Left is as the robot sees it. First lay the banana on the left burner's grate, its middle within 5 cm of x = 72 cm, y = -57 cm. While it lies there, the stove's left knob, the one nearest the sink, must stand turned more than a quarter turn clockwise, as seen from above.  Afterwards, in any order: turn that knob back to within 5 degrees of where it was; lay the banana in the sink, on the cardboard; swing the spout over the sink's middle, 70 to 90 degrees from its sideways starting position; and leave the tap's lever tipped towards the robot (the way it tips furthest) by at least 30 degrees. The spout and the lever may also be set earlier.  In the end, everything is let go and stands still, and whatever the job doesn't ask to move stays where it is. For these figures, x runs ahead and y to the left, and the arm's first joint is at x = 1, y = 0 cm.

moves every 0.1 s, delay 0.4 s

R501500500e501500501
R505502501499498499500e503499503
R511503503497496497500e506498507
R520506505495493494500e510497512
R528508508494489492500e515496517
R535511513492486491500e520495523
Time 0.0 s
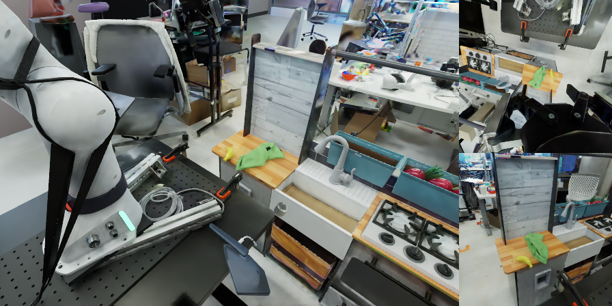C538 R486551439523597496416522550084e414468337

R541513516490483490500e524495528
R546514520489481489500e529496533
R551516525487478488500e533497537
R554518529486476488500e536498541
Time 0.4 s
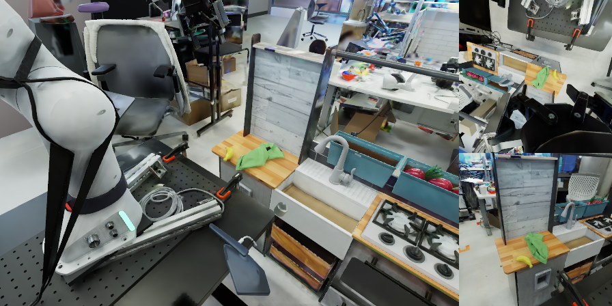C538 R490553439529595493415529543084e416467339

R555522534485473488500e539501544
R554526538484470489500e541504547
R553531542482468489500e543507548
R550536545481466489500e545511550
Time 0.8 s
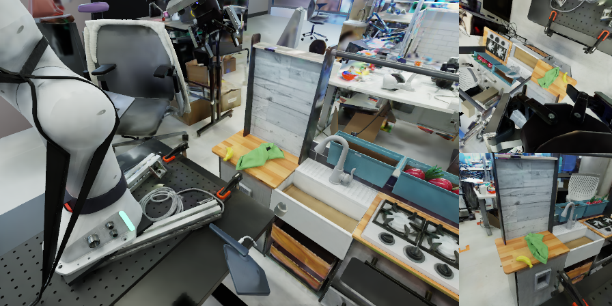C538 R502558443542590489413544523084e422466347

R546542548480464490500e546515550
R539548551480462491500e547519551
R532554553479460492500e547523550
R527560552479459493500e547527549
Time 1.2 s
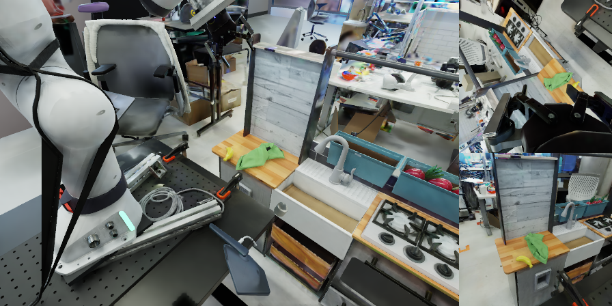C538 R515566451557581490418556488084e432467358

R520566551479458495500e546531547
R512572548479457496500e545535546
R505577545479456497500e544538544
R498581540479456498500e543541541
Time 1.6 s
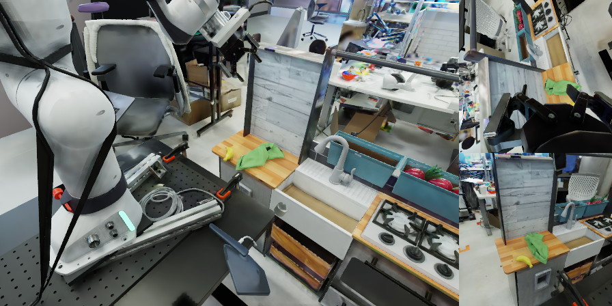C538 R524579461567574496434557452084e443470370

R492584534479457499500e541544538
R486586528480458500500e539546535
R480586522481458502500e536547532
R476584515483459503500e533547529
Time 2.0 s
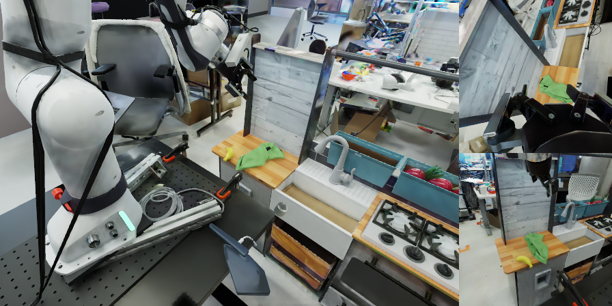C538 R526600473570571510466545418084e454478382

R473581509484461503500e530547525
R472577503485463503500e527546522
R470572498486465504500e525545519
R470567495487467504500e522542516
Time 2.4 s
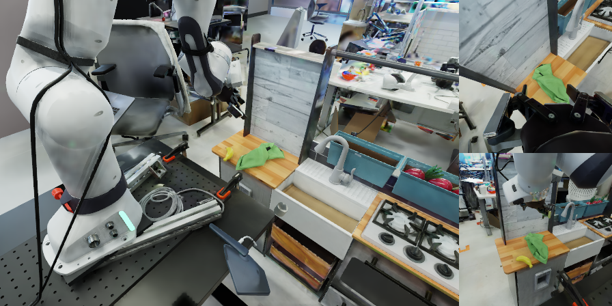C538 R519629479562575524511523403084e465492393

R472560492489470504500e519539513
R475553491490473504500e517536511
R479545491492477504500e514532508
R483536492493481504500e512527506
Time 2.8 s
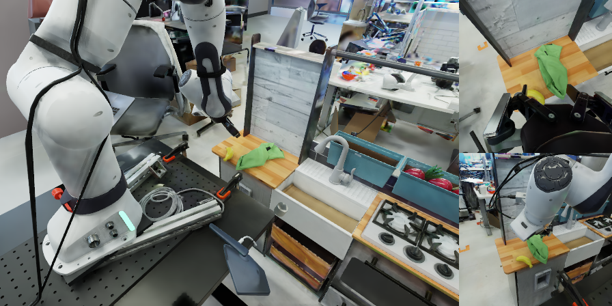C538 R508652477549581532545508411084e472503400

R488527495495485503500e510521504
R494517498497489502500e508515502
R499509501499493502500e506510500
R502503503500496502500
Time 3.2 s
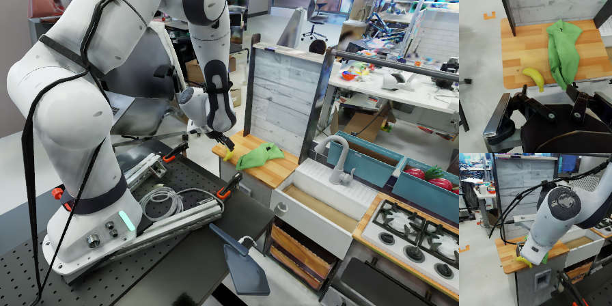C538 R499668473537586534567501425084e476513403

R503501504500497501500
R504500504
R503500503
R503501503
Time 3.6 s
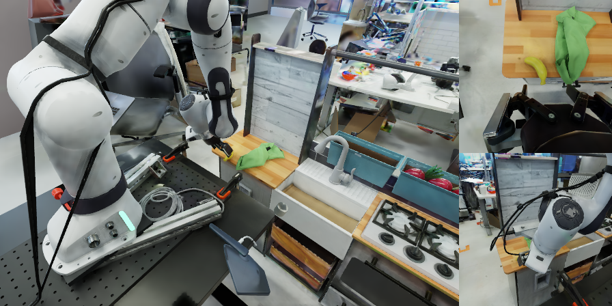C538 R496673471533588534573499432084e478517405

R503501503
R502501502
hold
hold
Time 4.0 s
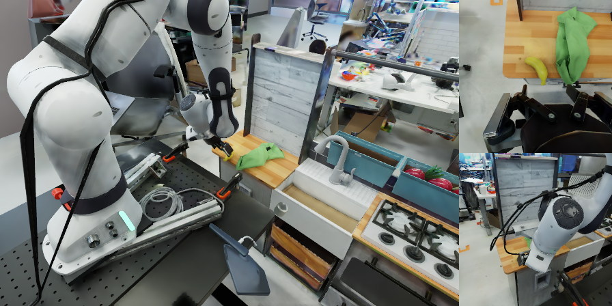C538 R496673471532588535574499433084e478517405

hold
hold
hold
hold
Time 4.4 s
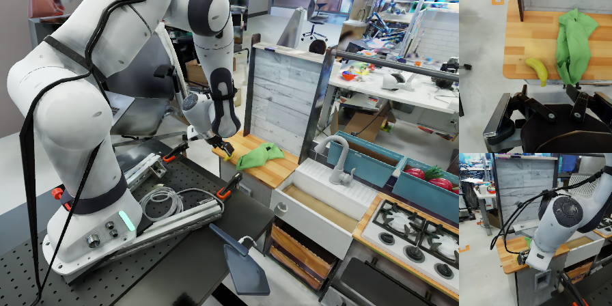C538 R496673472531588535575500434084e478517405

R501509501501499500465
R502518502501499500465
R502523502501499500467
R501520503502500500476
R501518504502501500477
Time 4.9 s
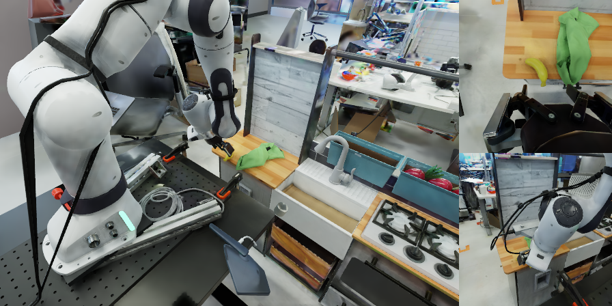C538 R496673472531588535575499434083e478518405

R501515505502501499486
R502513506502502499495
R501511506502502499500
R501510506502502499500
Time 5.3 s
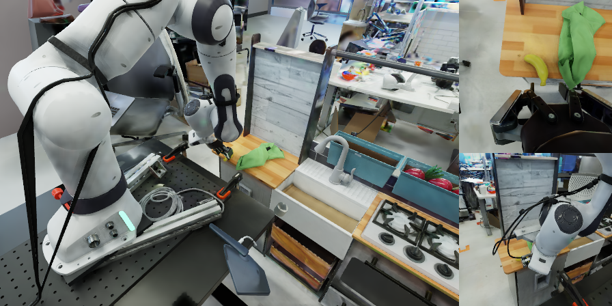C538 R497678471530589535577499436056e480522405

R501510505502502499500
R501510505502502499500
R501510504502502499500
R501507504502502499500
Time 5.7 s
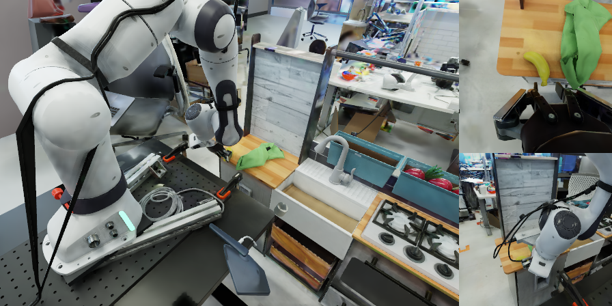C538 R497682471530589535577499437042e481525406

R501504504503502499500
R501501504503502499500
R501500504502502499500
R501499504502503499500
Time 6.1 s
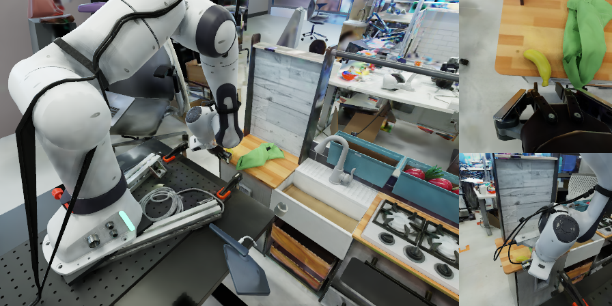C538 R497685471529589535578499437042e482528406

R501499504502503499500
R500499503502502499500
hold
hold
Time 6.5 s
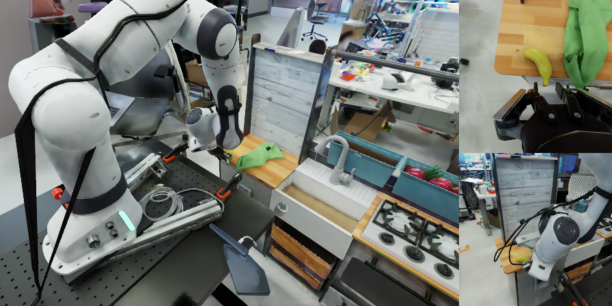C538 R497686471529589536578500437042e482529406

R500500498
R500500497
R500499498
R499499498
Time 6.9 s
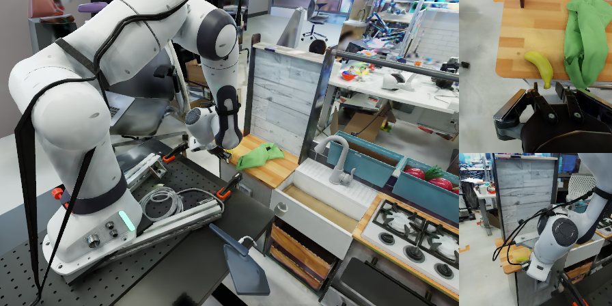C538 R497686473531588537577500436042e482529406

R499499499
R499499499
hold
hold
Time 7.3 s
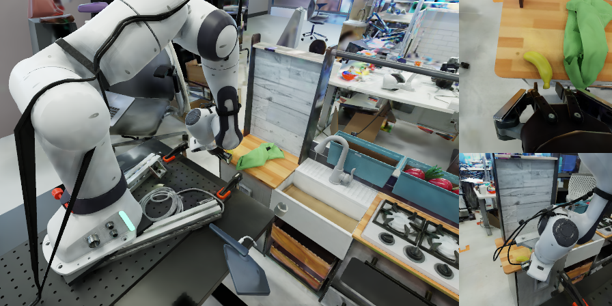C538 R497686472531588537577500436042e483530406

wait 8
R501499501500500500491
R502499502500500500491
R502499502500500500460
R502499502499500500467
R501500501499500500469
R501500501499500500478
R501501500499500500485
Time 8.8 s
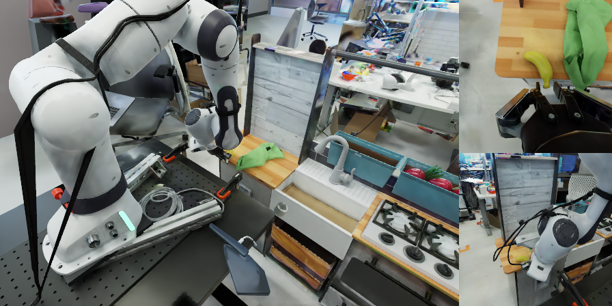C538 R497686472531588537577500436033e483530406

R500501500499500500488
R500501500499500500488
R500501500499500500488
hold
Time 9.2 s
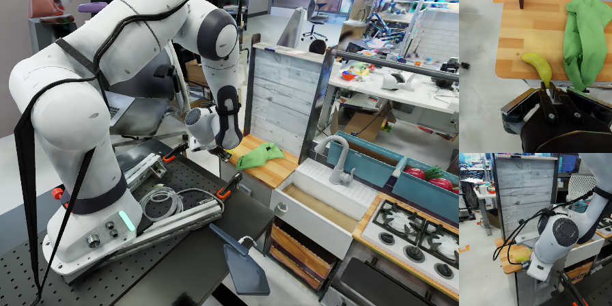C538 R498686473531587538577500436012e483529406

hold
hold
hold
hold
hold
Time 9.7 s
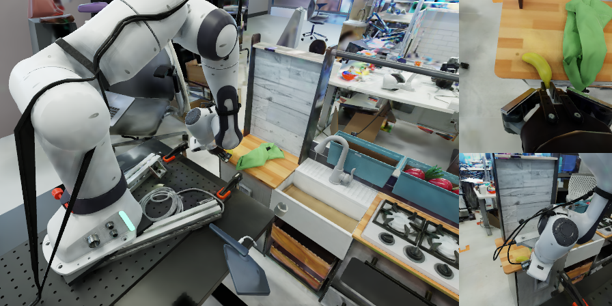C538 R498686473531587537576500436012e482529406

hold
hold
hold
R502488502
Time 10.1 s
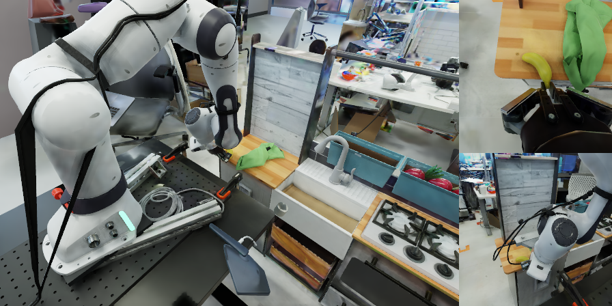C538 R498686473531588537577499436012e482529406

R502475503
R508462500
R513454495
R523450483
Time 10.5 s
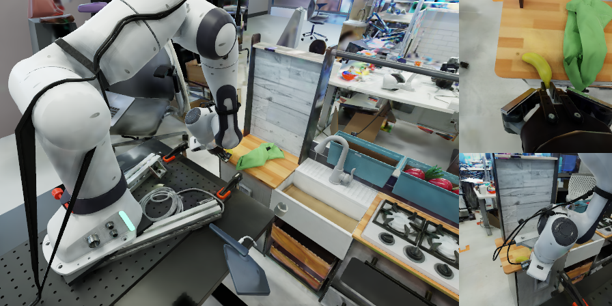C538 R498686473531588537577500436012e482529406

R532449472
R539450464
R543451460
R545452458
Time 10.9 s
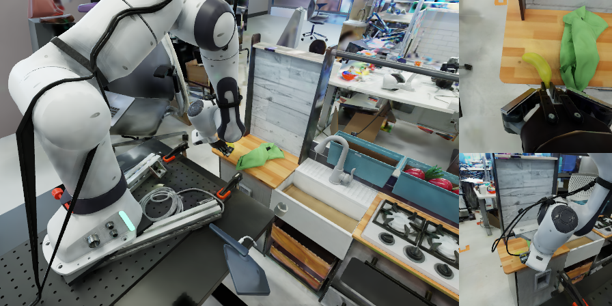C538 R500677475530588537577501436012e481523404

R544453459
R529466469e509475467
R513480480e506483477
R499493488
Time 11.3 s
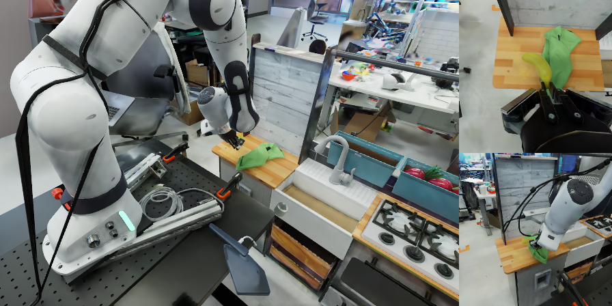C538 R511665470531588537576500435012e482514399

R492500494
R491501496
R495500496
R499500496
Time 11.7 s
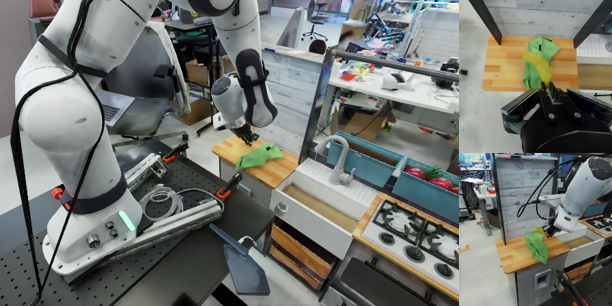C538 R524653461531588536576500435012e484506390

R503499495
R503498496
R503498498
R501498501
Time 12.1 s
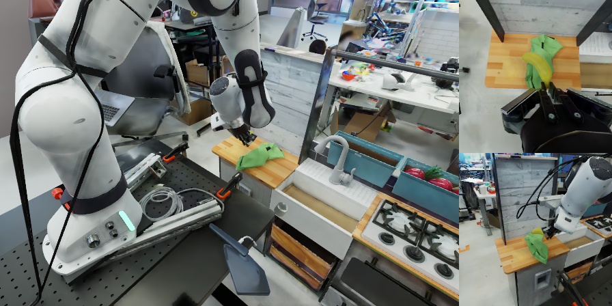C538 R521653460530588537577501436012e484506390

R500499502
R499500502
hold
hold
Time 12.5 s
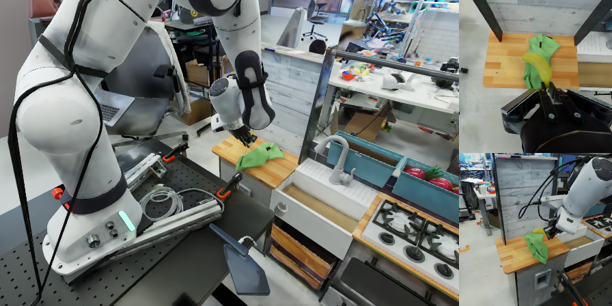C538 R522653459531588536576500435012e485505388

hold
hold
R502501501500501500490e500501501
R510502500501504500490e502503500
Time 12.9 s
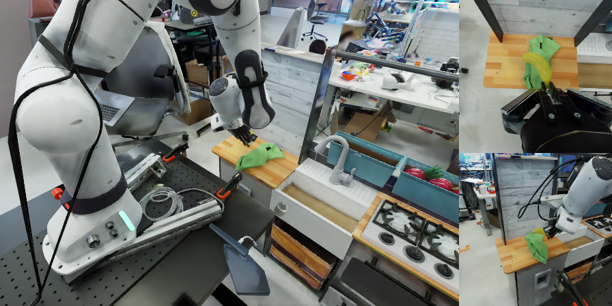C538 R522653459531588537577500436012e485505388

R522504499501508499490e505507500
R536506497501512499490e509511499
R552509493501517499490e514517497
R566512490501520499490e518523496
R577517485501523499490e523530495
R586521479502525499490e526536495
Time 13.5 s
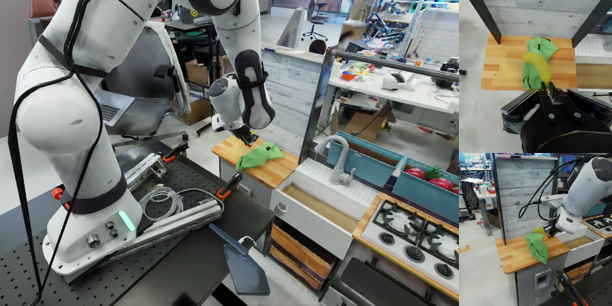C538 R524653459534587536575499434012e485505388

R592524473502527499490e527540494
R597525466502528498490e528544493
R600525459501529498490e528546491
R601525452501530498490e527548490
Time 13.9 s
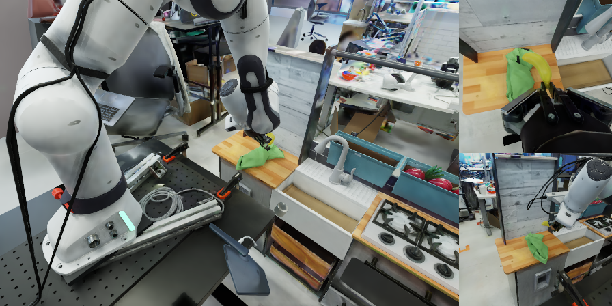C538 R540652456543585531562497421012e487507387

R599524445501529498490e526549489
R596523439502529497490e524550488
R592521435502528497490e522550487
R585519434502526497490e520550486
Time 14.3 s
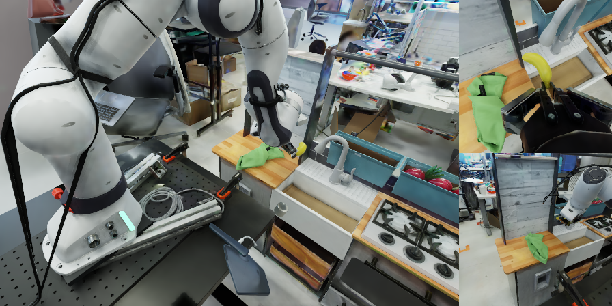C538 R567655444553583517535496406012e494514384

R578518434502524497490e518550485
R570516436502522497490e516549486
R563515440502521497490e514547486
R555514445502518497490e511545487
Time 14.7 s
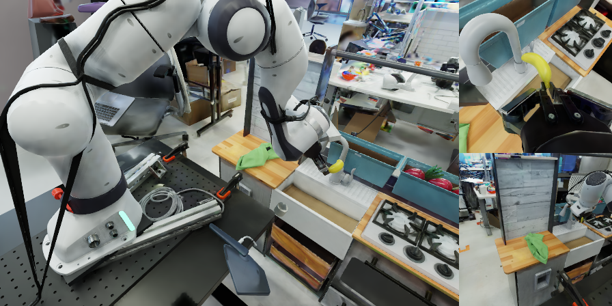C538 R598659420558581495499495400012e500525379

R547513452503516497490e509543488
R540512460503513497490e508539489
R534511468502510497490e506535491
R528509477502507498490e504531493
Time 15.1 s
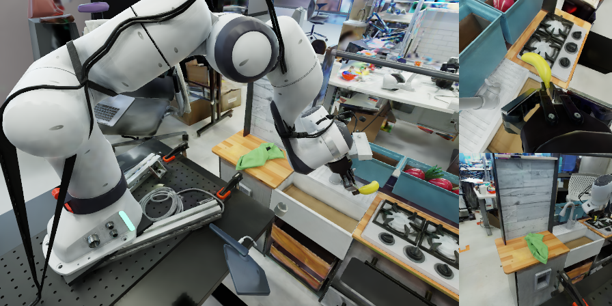C538 R616661397557580481473496404011e505534374

R521508487502504498490e503526495
R516507496e502521498
R512506502
R510506504
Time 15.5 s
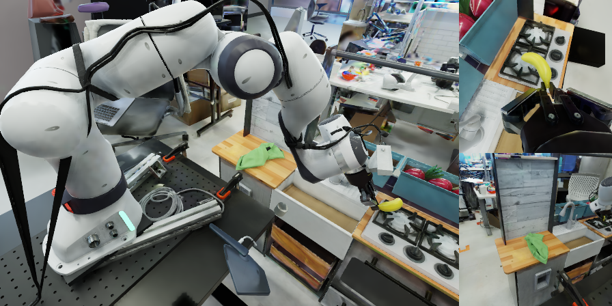C538 R625662383555579474460498409011e507540371

R509506505
R509506504
R508505504
R508505504
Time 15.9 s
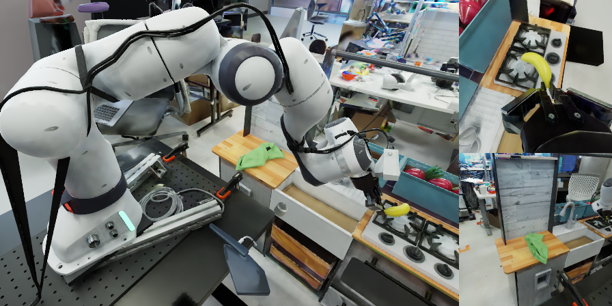C538 R628663379554579472455499410011e507543370

R507503504
R505501503
R503499502
R501498501
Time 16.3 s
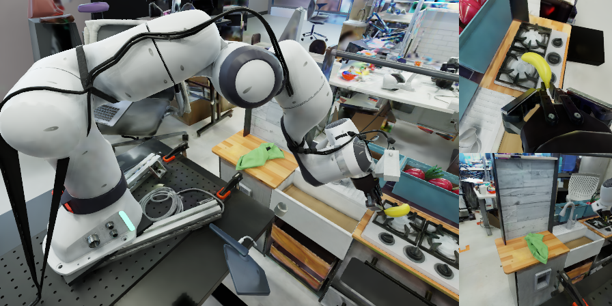C538 R629664379554579472456499410011e507544370

R500498501
R499498501
R498499501
R498499500
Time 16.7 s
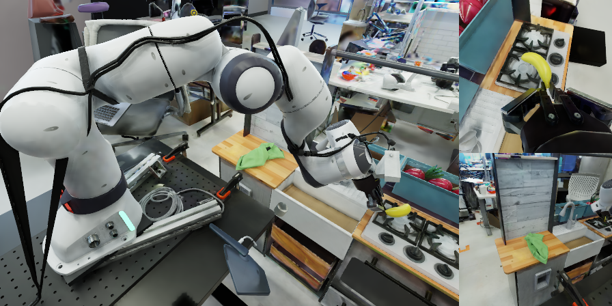C538 R630665380555579473456500410011e507547370

R498499500
R498500499
R497500499
R497500499
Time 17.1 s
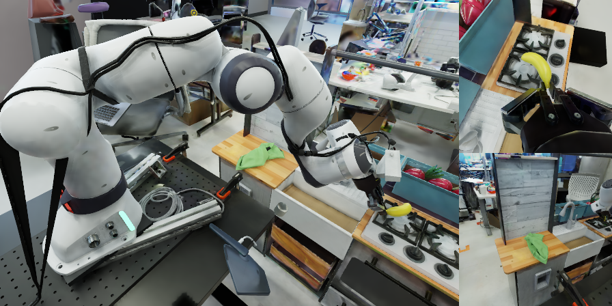C538 R631664380556579473457500410011e507547370

R497500499
R497500500
R497500500
R498499500
R498499500
R499498499
R499498499
R500498498e500498500
R501500496499502501490e500501501
R502504492499503501490e499506502
R503507487498504501490e499512504
R505511483497504501490e498518505
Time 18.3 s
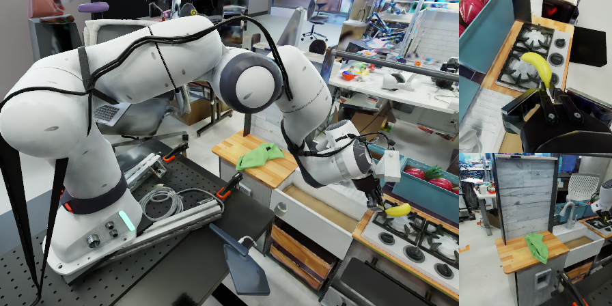C538 R630665380555579473457500410011e507547370

R506515481496505502490e497525506
R508518482496505502490e497532507
R511519485496504501490e495538507
R513519490496503501490e494543507
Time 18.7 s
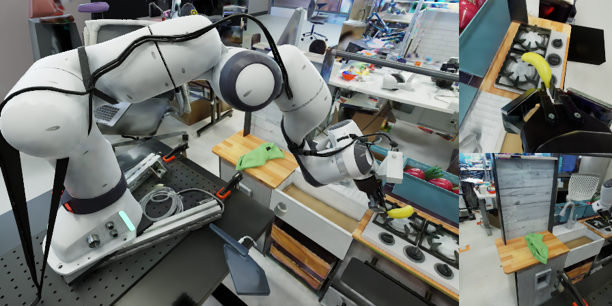C538 R631664378554579472454501411011e507547370

R513520495496502500490e493546506
R512520502e492548505
R511521509498499500490e491549504
R509521515e490548502
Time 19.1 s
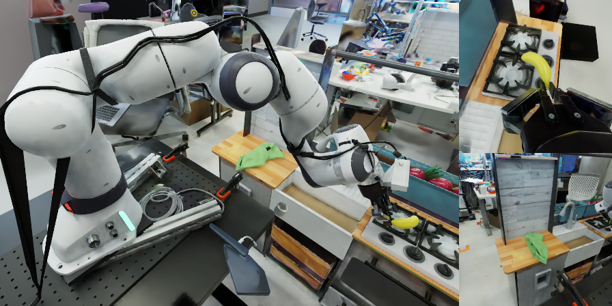C538 R631666371550580468448498415011e506550373

R507522522500496501490e490547501
R504523527500494502490e489546499
R501524531501493502490e489543497
R499525533501493503490e490541496
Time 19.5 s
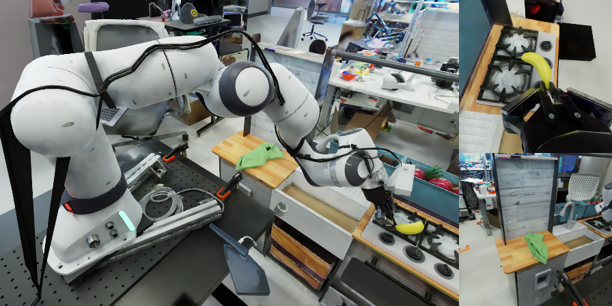C538 R634669368549580464444498417011e504559376

R496526534501493503490e491537494
R495526532501493503490e492534492
R494525528501493503490e494529492
R493523521501494503490e495524491
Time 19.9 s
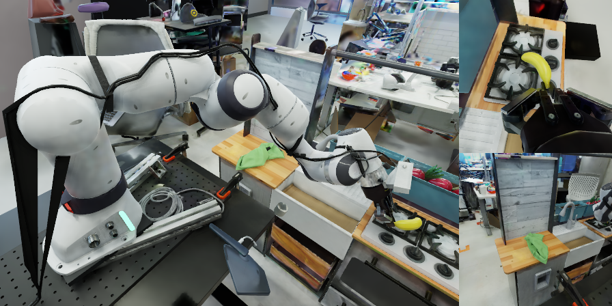C538 R636670374550580467446500416011e501566379

R493521514500495504490e497520491
R494519509500496504490
R494517507500497503490
R494517507500498503490
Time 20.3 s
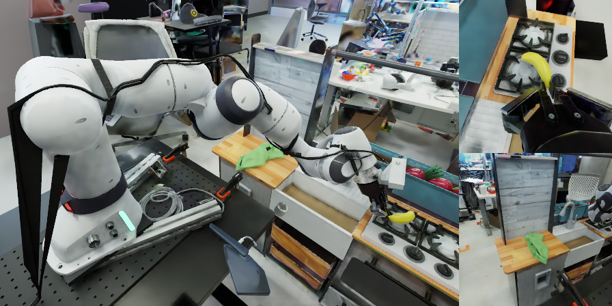C538 R636673381552580471449501414011e499572380

R494517507500498503490
R496514508500498503490
R500507510501497501490
R502502510
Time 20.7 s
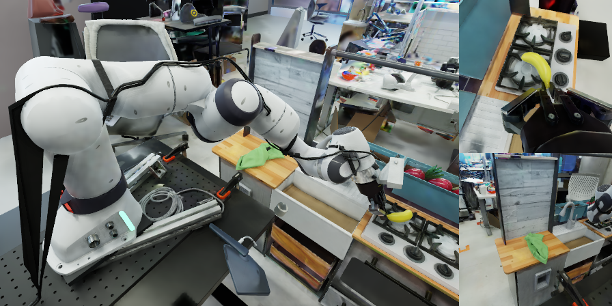C538 R636674382552581471450501413011e499573380

R501500508
R499502506
R498503503
R498503501
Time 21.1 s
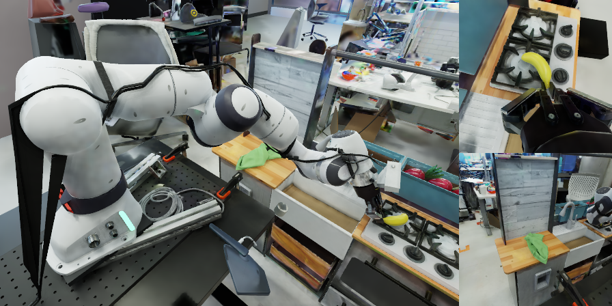C538 R634677382550582471451499413011e499575378

R498503499
R499501498
hold
R502497500
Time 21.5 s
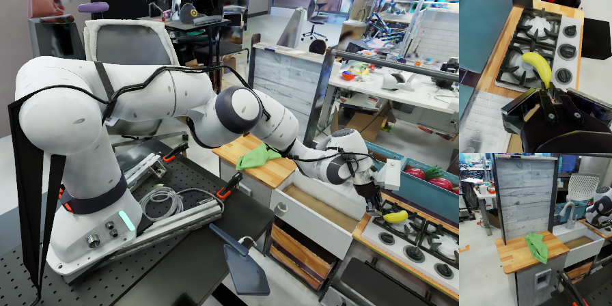C538 R635677384550582473452500412011e499576378

R502496500
R502496501
R502496501
R502496501
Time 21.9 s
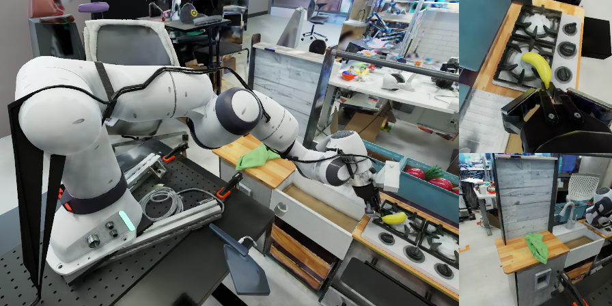C538 R634678383550582473453499412011e499577377

R502496501
R502496501
R502496501
R501496501
R501497501
R501497501
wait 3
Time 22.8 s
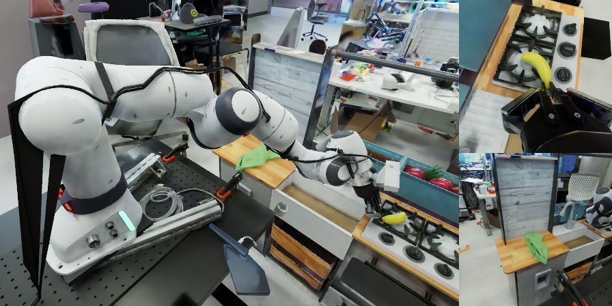C538 R634678383550582472453499412011e499576377

hold
hold
R499501499500501500540
R499501499500500500540
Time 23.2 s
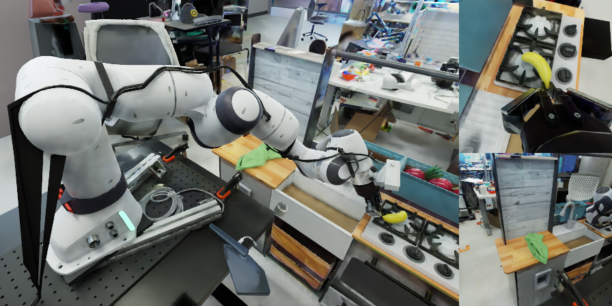C538 R635677384550582473453500412011e499576377

R499500499500500500540
R500500499500500500534
R500500499500500500526
R500499500500500500518
R500499500500500500509
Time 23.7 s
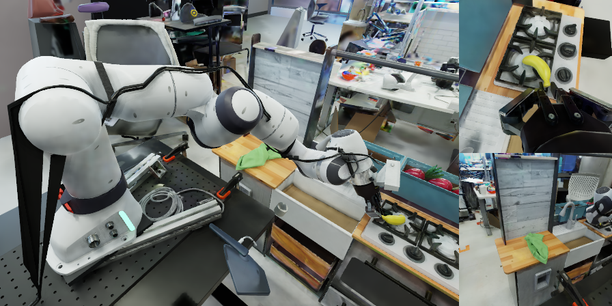C538 R635677384550582473452500412024e499576377

hold
hold
hold
hold
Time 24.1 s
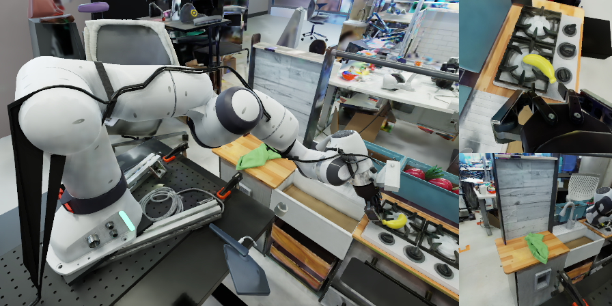C538 R635678383550582473452500412053e499576377

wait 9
R500500498498500499500e499500501
R500498493494500496500e498499506
R499496487490500493500e495497513
R498493481486501489500e492494521
R497489479485500486500e489492527
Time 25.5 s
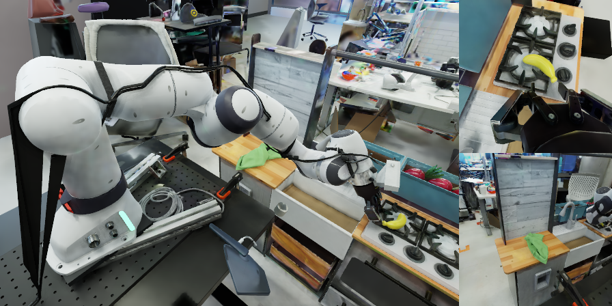C538 R634677384550582473452500412053e499576378

R495485479485499485500e487490530
R493483480487498486500e486489531
R492482483490498488500e487489528
R494483487493499491500e490490522
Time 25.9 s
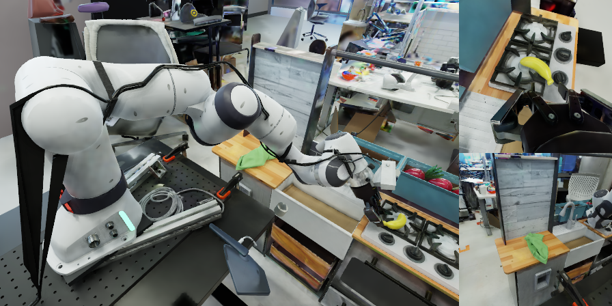C538 R634677381556576466454494412053e498575381

R496486491496500494500e493493515
R499489494499501496500
R501492496500501497500
R503494497
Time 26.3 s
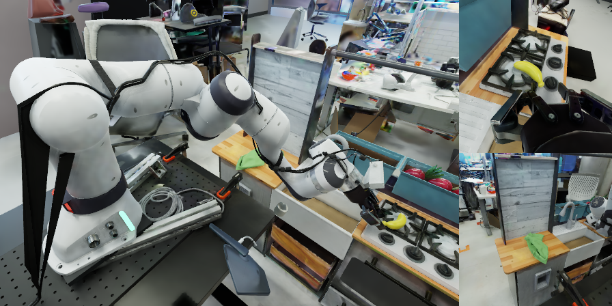C538 R633675377565564460456489411053e495573387

R504495498
R504495499
R504496500
R502498500
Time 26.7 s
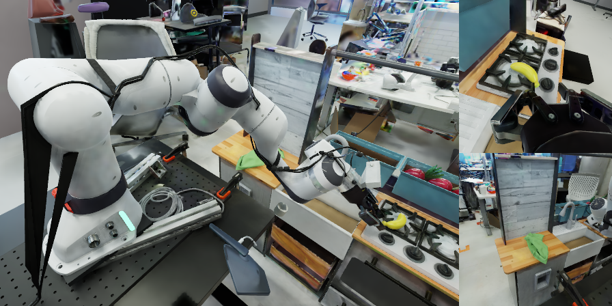C538 R631673375567561458456487411053e493571391

hold
hold
hold
hold
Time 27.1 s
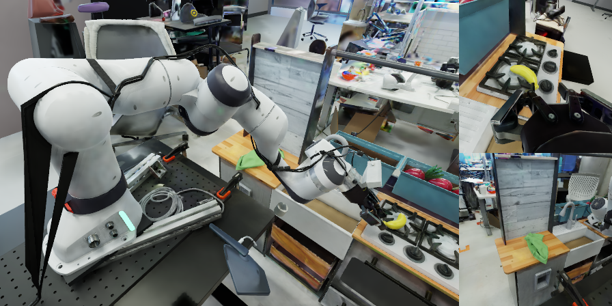C538 R632671374568560458456488411053e493571391

Re500501499
R501501499499499499500e500501499
R502500497498498499500e501501498
R502499495497497498500e502501497
R503499493496496497500e502500496
R503499491495496497500e503500495
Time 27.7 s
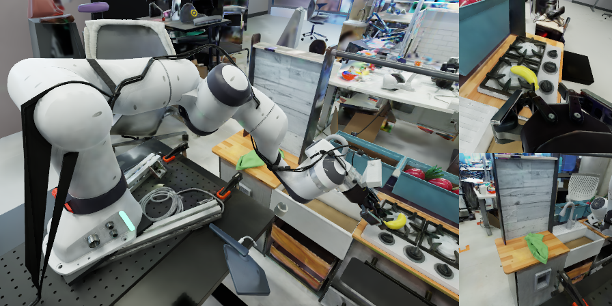C538 R632671374568559458455488411053e493571391

R503500489495495497500e504500494
R502501487496495497500e504500493
R502501484496494497500e505500492
R501502481496494498500e505500492
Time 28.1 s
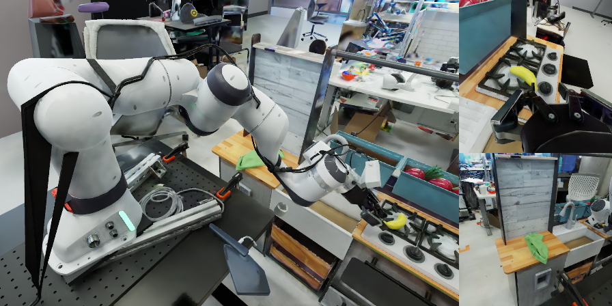C538 R632671373571556458458486410053e493571391

R500502480496494499500e506500491
R499503479496494499500e506500491
R498503479497495500500e505500492
R498502480497495500500e505500492
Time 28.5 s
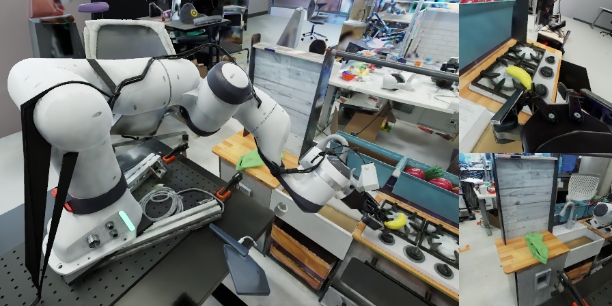C538 R632670369575551459463481409053e494570390

R499501481498496501500e504500493
R499501484498496501500e504500493
R500501487498497501500e504501494
R501501492e503501494
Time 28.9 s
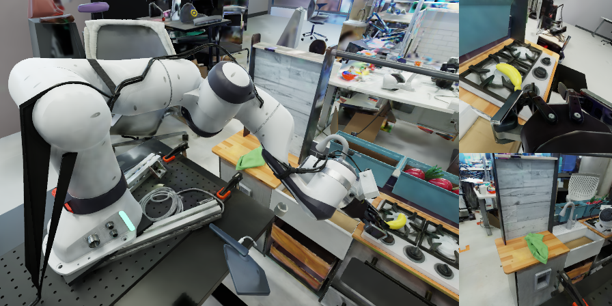C538 R630671362578549460468477408053e495570389

R502501497e502501495
R503501500
R504501501
R504501501
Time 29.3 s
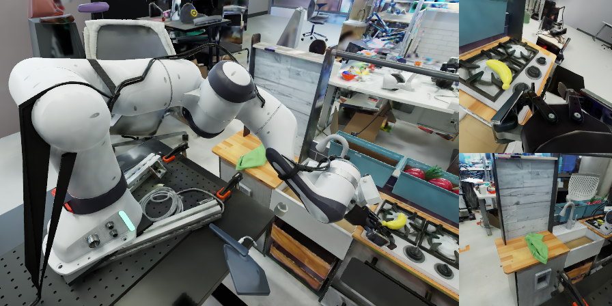C538 R629671357578549461471474408053e496570388

R504501501
R504501501
R504501502
R504501503
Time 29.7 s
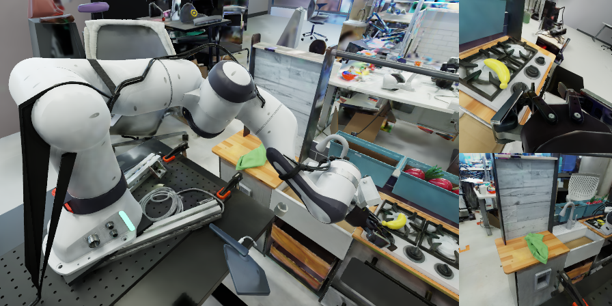C538 R628671356579548461471473408053e496570388

R503501503
R502502502
R501502501
hold
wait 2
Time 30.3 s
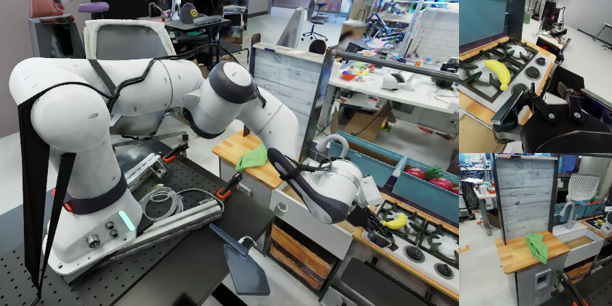C538 R629671356579548462472473408053e496570387

hold
hold
hold
R502505501e501503496
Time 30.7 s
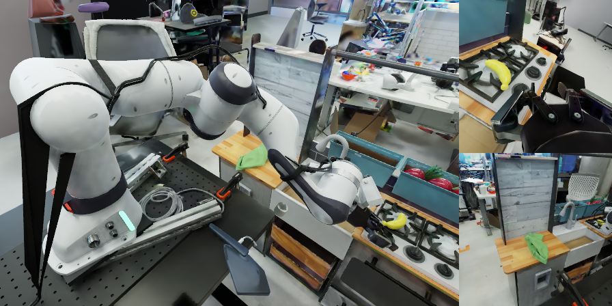C538 R630671357579549463472474408053e497570386

R507515502e505510485
R509519502e506513480
R508516500e505512482
R506510498
R505504499
R504500500
R503500500
hold
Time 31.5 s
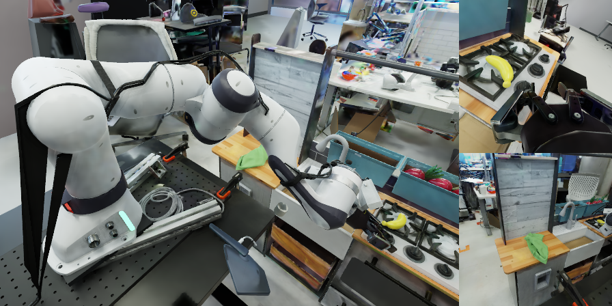C538 R631676357579550463473474407053e498572383

hold
R499501498
hold
hold
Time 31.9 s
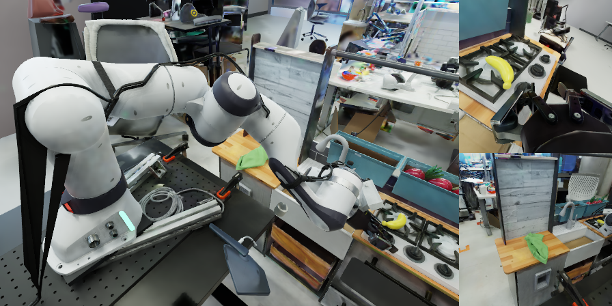C538 R632676358579549463473474407053e498573382

hold
hold
R499499504e499500503
R498500512e496500508
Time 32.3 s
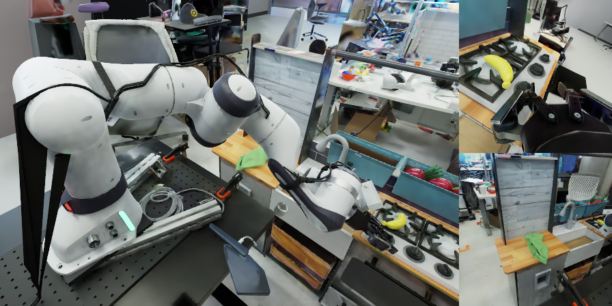C538 R632677357579549462472474408053e498573382

R497500516e495500510
R496500514e495500510
R496499510
R496500506
R496500504
R496500503
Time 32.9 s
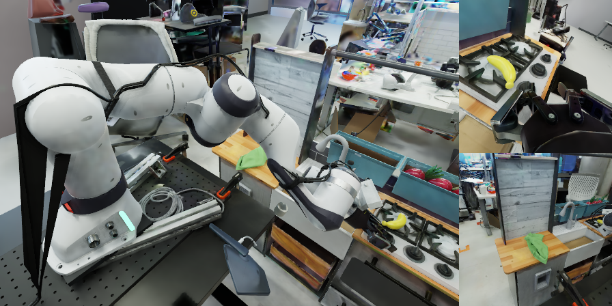C538 R632677359579549462472474408053e498573382

R496500503
R496500502
R496500501
R497499500
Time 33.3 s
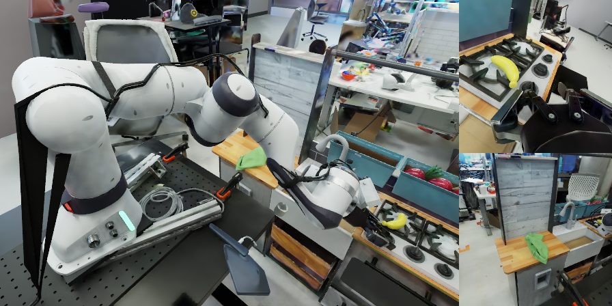C538 R632677360579549463472474407053e498573383

R498499498
R499498496
R500498497
R501498498
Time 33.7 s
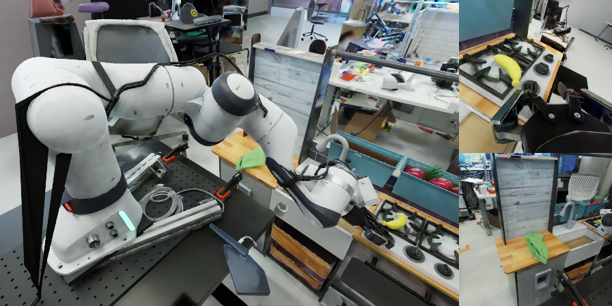C538 R631677362579549463473474407053e497574383

R502497500
R502497500
R502497500
R502498501
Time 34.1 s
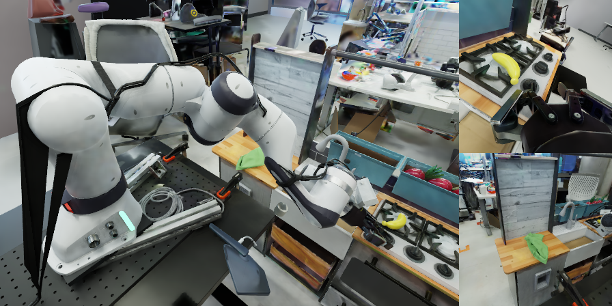C538 R630677361579549462472473408053e497574384

R501499501
hold
hold
hold
hold
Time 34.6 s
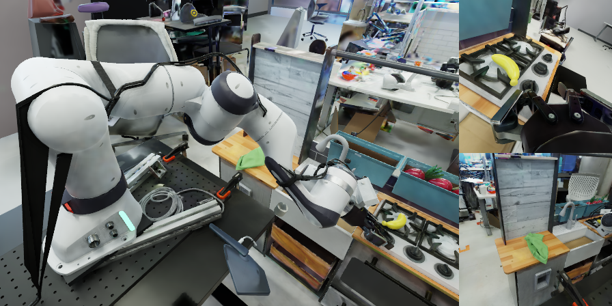C538 R631677361579548462472473408053e497573384

R501501502e501501499
R504501506e501501497
R505501507e502502495
R505501507e502502495
R504502505
R503502503
R502503502
R502503502
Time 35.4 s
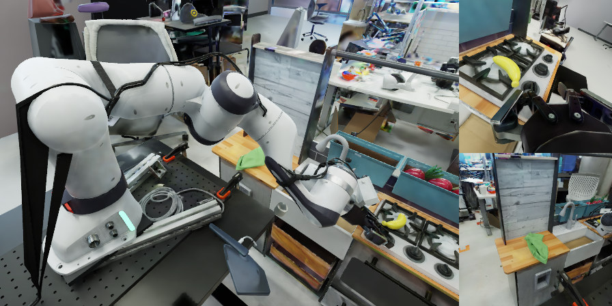C538 R631676362579548462471474408053e497573384

R502503502
R502503502
R503502501
R502501500
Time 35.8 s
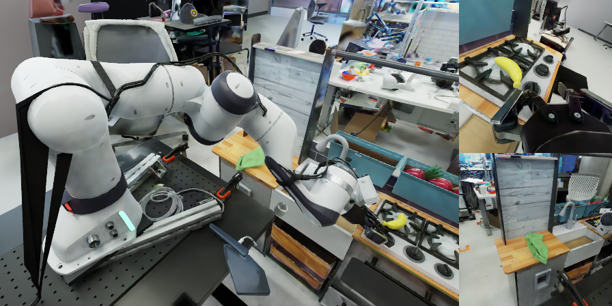C538 R632676362579548462471474408053e497573384

R502500499
hold
hold
R500500498
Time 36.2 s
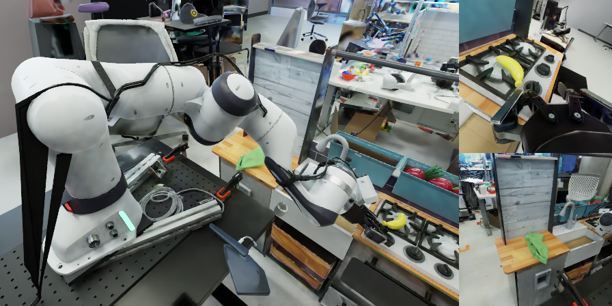C538 R632677363579548462472473408053e497574384

R499500498
R499500498
R501501499e501501498
R505501501e502502494
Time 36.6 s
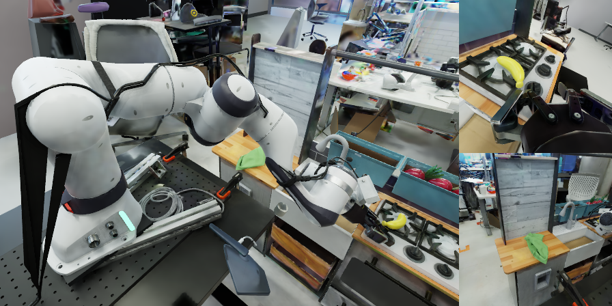C538 R632677363579549462472474408053e497574383

R507500502e503502491
R506500501e503502492
R504501500
R502501500
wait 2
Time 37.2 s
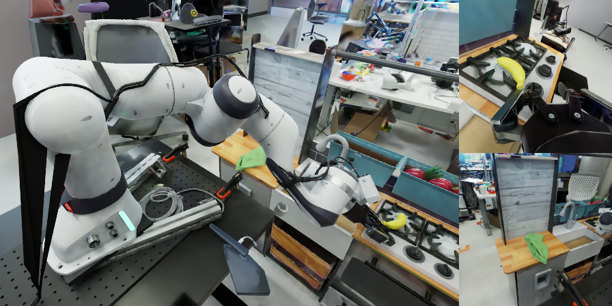C538 R633676364579549462472474408053e498574382

R499502501
R499502501
R499502501
R499502501
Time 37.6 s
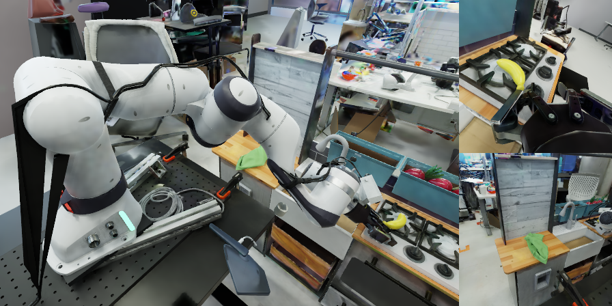C538 R634676363579549462472474408053e499574380

R499502501
R499501501
hold
hold
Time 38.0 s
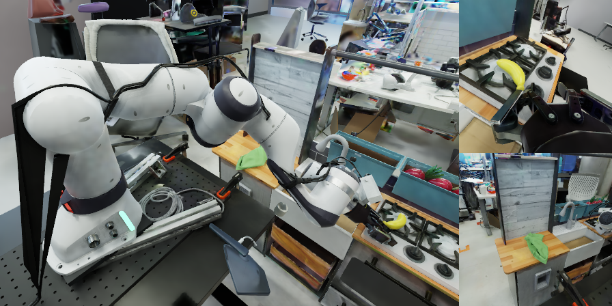C538 R634676363579549462472474408053e498574381

R496501501e497500506
R489501502e493499515
R486500502e490498520
R486499502e490498520
R490497502
R493496501
R496495501
R497495501
R497495501
R497495501
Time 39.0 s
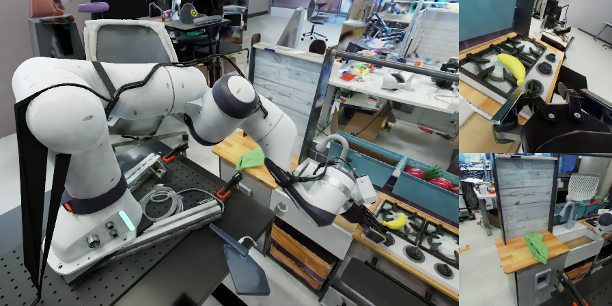C538 R632678364578549462472473408054e497574383

R497497501
R498499501
hold
hold
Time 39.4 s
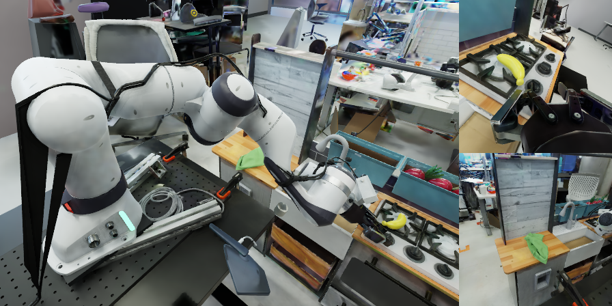C538 R631677364579549462472473408054e497574384

hold
hold
hold
hold
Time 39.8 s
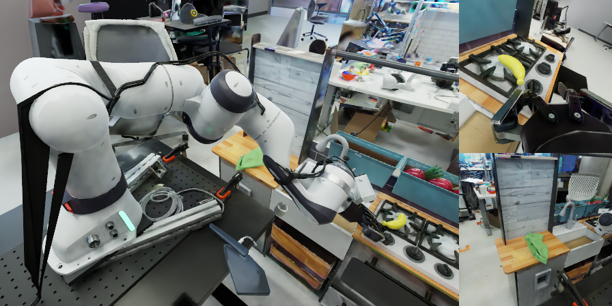C538 R630676364579548462472474408053e496573386

R503501494e504501493
R508501482e508501483
R510501476e511502478
R511501481e510502479
R510501491
R507501500
R505502506
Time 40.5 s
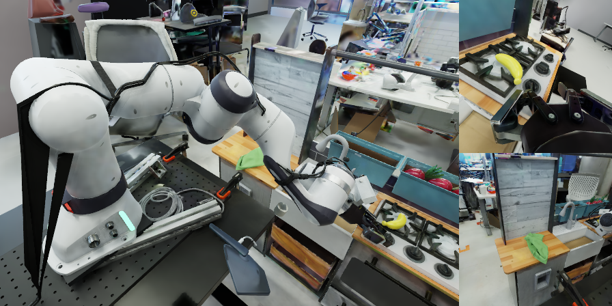C538 R630677362579548462472472408053e496573385

R504503507
R503502504
R503502503
R502502504
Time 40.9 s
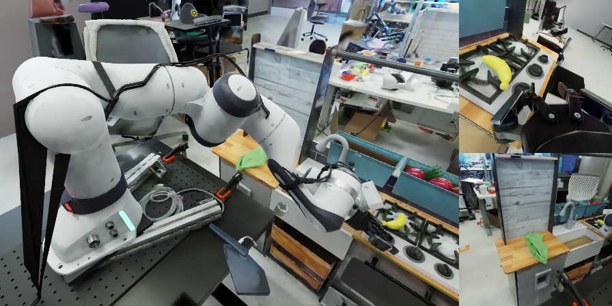C538 R632676357579548461472472408054e498573381

R501502505
R501502505
R500502505
R500502505
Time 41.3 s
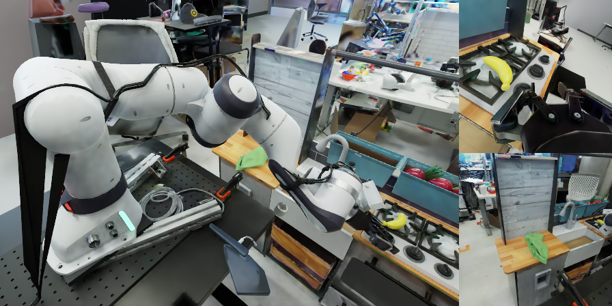C538 R633676357579548462472473408053e499573381

R500501505
R500500503
R500500502e500500500
R501501502498499503500e500500499
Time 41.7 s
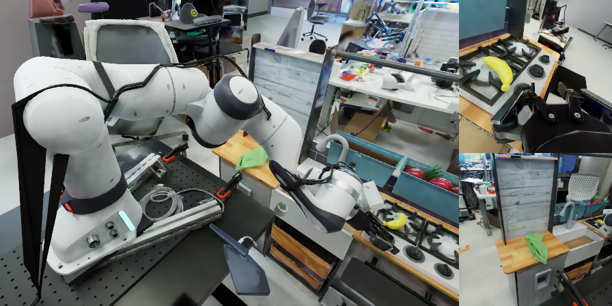C538 R633677357579549462472474408053e499574380

R501501501496497505500e501500498
R502501500495496508500e501500497
R502501500494495510500e502500496
R503501500494494511500e502500495
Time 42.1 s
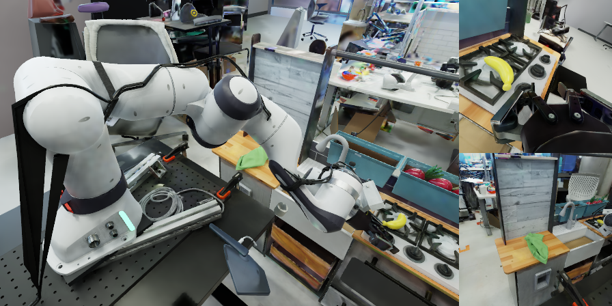C538 R633677357579549462472474408053e499574380

R503500500495493510500e502500496
R503499499496493509500e501500497
R502499498497495506500e501500498
R501499498498497504500e500500500
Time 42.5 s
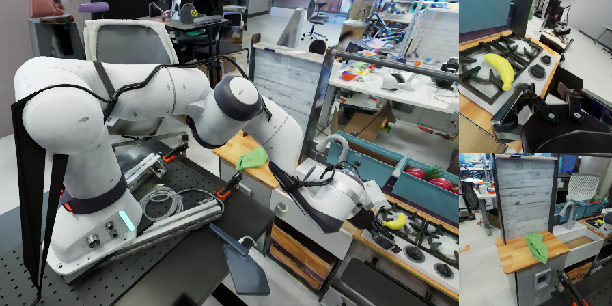C538 R634676357577550461475468409053e499573379

R500499498499498502500
R499499498
R499499498
R499499498
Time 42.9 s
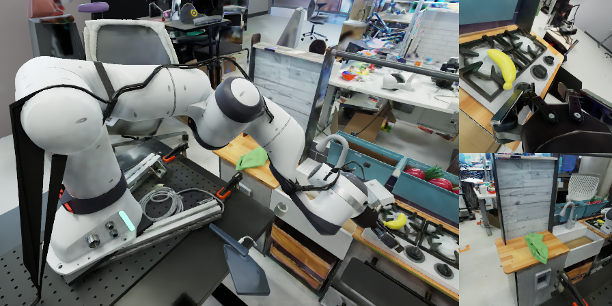C538 R635676358575555464484461409053e500573378

R499499498
R499499498
R498499497
R498499497
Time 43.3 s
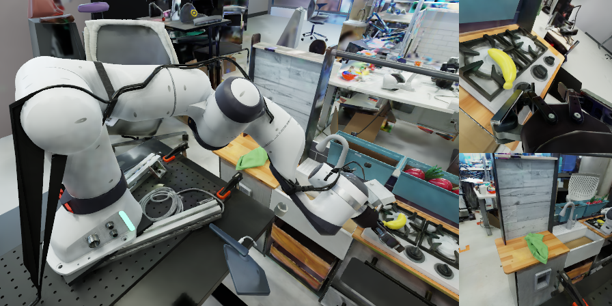C538 R635676358575555464486460409053e500573377

R498499497
R499499497
R499499497
R499499497
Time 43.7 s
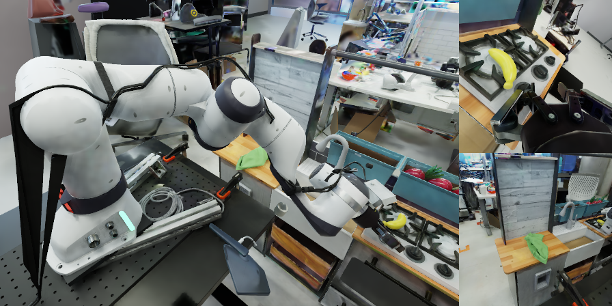C538 R635676358575556465487461409053e500573377

R499499497
R500499497
R500499498
hold
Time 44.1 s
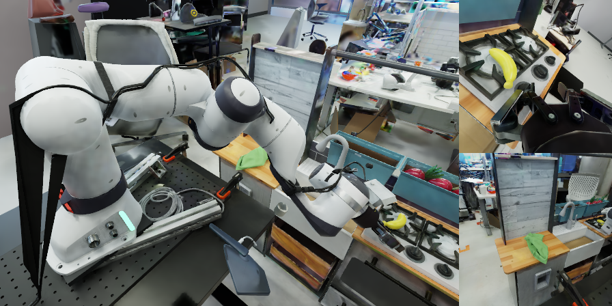C538 R635676358575556465487461409053e500573377

hold
hold
hold
Re500499500
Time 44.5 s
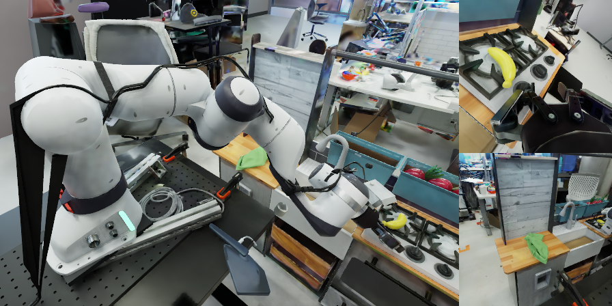C538 R635676357575556465487460409053e500573378

R501500501499500501500e500500500
R501501503498499502500e500500499
R501502504497498504500e500501499
R501503505496497506500e500501499
R501504505495496507500e500502499
R500504504494495508500e500502499
R500504503495495508500e500502499
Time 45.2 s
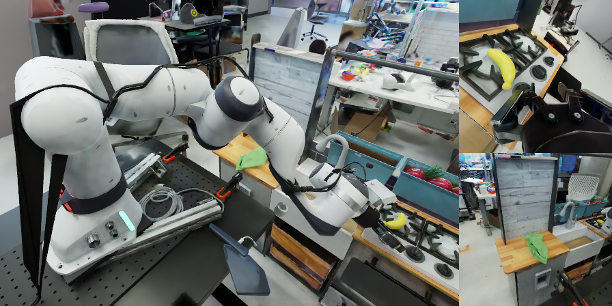C538 R635675357575556464487459410053e500573378

R500504503495494508500e500502499
R499505503495494508500e500502499
R499505503496495508500e500501499
R498505502497496507500e500501499
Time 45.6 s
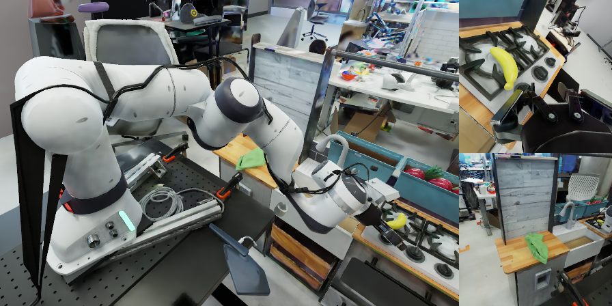C538 R636675358573557464491455411053e500574378

R498505502498496505500e500501499
R498505502499497504500e501500498
R498504502500498503500
R499504503
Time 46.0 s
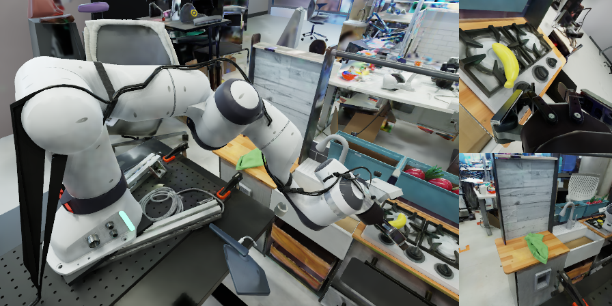C538 R637675358571560463497450413053e499575378

R499503503
R499503503
R499503503
R500502503
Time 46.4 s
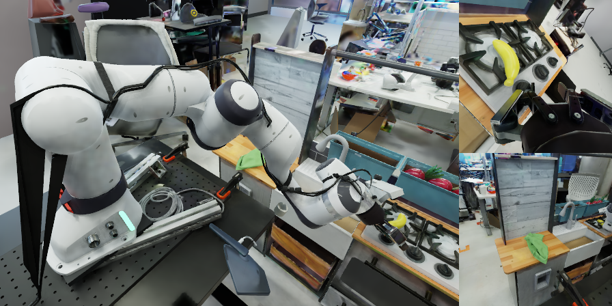C538 R637675358570561463500449414053e499575378

R500502504
R500501504
R500501504
R501501504
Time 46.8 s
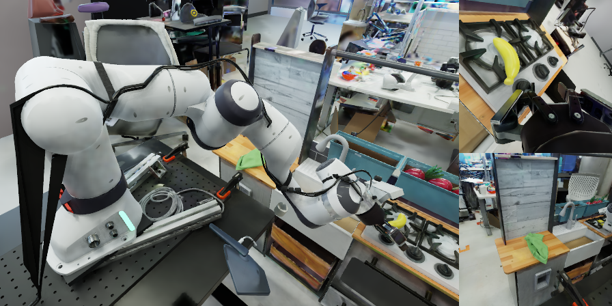C538 R636676358569562463502448415053e499575378

R501501504
R501500504e500500500
R500497504e499499503
R500493504e498498507
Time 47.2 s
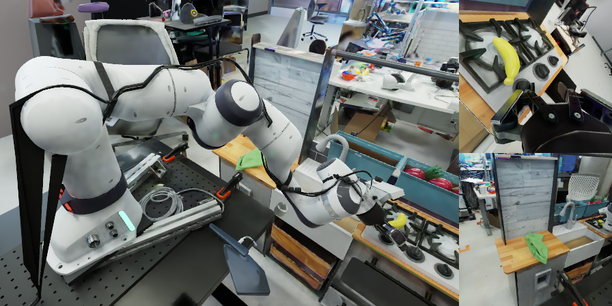C538 R636676358569563464502449414053e499574378

R500488503e496496512
R499482501501499500500e495493517
R498477498e493491521
R497473492e493489523
R495471487e493487523
R495472484497501498500e494487521
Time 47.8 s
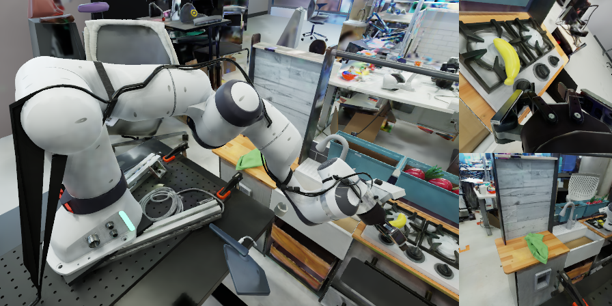C538 R636675358568564465503450413053e499574379

R495476485497501498500e495488517
R497481488497501498500e497490513
R498484490498501498500
R499485492
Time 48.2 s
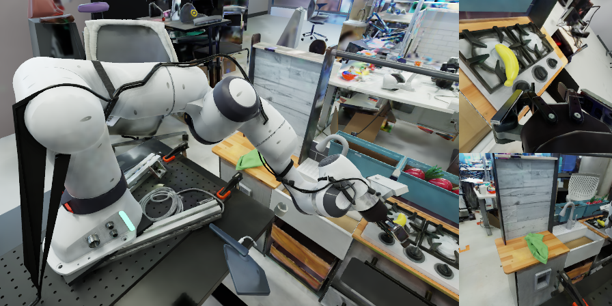C538 R636672359569565467504451413053e498574382

R500486493
R501486494
R501486495
R501487496
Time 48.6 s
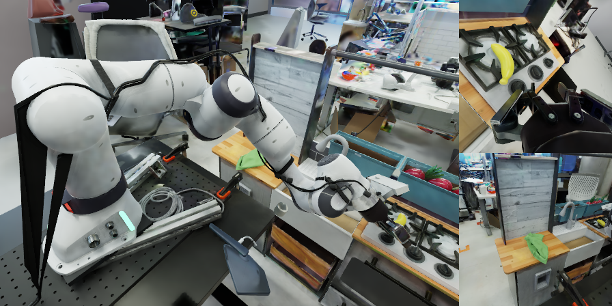C538 R635669356569564466504450413053e497573385

R501490497
R501494497
R501498498
hold
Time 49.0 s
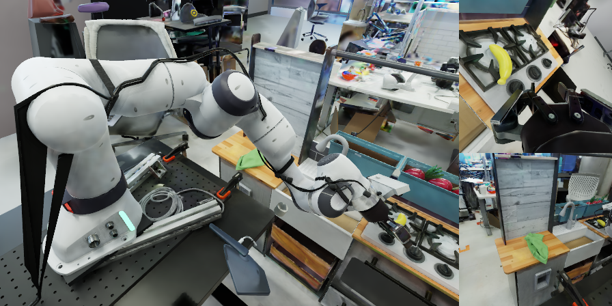C538 R635668356569564466503450413053e497572385

hold
hold
hold
hold
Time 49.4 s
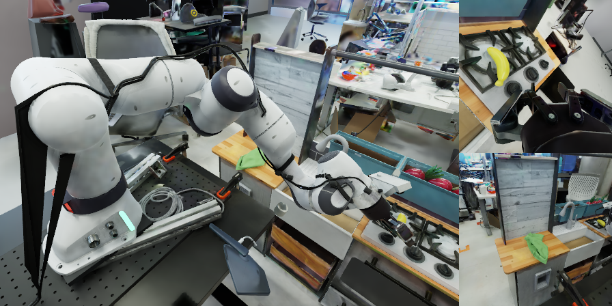C538 R635666355569563465503449414053e497570387

hold
hold
R501502501
hold
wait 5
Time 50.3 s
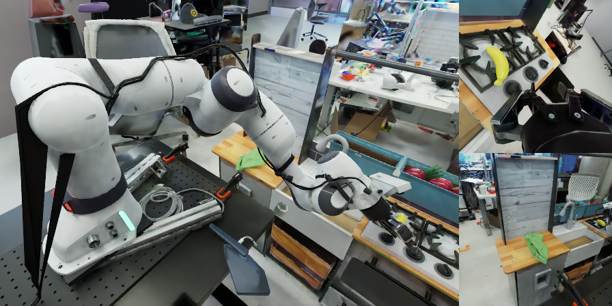C538 R635666355569563465502449414053e496570387

hold
hold
hold
hold
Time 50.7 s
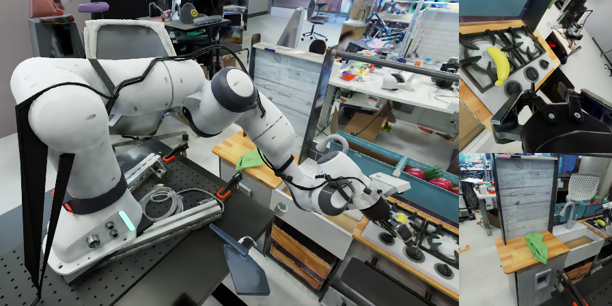C538 R635666355570563465502449414053e496571387

R501500501502502500500e500500500
R502500506507506499500e500500501
R502502516514512499500e499500502
R501506528522518499500e498500503
R498511541529521501500e497500505
R494516552533522502500e497500506
R491519557533520504500e497500505
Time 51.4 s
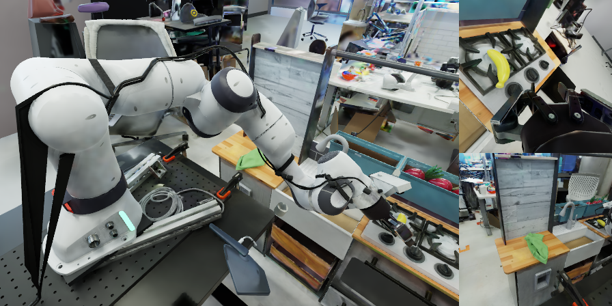C538 R635666356569563465499452412053e496571387

R490519554530516505500e498500504
R492514541522511504500e499500502
R495509524514507503500e500500500
R497506511507503502500
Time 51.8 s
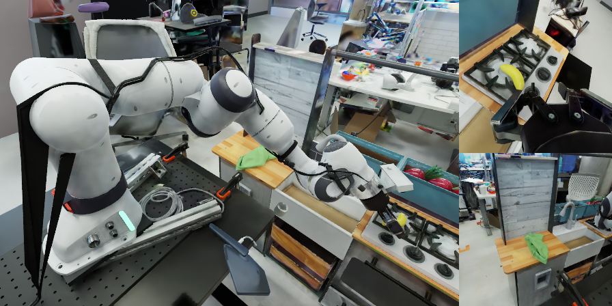C538 R635668366563572470479478405053e495571388

R498504504504502501500
R498503501
R498502501
R499501502
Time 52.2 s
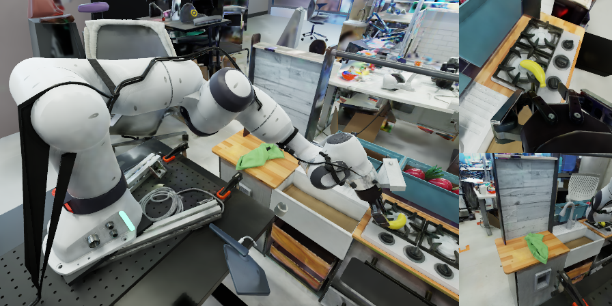C538 R633671378558579479469498405053e495572389

R499501502
hold
hold
hold
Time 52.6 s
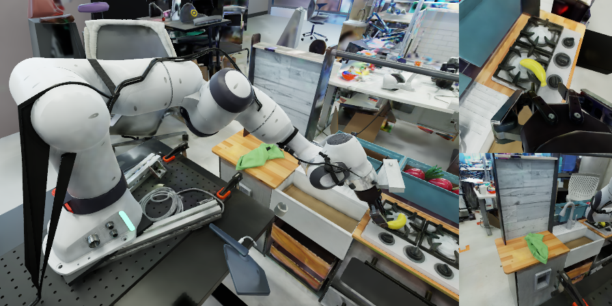C538 R633672378557579480468499405053e494572389

hold
hold
hold
hold
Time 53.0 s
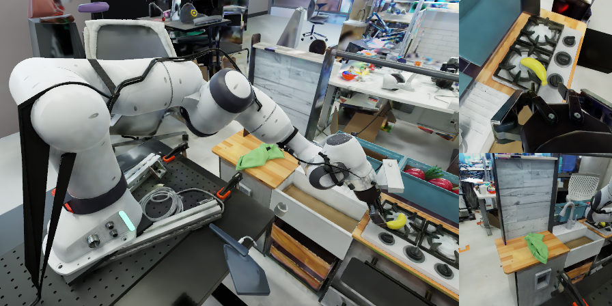C538 R633672379557580480467500405053e494572389

hold
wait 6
R500500499499500500480
R500500499499500500480
R500499499499500500482
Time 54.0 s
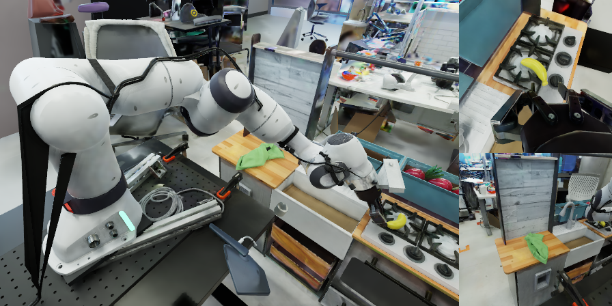C538 R633672379557580481467500405053e495572388

R500499499499500500491
hold
hold
hold
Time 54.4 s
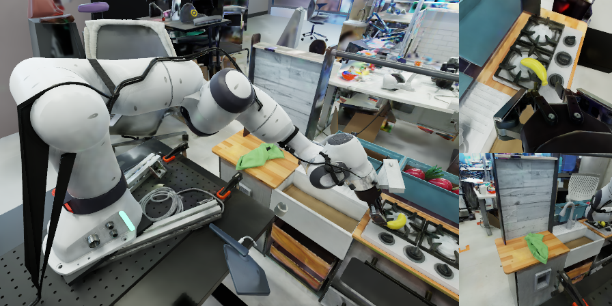C538 R633672379557580481468500405042e495572388

hold
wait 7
R501505500500499500500e502503495
R505514499500497500500e507510482
R510521498501496500500e511517468
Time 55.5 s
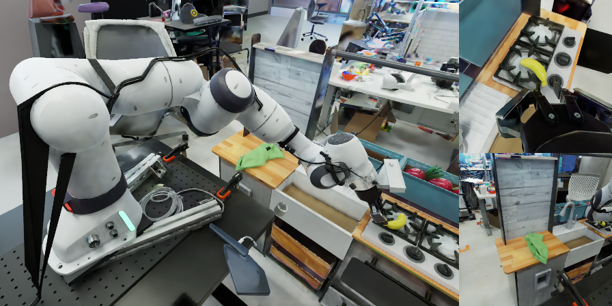C538 R633672379557580480468500405033e495572388

R513522498502496499500e512520463
R514515498504497498500e510518467
R513509501504498497500
R511505505504499496500
R508504508504499496500
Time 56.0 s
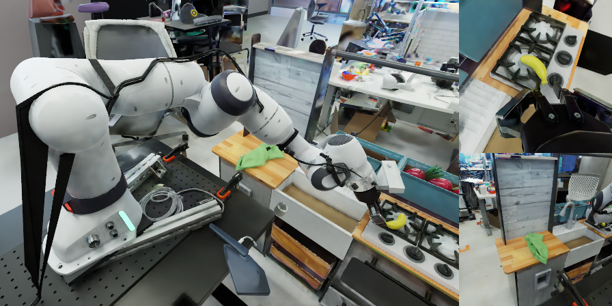C538 R633674378556581479470496405033e495572387

R506504508504499497500
R506504506504499497500
R506503503503499497500
R505501502502499497500
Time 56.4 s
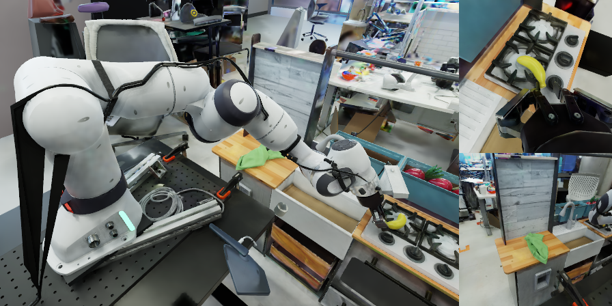C538 R634677376555581480472495404033e498574382

R503501502
R501500502
R499500502
hold
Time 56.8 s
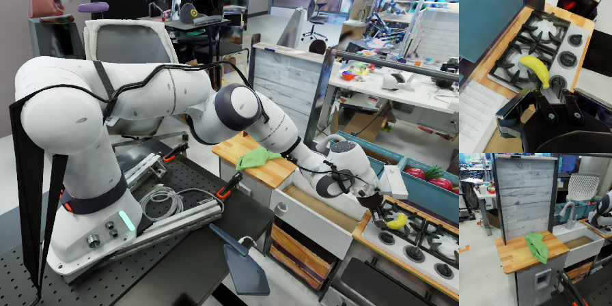C538 R635678378556581482472498404033e498575380

hold
hold
hold
R499499499499500501466
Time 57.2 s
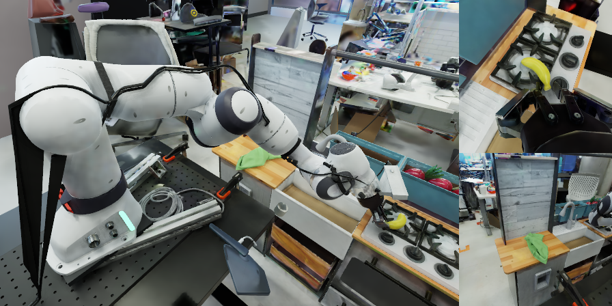C538 R636678378558580484473500404033e498577379

R499499499499500501466
R499499499499501501468
R499499499500501501477
R499499499500501501485
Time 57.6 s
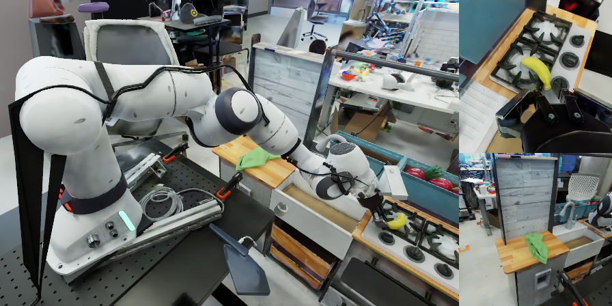C538 R636678378558580484473500404032e498577379

R499499499500501501488
R499499499500501501488
R499499499500501501488
hold
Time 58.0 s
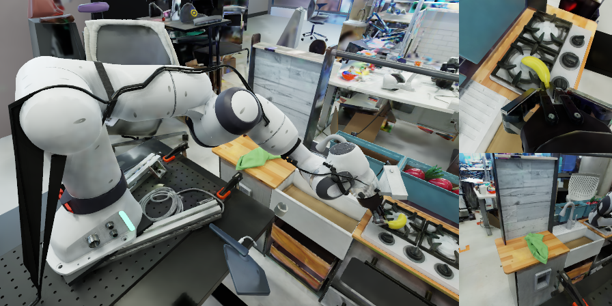C538 R636678378558580484473500404012e498577379

hold
hold
hold
hold
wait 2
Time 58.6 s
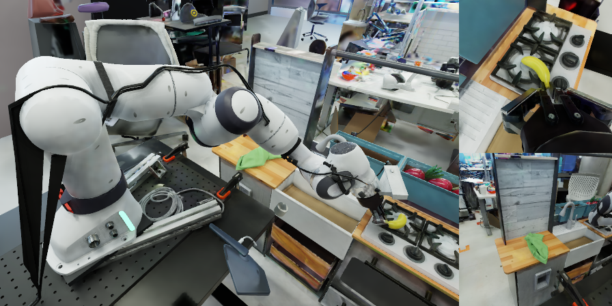C538 R636678378558580484473500404011e498576379

hold
R498498500e498498506
R492493503499504500490e495491518
R485485506499507501490e489482534
R479475510500510501490e483473547
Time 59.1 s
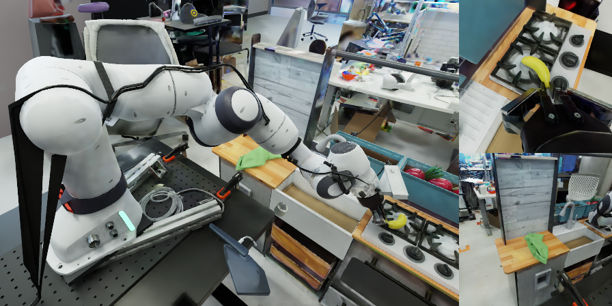C538 R636678378557580484472500404011e498576379

R476469511501511500490e479470551
R478471509501510500490e481472544
R483481503500507500490e486480529
R488492498500504500490
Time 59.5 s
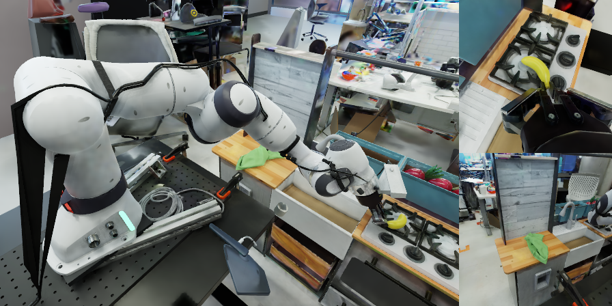C538 R635677378557580481470499405011e497575382

R493499495
R496503496
R499503500
R500502504
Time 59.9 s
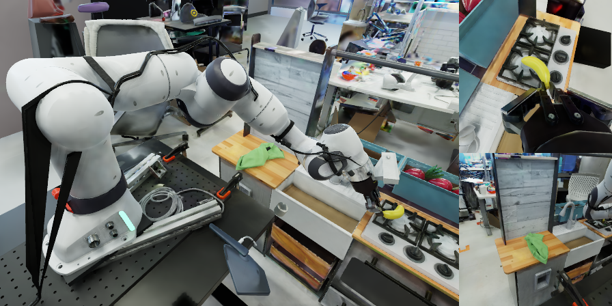C538 R630668382555580476461499408011e492568394

R500501505
R500501505
R501501504
R501501503
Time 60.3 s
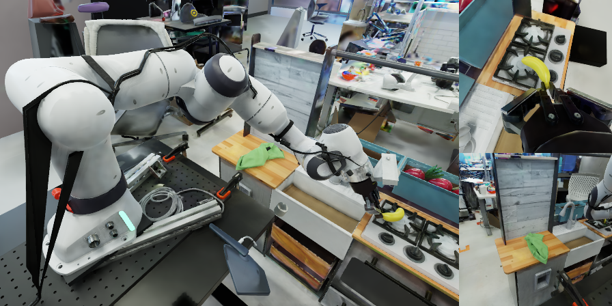C538 R628667379554580474459498409011e491566396

R501501501
hold
hold
hold
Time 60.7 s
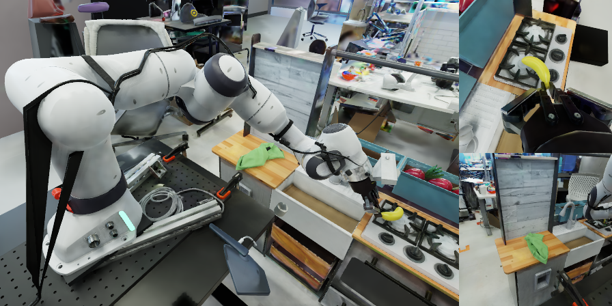C538 R628668380555580475458499409011e491566396

hold
hold
hold
hold
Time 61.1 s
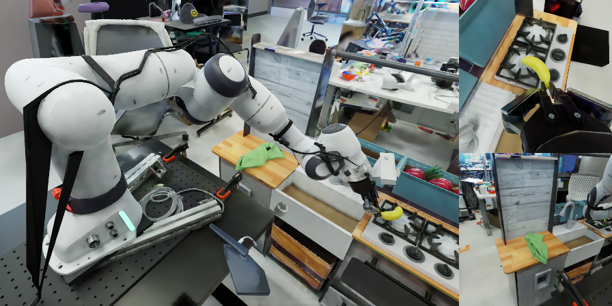C538 R628668381555580475459500409011e491567396

hold
hold
R501500502
R501500502
R490501511501505501490
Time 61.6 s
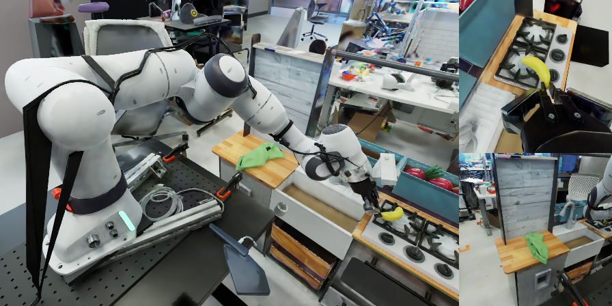C538 R628668380555580475459499409011e491567396

R478502521501510502490
R467503529501514502490
R469501524500513502490e479490527
R466498521498515501490e477489528
R464498516497517502490
R459498517498519503490
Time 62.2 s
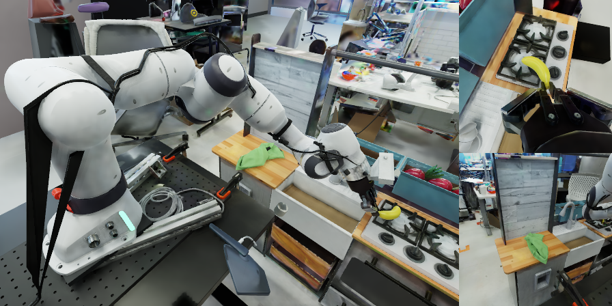C538 R626669384553581475456502410011e490566397

R467495511497516502490
R467495512497516501490
R466496512496518501490e481488518
R463497514496519501490e482488517
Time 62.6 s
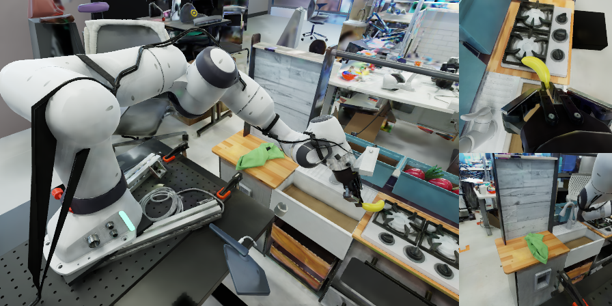C538 R617671394548583472446503416011e484565404

R471496509496516501490
R471502510497513500490
R471509511497511500490
R472512509497510500490e491498507
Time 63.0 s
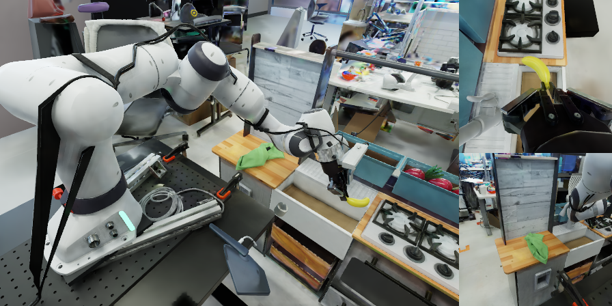C538 R608673402542584466435502424011e479564409

R474520510496507499490e493504504
R476526511496506499490
R481525510496504498490
R484528511496503497490
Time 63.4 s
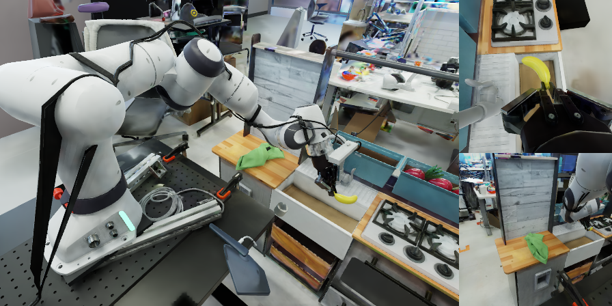C538 R600675409536586463427501431011e476563412

R486532510495503497490e500523493
R488532508495502497490e503523491
R491534507495502497490
R497532504496502497490
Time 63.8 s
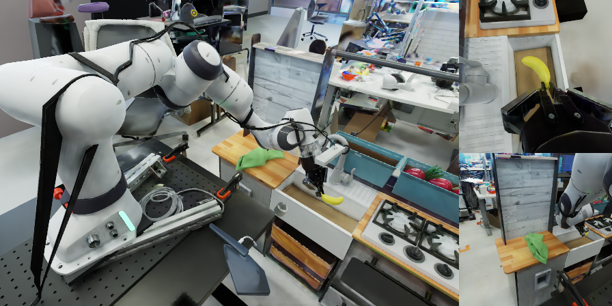C538 R592683415533586462425500434011e474564413

R501526500496502497490
R503525498496502497490
R504523497496502497490e514522480
R504521496496502497490e515519479
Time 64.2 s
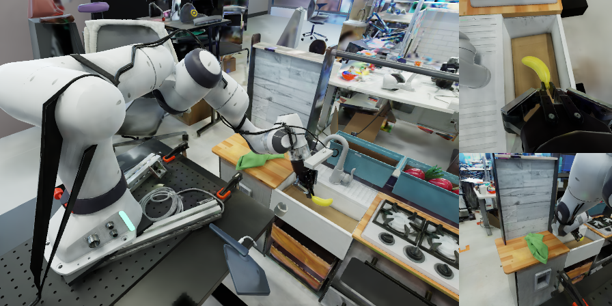C538 R586692421533586462425500434011e474568412

R505516495497502497490
R506513494497503497490
R505513493496502497490
R502515494496502497490
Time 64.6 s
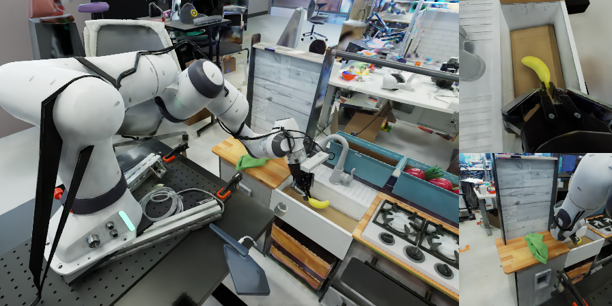C538 R585697423534586461425500434011e475573409

R501516493496502498490
R502516492496502498490
R502514491496502497490
R503511490496502497490
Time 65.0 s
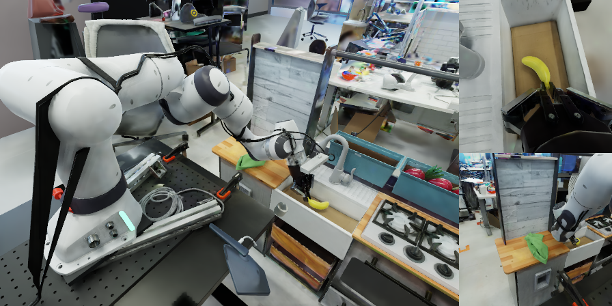C538 R585700424534586462425500434011e479575405

R502509489496502497490
R500508489496502497490
R499508489495502497490
R499508488495502497490
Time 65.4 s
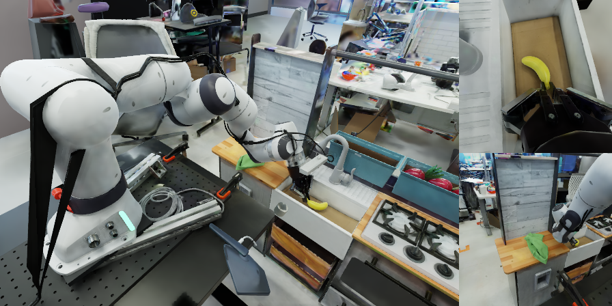C538 R585703425534586462425500434011e482576402

R499508490496502498490
R501506493498501498490
R501503494
R500503494
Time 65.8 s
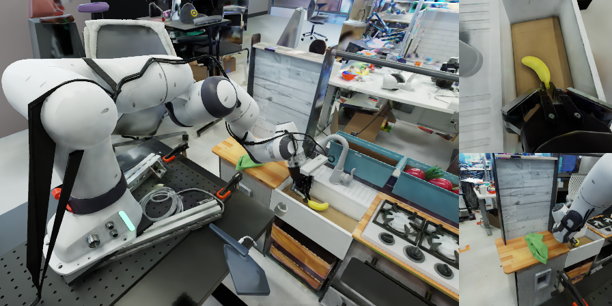C538 R586703425534586462424500435011e483576400

R498504494
R498504496
R497504496
R496505496
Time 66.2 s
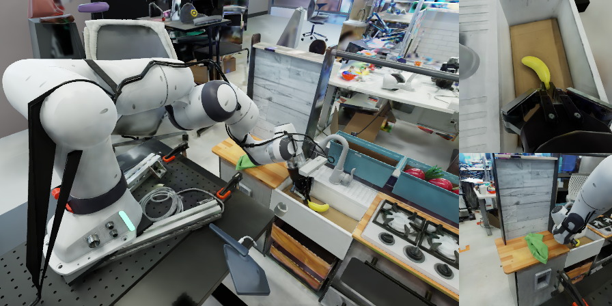C538 R586704424535584459423501436011e483578399

R496505495
R496505496
R497503497
R498502498
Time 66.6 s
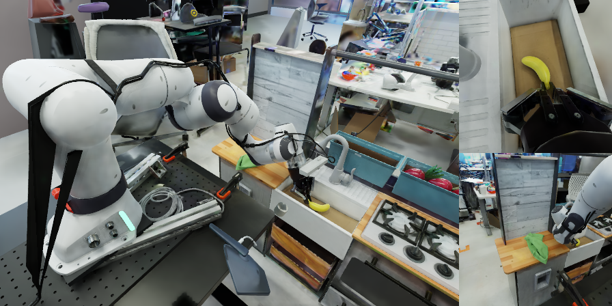C538 R587704424535584459423501436011e483579399

R498501498
R498501498
R498501499
R498501499499500500521
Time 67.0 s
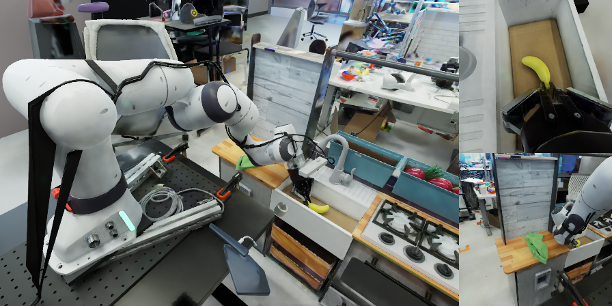C538 R586705423535584459423500436011e483579399

R498501499500500500521
R498501499500500500520
R500499500500500500513
R502495505501500500505
R504493507
R504493507
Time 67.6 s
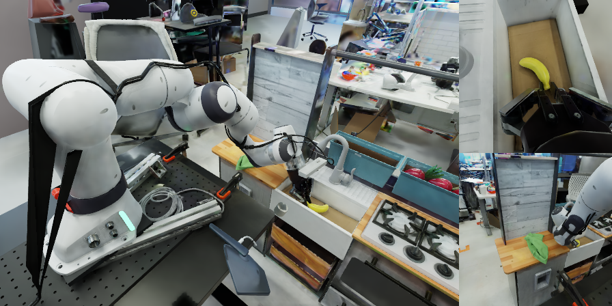C538 R586705423535584458424500435019e483579399

R504493507
R504493507
R504493506
R504493506
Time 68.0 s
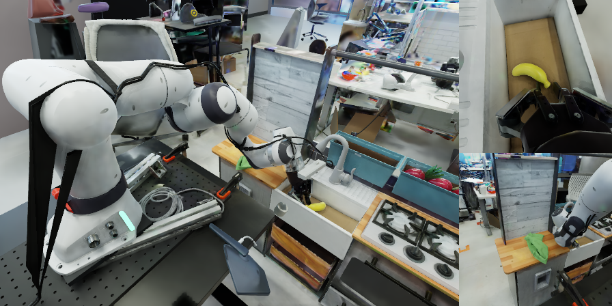C538 R585707421535584457424499435032e483580399

R504494505
R499482501
R494472497
R493458490
R492447484
R495438477499501502468
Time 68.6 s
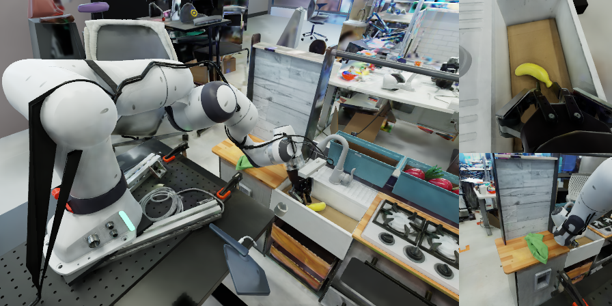C538 R586705423535584458424500435032e483578400

R497433472499501502468
R497431469499500503470
R497431468499500503479
R492451475499500503488
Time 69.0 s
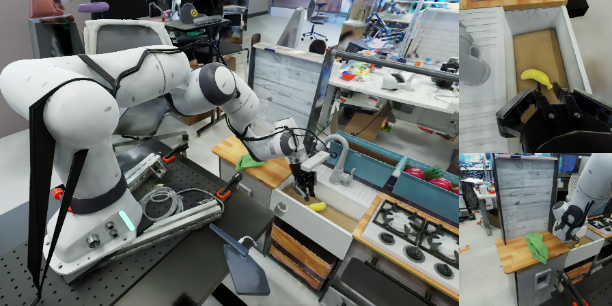C538 R588695423537584459424502435031e482568405

R488472483499499503500
R485490490500499503500
R486500494499498502500
R489503496
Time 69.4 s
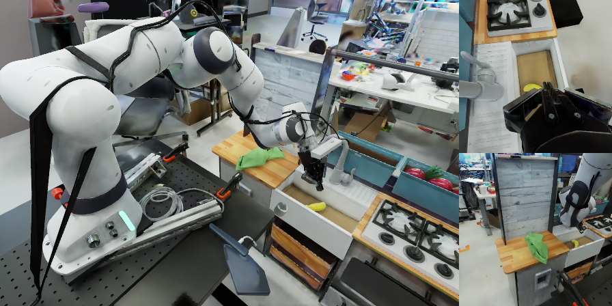C538 R592675416537583458423502436002e482550409

R492502497
R495500497
R498498498
R500497499
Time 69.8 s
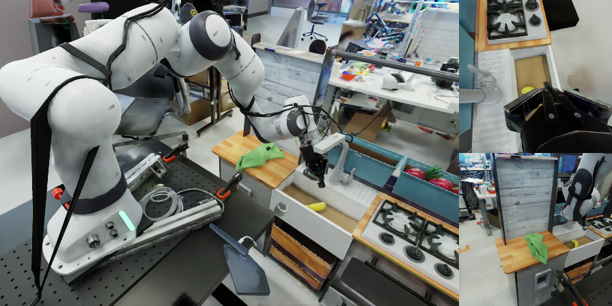C538 R591670414535584458423501437000e481543409

R500497500
hold
hold
hold
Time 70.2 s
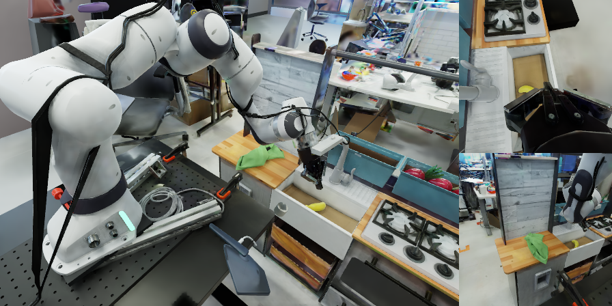C538 R589671413535584458423500436000e480543410

R500502501
R500502501
hold
hold
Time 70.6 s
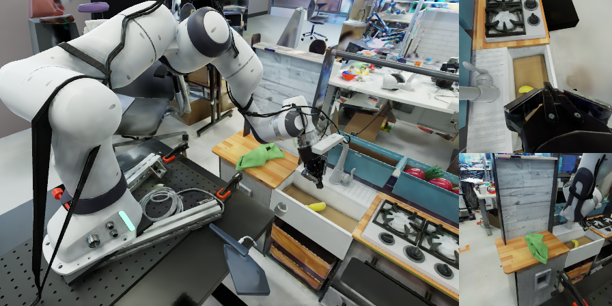C538 R589670413535584458424500436000e480542410

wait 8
R502501500501501500500e501501499
R503501500502503500500e502502498
R504501499504506499500e503502497
R507500499507510499500e505503496
R509500499511513499500e506504495
R512499500513516499500e508505494
R515499500515518499500e509506493
R517498502516520499500e510508492
R518499503518521499500e510509492
R519499504520522499500e511511491
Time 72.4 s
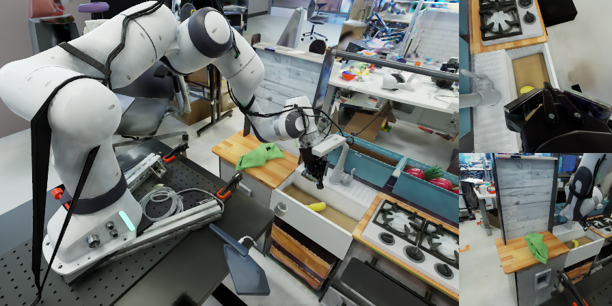C538 R589670412533585460419503441000e481542409

R520500507521523499500e511512491
R521500509523524499500e511513490
R523499512524524499500e512513489
R525497514525524499500e512514488
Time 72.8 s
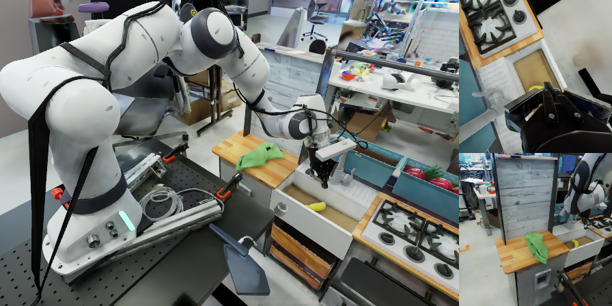C538 R593669412527592470408515464000e484542407

R526495516526523499500e512514488
R528493518527522499500e512514488
R529491520528521499500e512514487
R530490522528520498500e512514487
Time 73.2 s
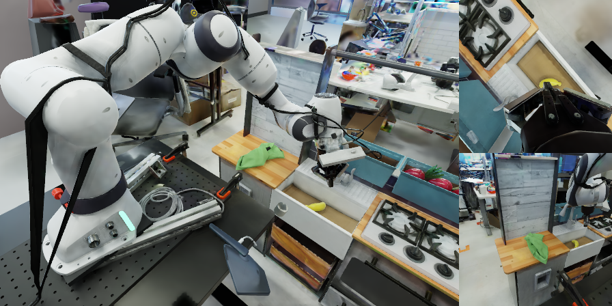C538 R599668414523596486403522494000e486543405

R531488522527519498500e511514487
R531487522526517498500e511514488
R531485521526515497500e510514488
R530484520524514497500e509513489
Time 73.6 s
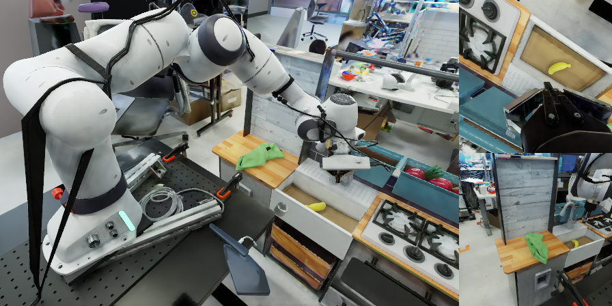C538 R606665417524597506406522526000e490545401

R528484519522512497500e508513489
R526485517520510497500e508512490
R524486516518508497500e507512491
R521488514515506497500e506511492
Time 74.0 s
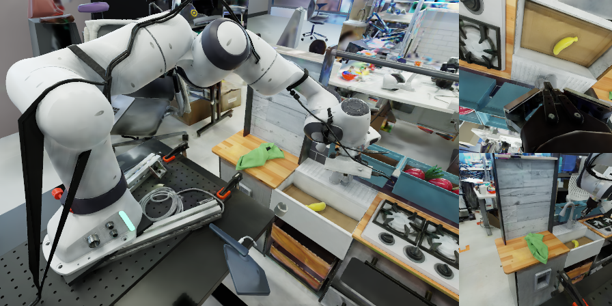C538 R614660422530592526414513550000e492546398

R517490512512504497500e505510494
R513494510509502497500e503509495
R508497508505500498500e502508497
R506499507503498498500
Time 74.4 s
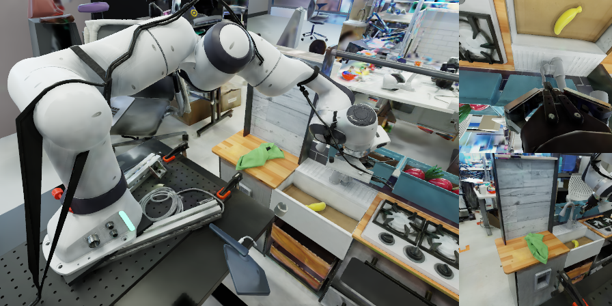C538 R621655425536585539423504563000e494547396

R505499507502498498500
R505499506502498498500
R504500506502498498500
R503500504501497499500
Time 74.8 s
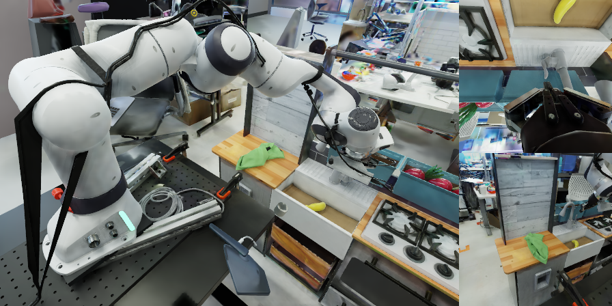C538 R623653426539581543426500567000e495548395

R503501502
R502500501
hold
hold
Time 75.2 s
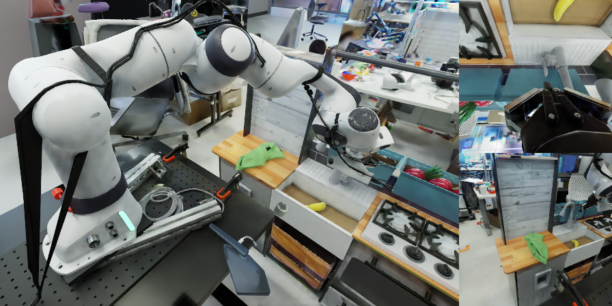C538 R624653427539581544426500567000e495549395

hold
hold
hold
hold
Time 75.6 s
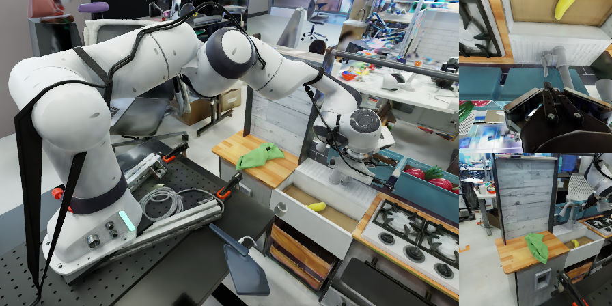C538 R625653428539580545424500565000e495550394

R505502507
R511505514
R516508521
R519511523
R515517518
R511521513
R506524508
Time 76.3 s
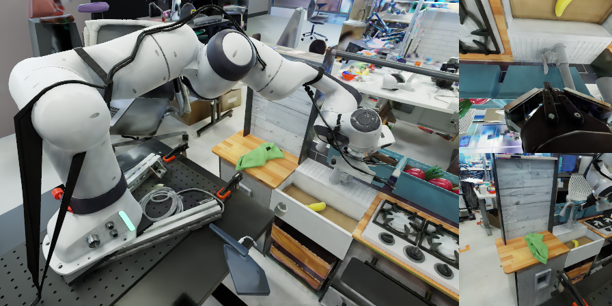C538 R626652431539579546424500565000e496552393

R504524504
R502521500
R500517498
R498513495
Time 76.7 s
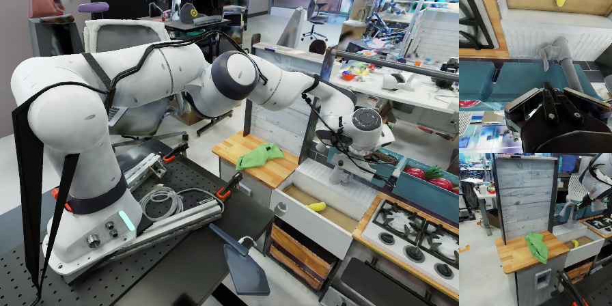C538 R629656436538580547424499564000e497562389

R497509492499503498500
R496505489500503498500e501482507
R494503488500503498500e501476509
R492501487
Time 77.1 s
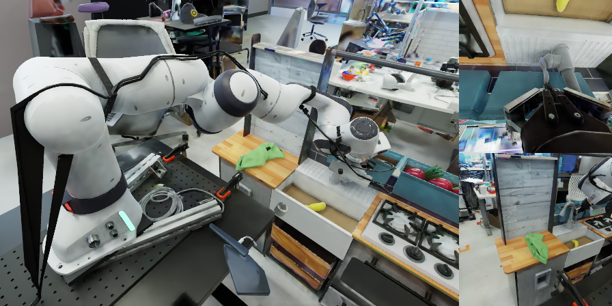C538 R628663436537580547423498564000e498569384

R493496491
R492495492
R490496492
R489498491497501501500
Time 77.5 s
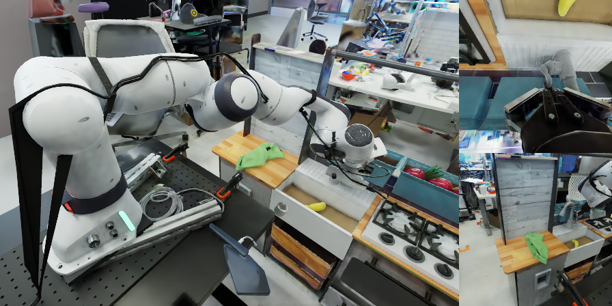C538 R627667434539579547424499565000e498569384

R488499491497501501500
R489499493
R490498496
R491497498
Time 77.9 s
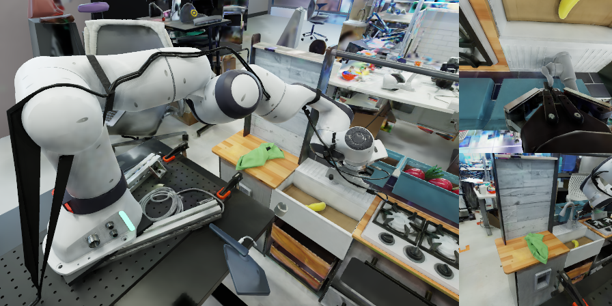C538 R626667432539579548424499565000e499566385

R492497499
R492496500
R493498498
R493502494
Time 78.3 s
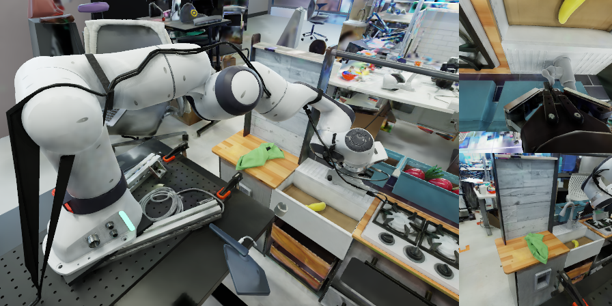C538 R625667430539579547424499565000e499564386

R494506490
R496508488
R498507491
R500504495
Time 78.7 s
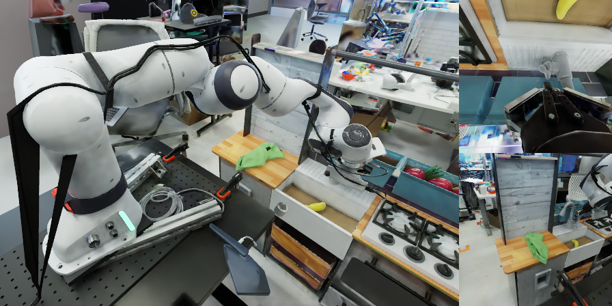C538 R625665433540579547424500565000e498561388

R502501499
R503499501
R503499501
R503499501
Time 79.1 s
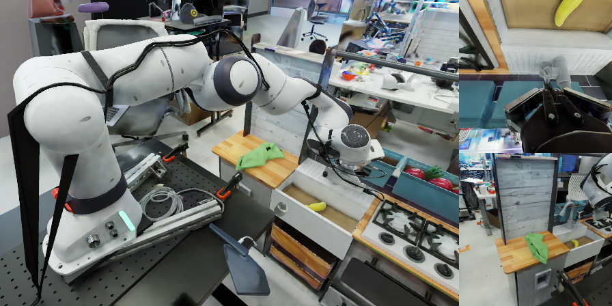C538 R623667430539580545425500566000e498559389

R503499501
R503499501
R503499501
R502499502
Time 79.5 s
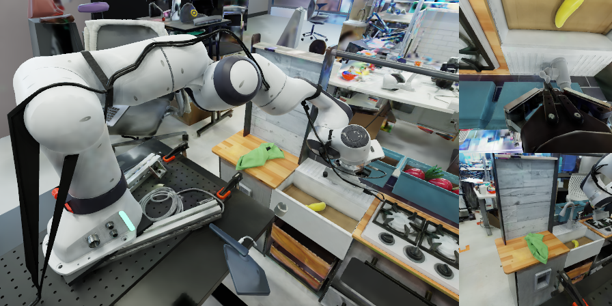C538 R623667429539581545424500565000e498559389

R502500502
R501501502
R500502502
R500502501
R500503500
R500503500
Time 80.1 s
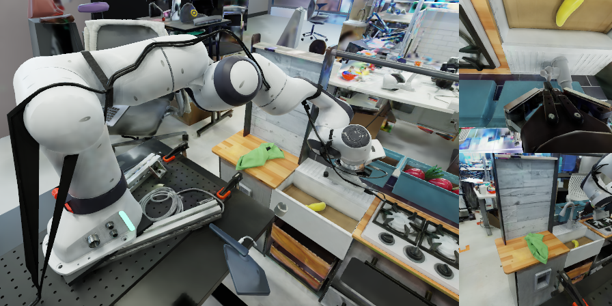C538 R624666429539580545424500565000e498559388

R500503500
R493486495
R486468489
R479451487
R471438487
R461429497498500503500
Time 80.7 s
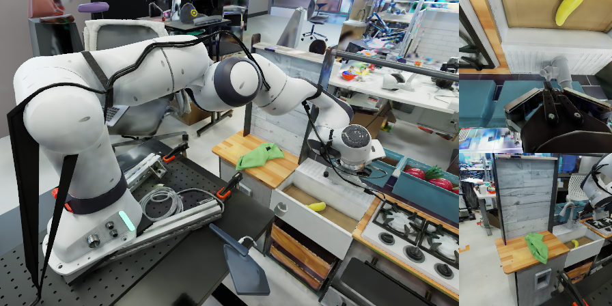C538 R624666430539580545424500566000e498559388

R452426505496500506500
R453447505496500507500
R451448505495501509500
R450448503493502510500
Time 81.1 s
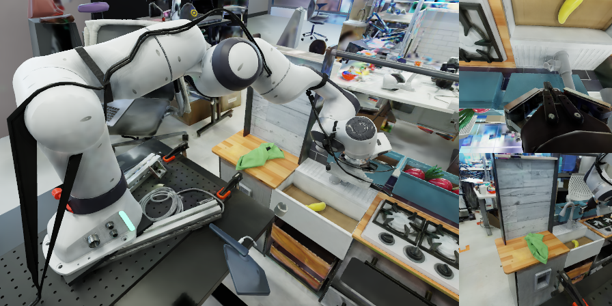C538 R624655426541580544425502566000e497548391

R453449507492502511500
R456449514493502510500
R463466524495502509500
R471483529496502508500
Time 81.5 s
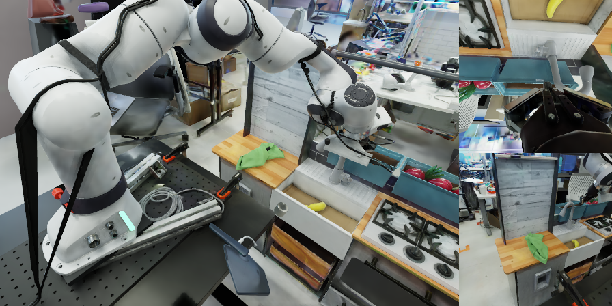C538 R618638431539583541424502566000e491531397

R479499530496502507500
R486506528496502506500
R494508525496501505500
R498507515497501503500
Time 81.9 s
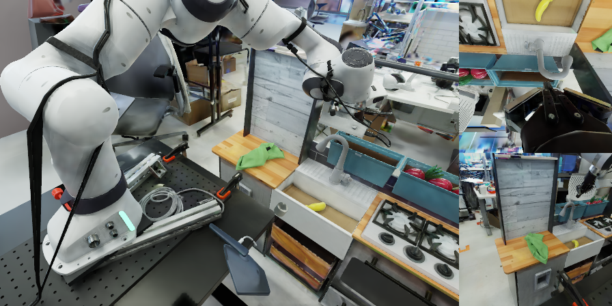C538 R610624439533588535425502566000e484521401

R500506512497501502500
R500505511497501502500
R500503512497501502500
R499502512498500502500
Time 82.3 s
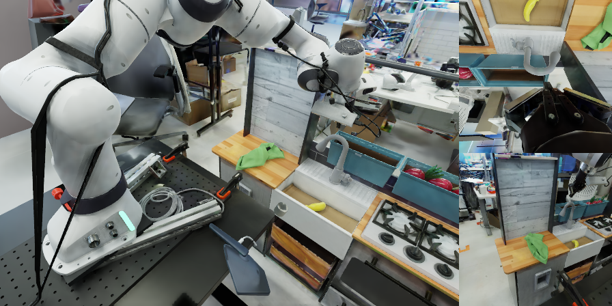C538 R606624449529590533425500566000e481523404

R499502510
R499502508
R499502507498501502500
R499501507498501502500
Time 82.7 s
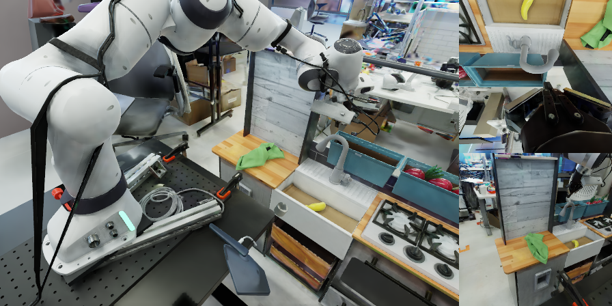C538 R607626453528591531425500567000e482527405

R499501505
R499500502
hold
R499499498
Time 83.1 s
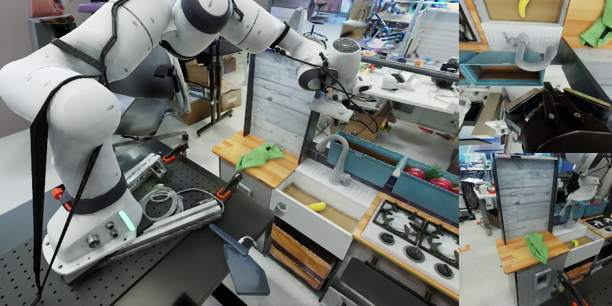C538 R607627457527591531425500566000e482529406

R498498497
R498498498
R498499499
R498500501
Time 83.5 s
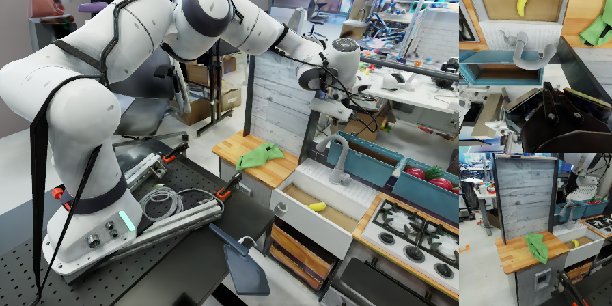C538 R607627458527591530425500567000e483531406

R498501501
hold
hold
hold
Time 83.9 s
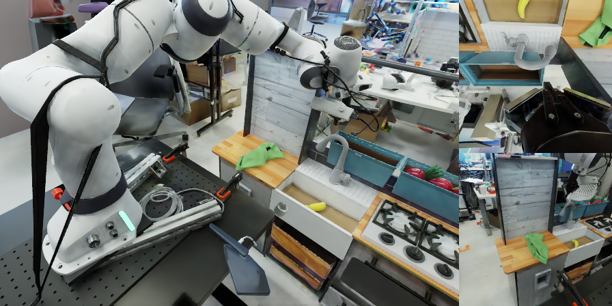C538 R607627458526592529426500567000e483531406

hold
hold
hold
R500510500
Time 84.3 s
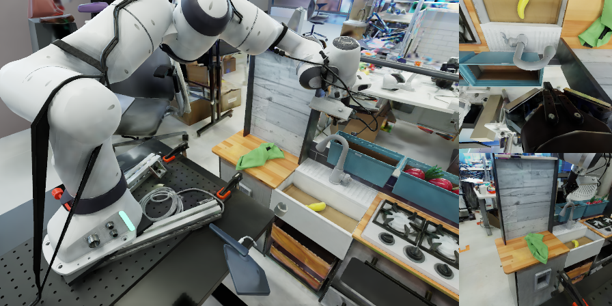C538 R607627458526592529426500567000e482532406

R500520500
R500529500
R501535501
R502527501
R504518501
R501508496502499498500
R498501491502498498500
R494499485502498498500
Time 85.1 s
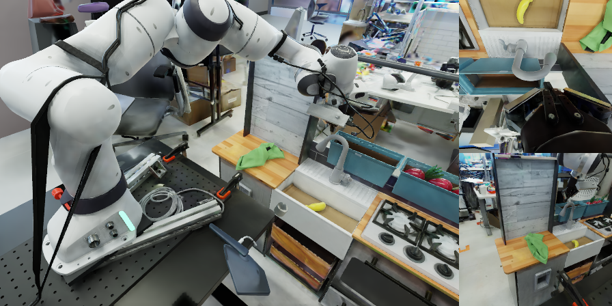C538 R605635456524593527426500568000e483535407

R489498479502498498500
R485497476
R481495475
R480494475
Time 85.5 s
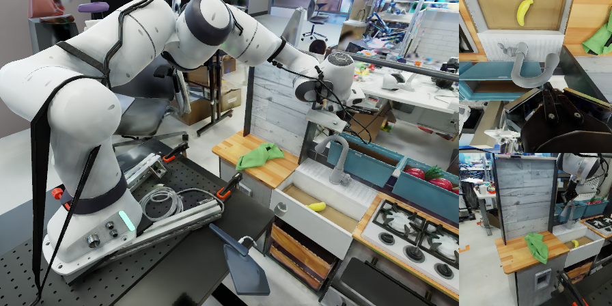C538 R605639455525593527426500568000e483536407

R481494475
R483494477
R486494479
R489494482
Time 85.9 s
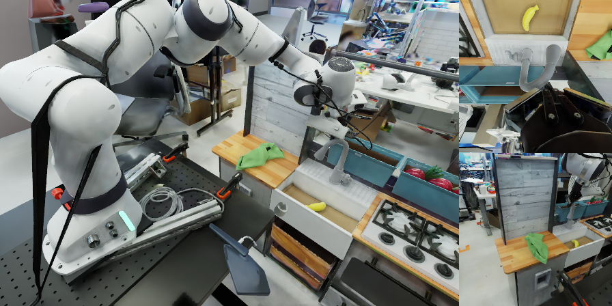C538 R604640448526593527426501568000e482534407

R491495485
R493495490
R495495492
R497495493503499499500
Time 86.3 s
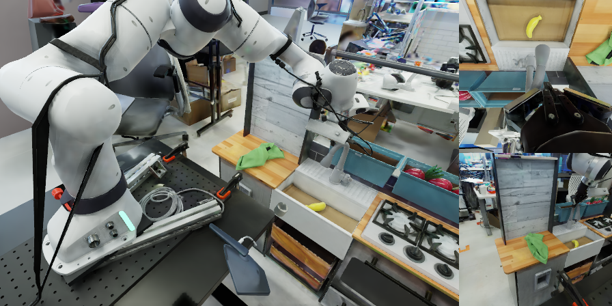C538 R602639440526593527426501568000e481529407

R497495494503499499500
R498495493503499499500
R499495493502498499500
R499496494502498499500
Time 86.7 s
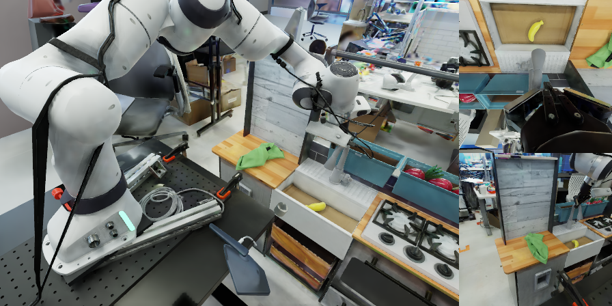C538 R601639436526593527426501568000e481527406

R498496496503498499500
R496496499503498499500
R496496500503498500500
R495495502503498500500
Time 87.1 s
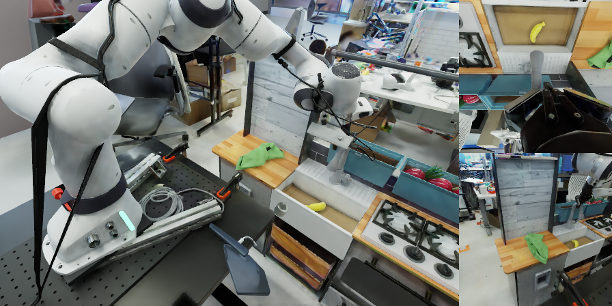C538 R602639434526593526427501568000e482526406

R495495502503498500500
R495495502503498500500
R496495502
R497496501
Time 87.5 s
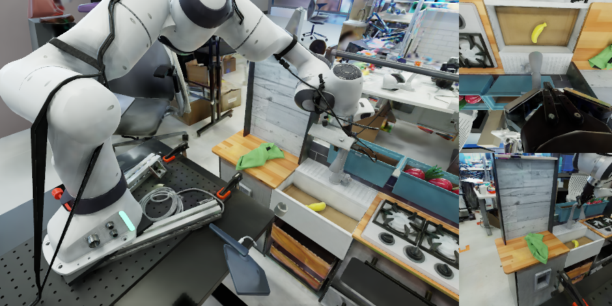C538 R602639433526593527427501568000e482526405

R498498501
hold
hold
R501502499
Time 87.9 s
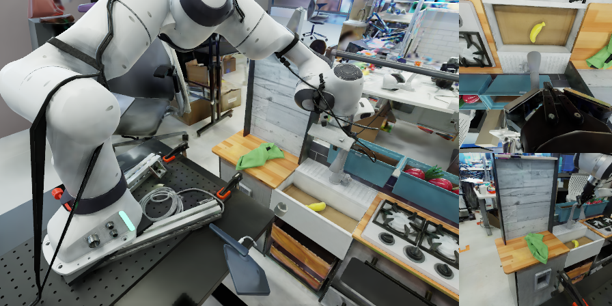C538 R602638433525592529425500567000e482524404

R501502499
R502501499
R502501500
hold
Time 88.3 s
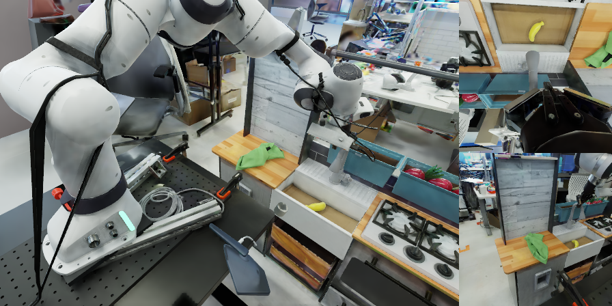C538 R601638433525592530425499566000e482523404

hold
hold
hold
hold
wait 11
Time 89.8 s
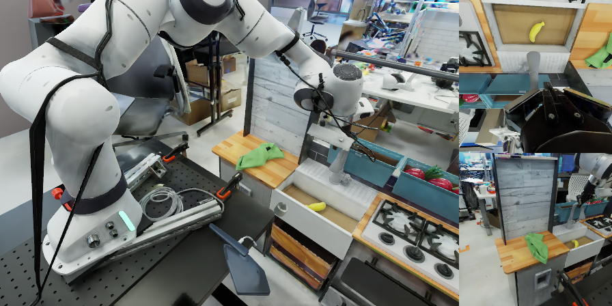C538 R601638433526592530425499566000e482523404

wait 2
R492489504
R484477509
R474467508500500500514
R463461505500500501506
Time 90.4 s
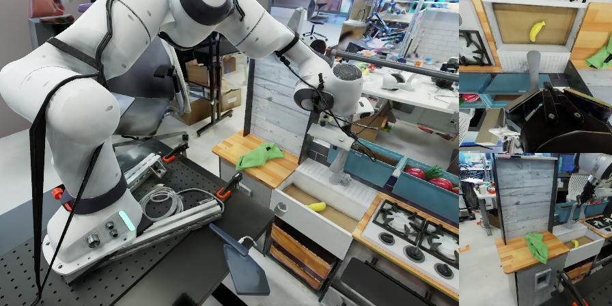C538 R601638433526592529425500566000e482524404

R454461493500501502531
R448464482500501502522
R445468474500500502524
R442471470500499503540
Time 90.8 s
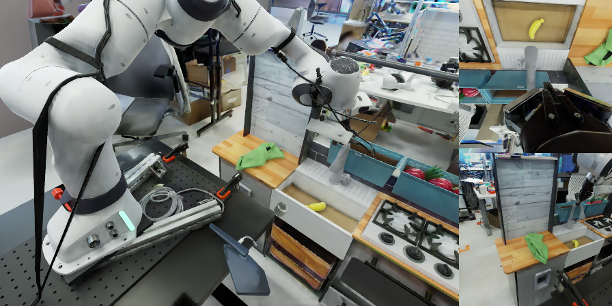C538 R600633436527592529425501566006e479521405

R441473470500498503533
R442474471501497503525
R450480478501497502517
R453482481500496502534
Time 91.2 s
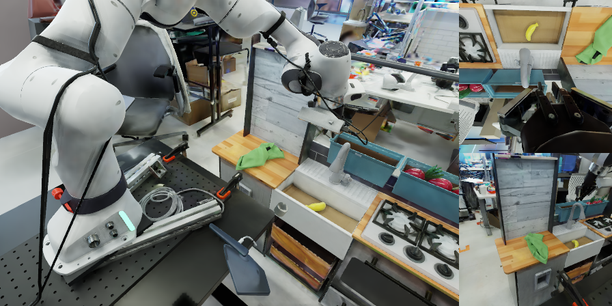C538 R592624434529592528427502568029e471510406

R458485483500496502526
R461487485500496502525
R465489486499496502517
R468490488499496502509
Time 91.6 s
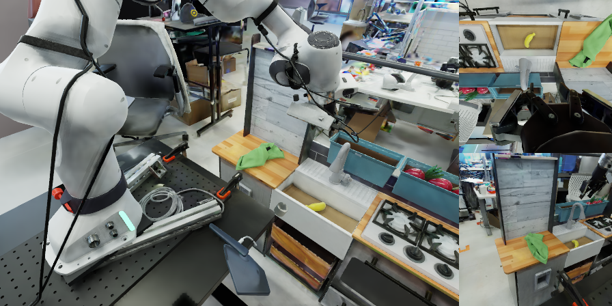C538 R582617428529592528428501569058e464499402

R471491489499496502500
R473493491499496501500
R474494491499496501500
R475494491499496501500
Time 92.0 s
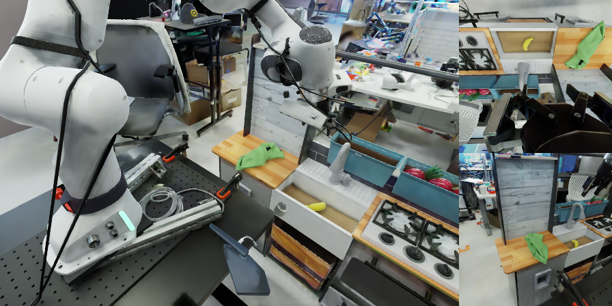C538 R576613424528592529428501569084e460493399

R475494492499495502500
R478495493499495502500
R481496495500495501500
R483498496500496501500
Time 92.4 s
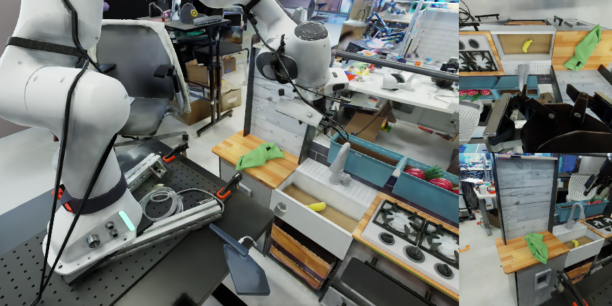C538 R572611423529592528428501570084e457490397

R484499496499496501500
R485499497499496501500
R485499497499496501500
R487499498500496501500
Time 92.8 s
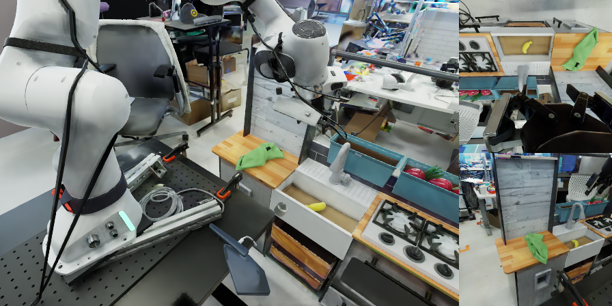C538 R571610422528592529428500569084e456488396

R490499499
R494499500
R498499501
hold
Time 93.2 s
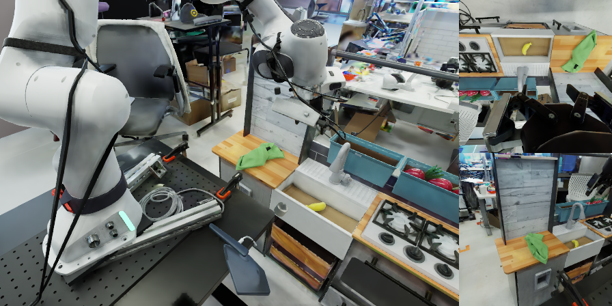C538 R569610421527592528427501568084e456487394

R502502500
R503502499
R503502499
R504502499
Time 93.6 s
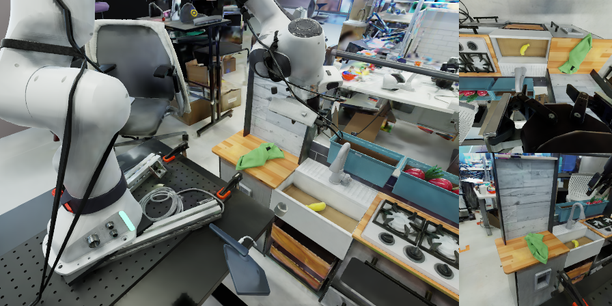C538 R566610421526592530425500566084e455485392

R504502499
R503502499
R503501500
R503501501
R503501502
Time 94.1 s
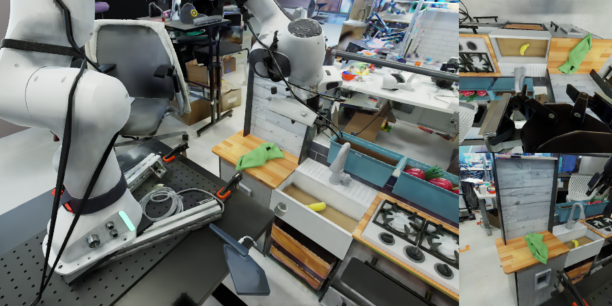C538 R566610421526592530425500566084e455485392

R503501502
R503501501
R502501501
hold
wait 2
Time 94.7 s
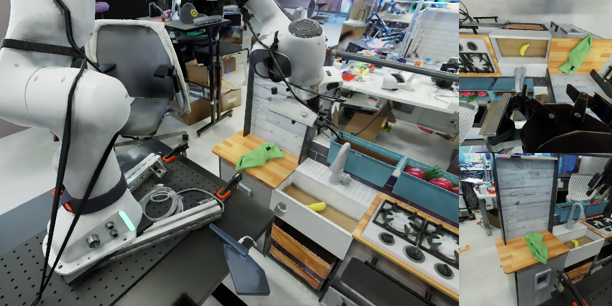C538 R566610421526592530425500566084e455485392

hold
hold
hold
hold
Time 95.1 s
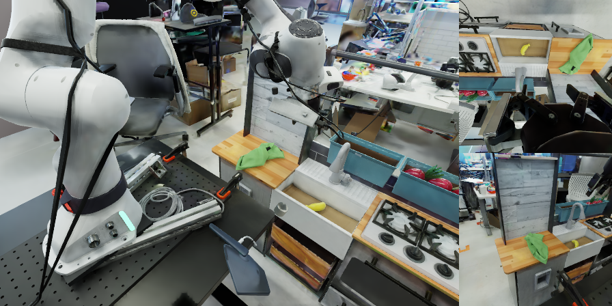C538 R567610421526592529425500566084e456485393

hold
hold
hold
hold
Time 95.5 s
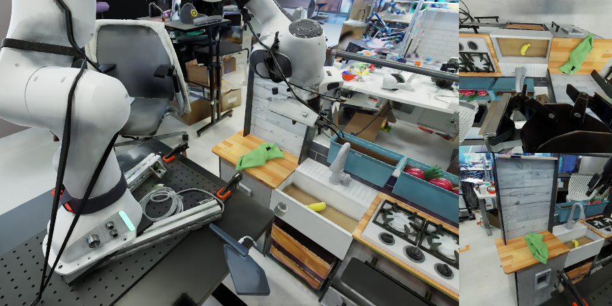C538 R567610421526592529425500566084e456485393

hold
hold
hold
hold
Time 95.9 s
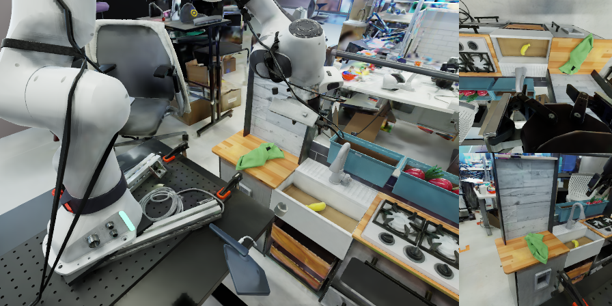C538 R567610421526592529425500566084e456485393

hold
hold
hold
hold
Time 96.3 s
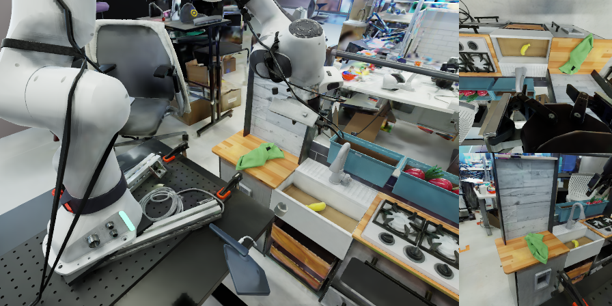C538 R567610421526592529425500566084e456485393

done
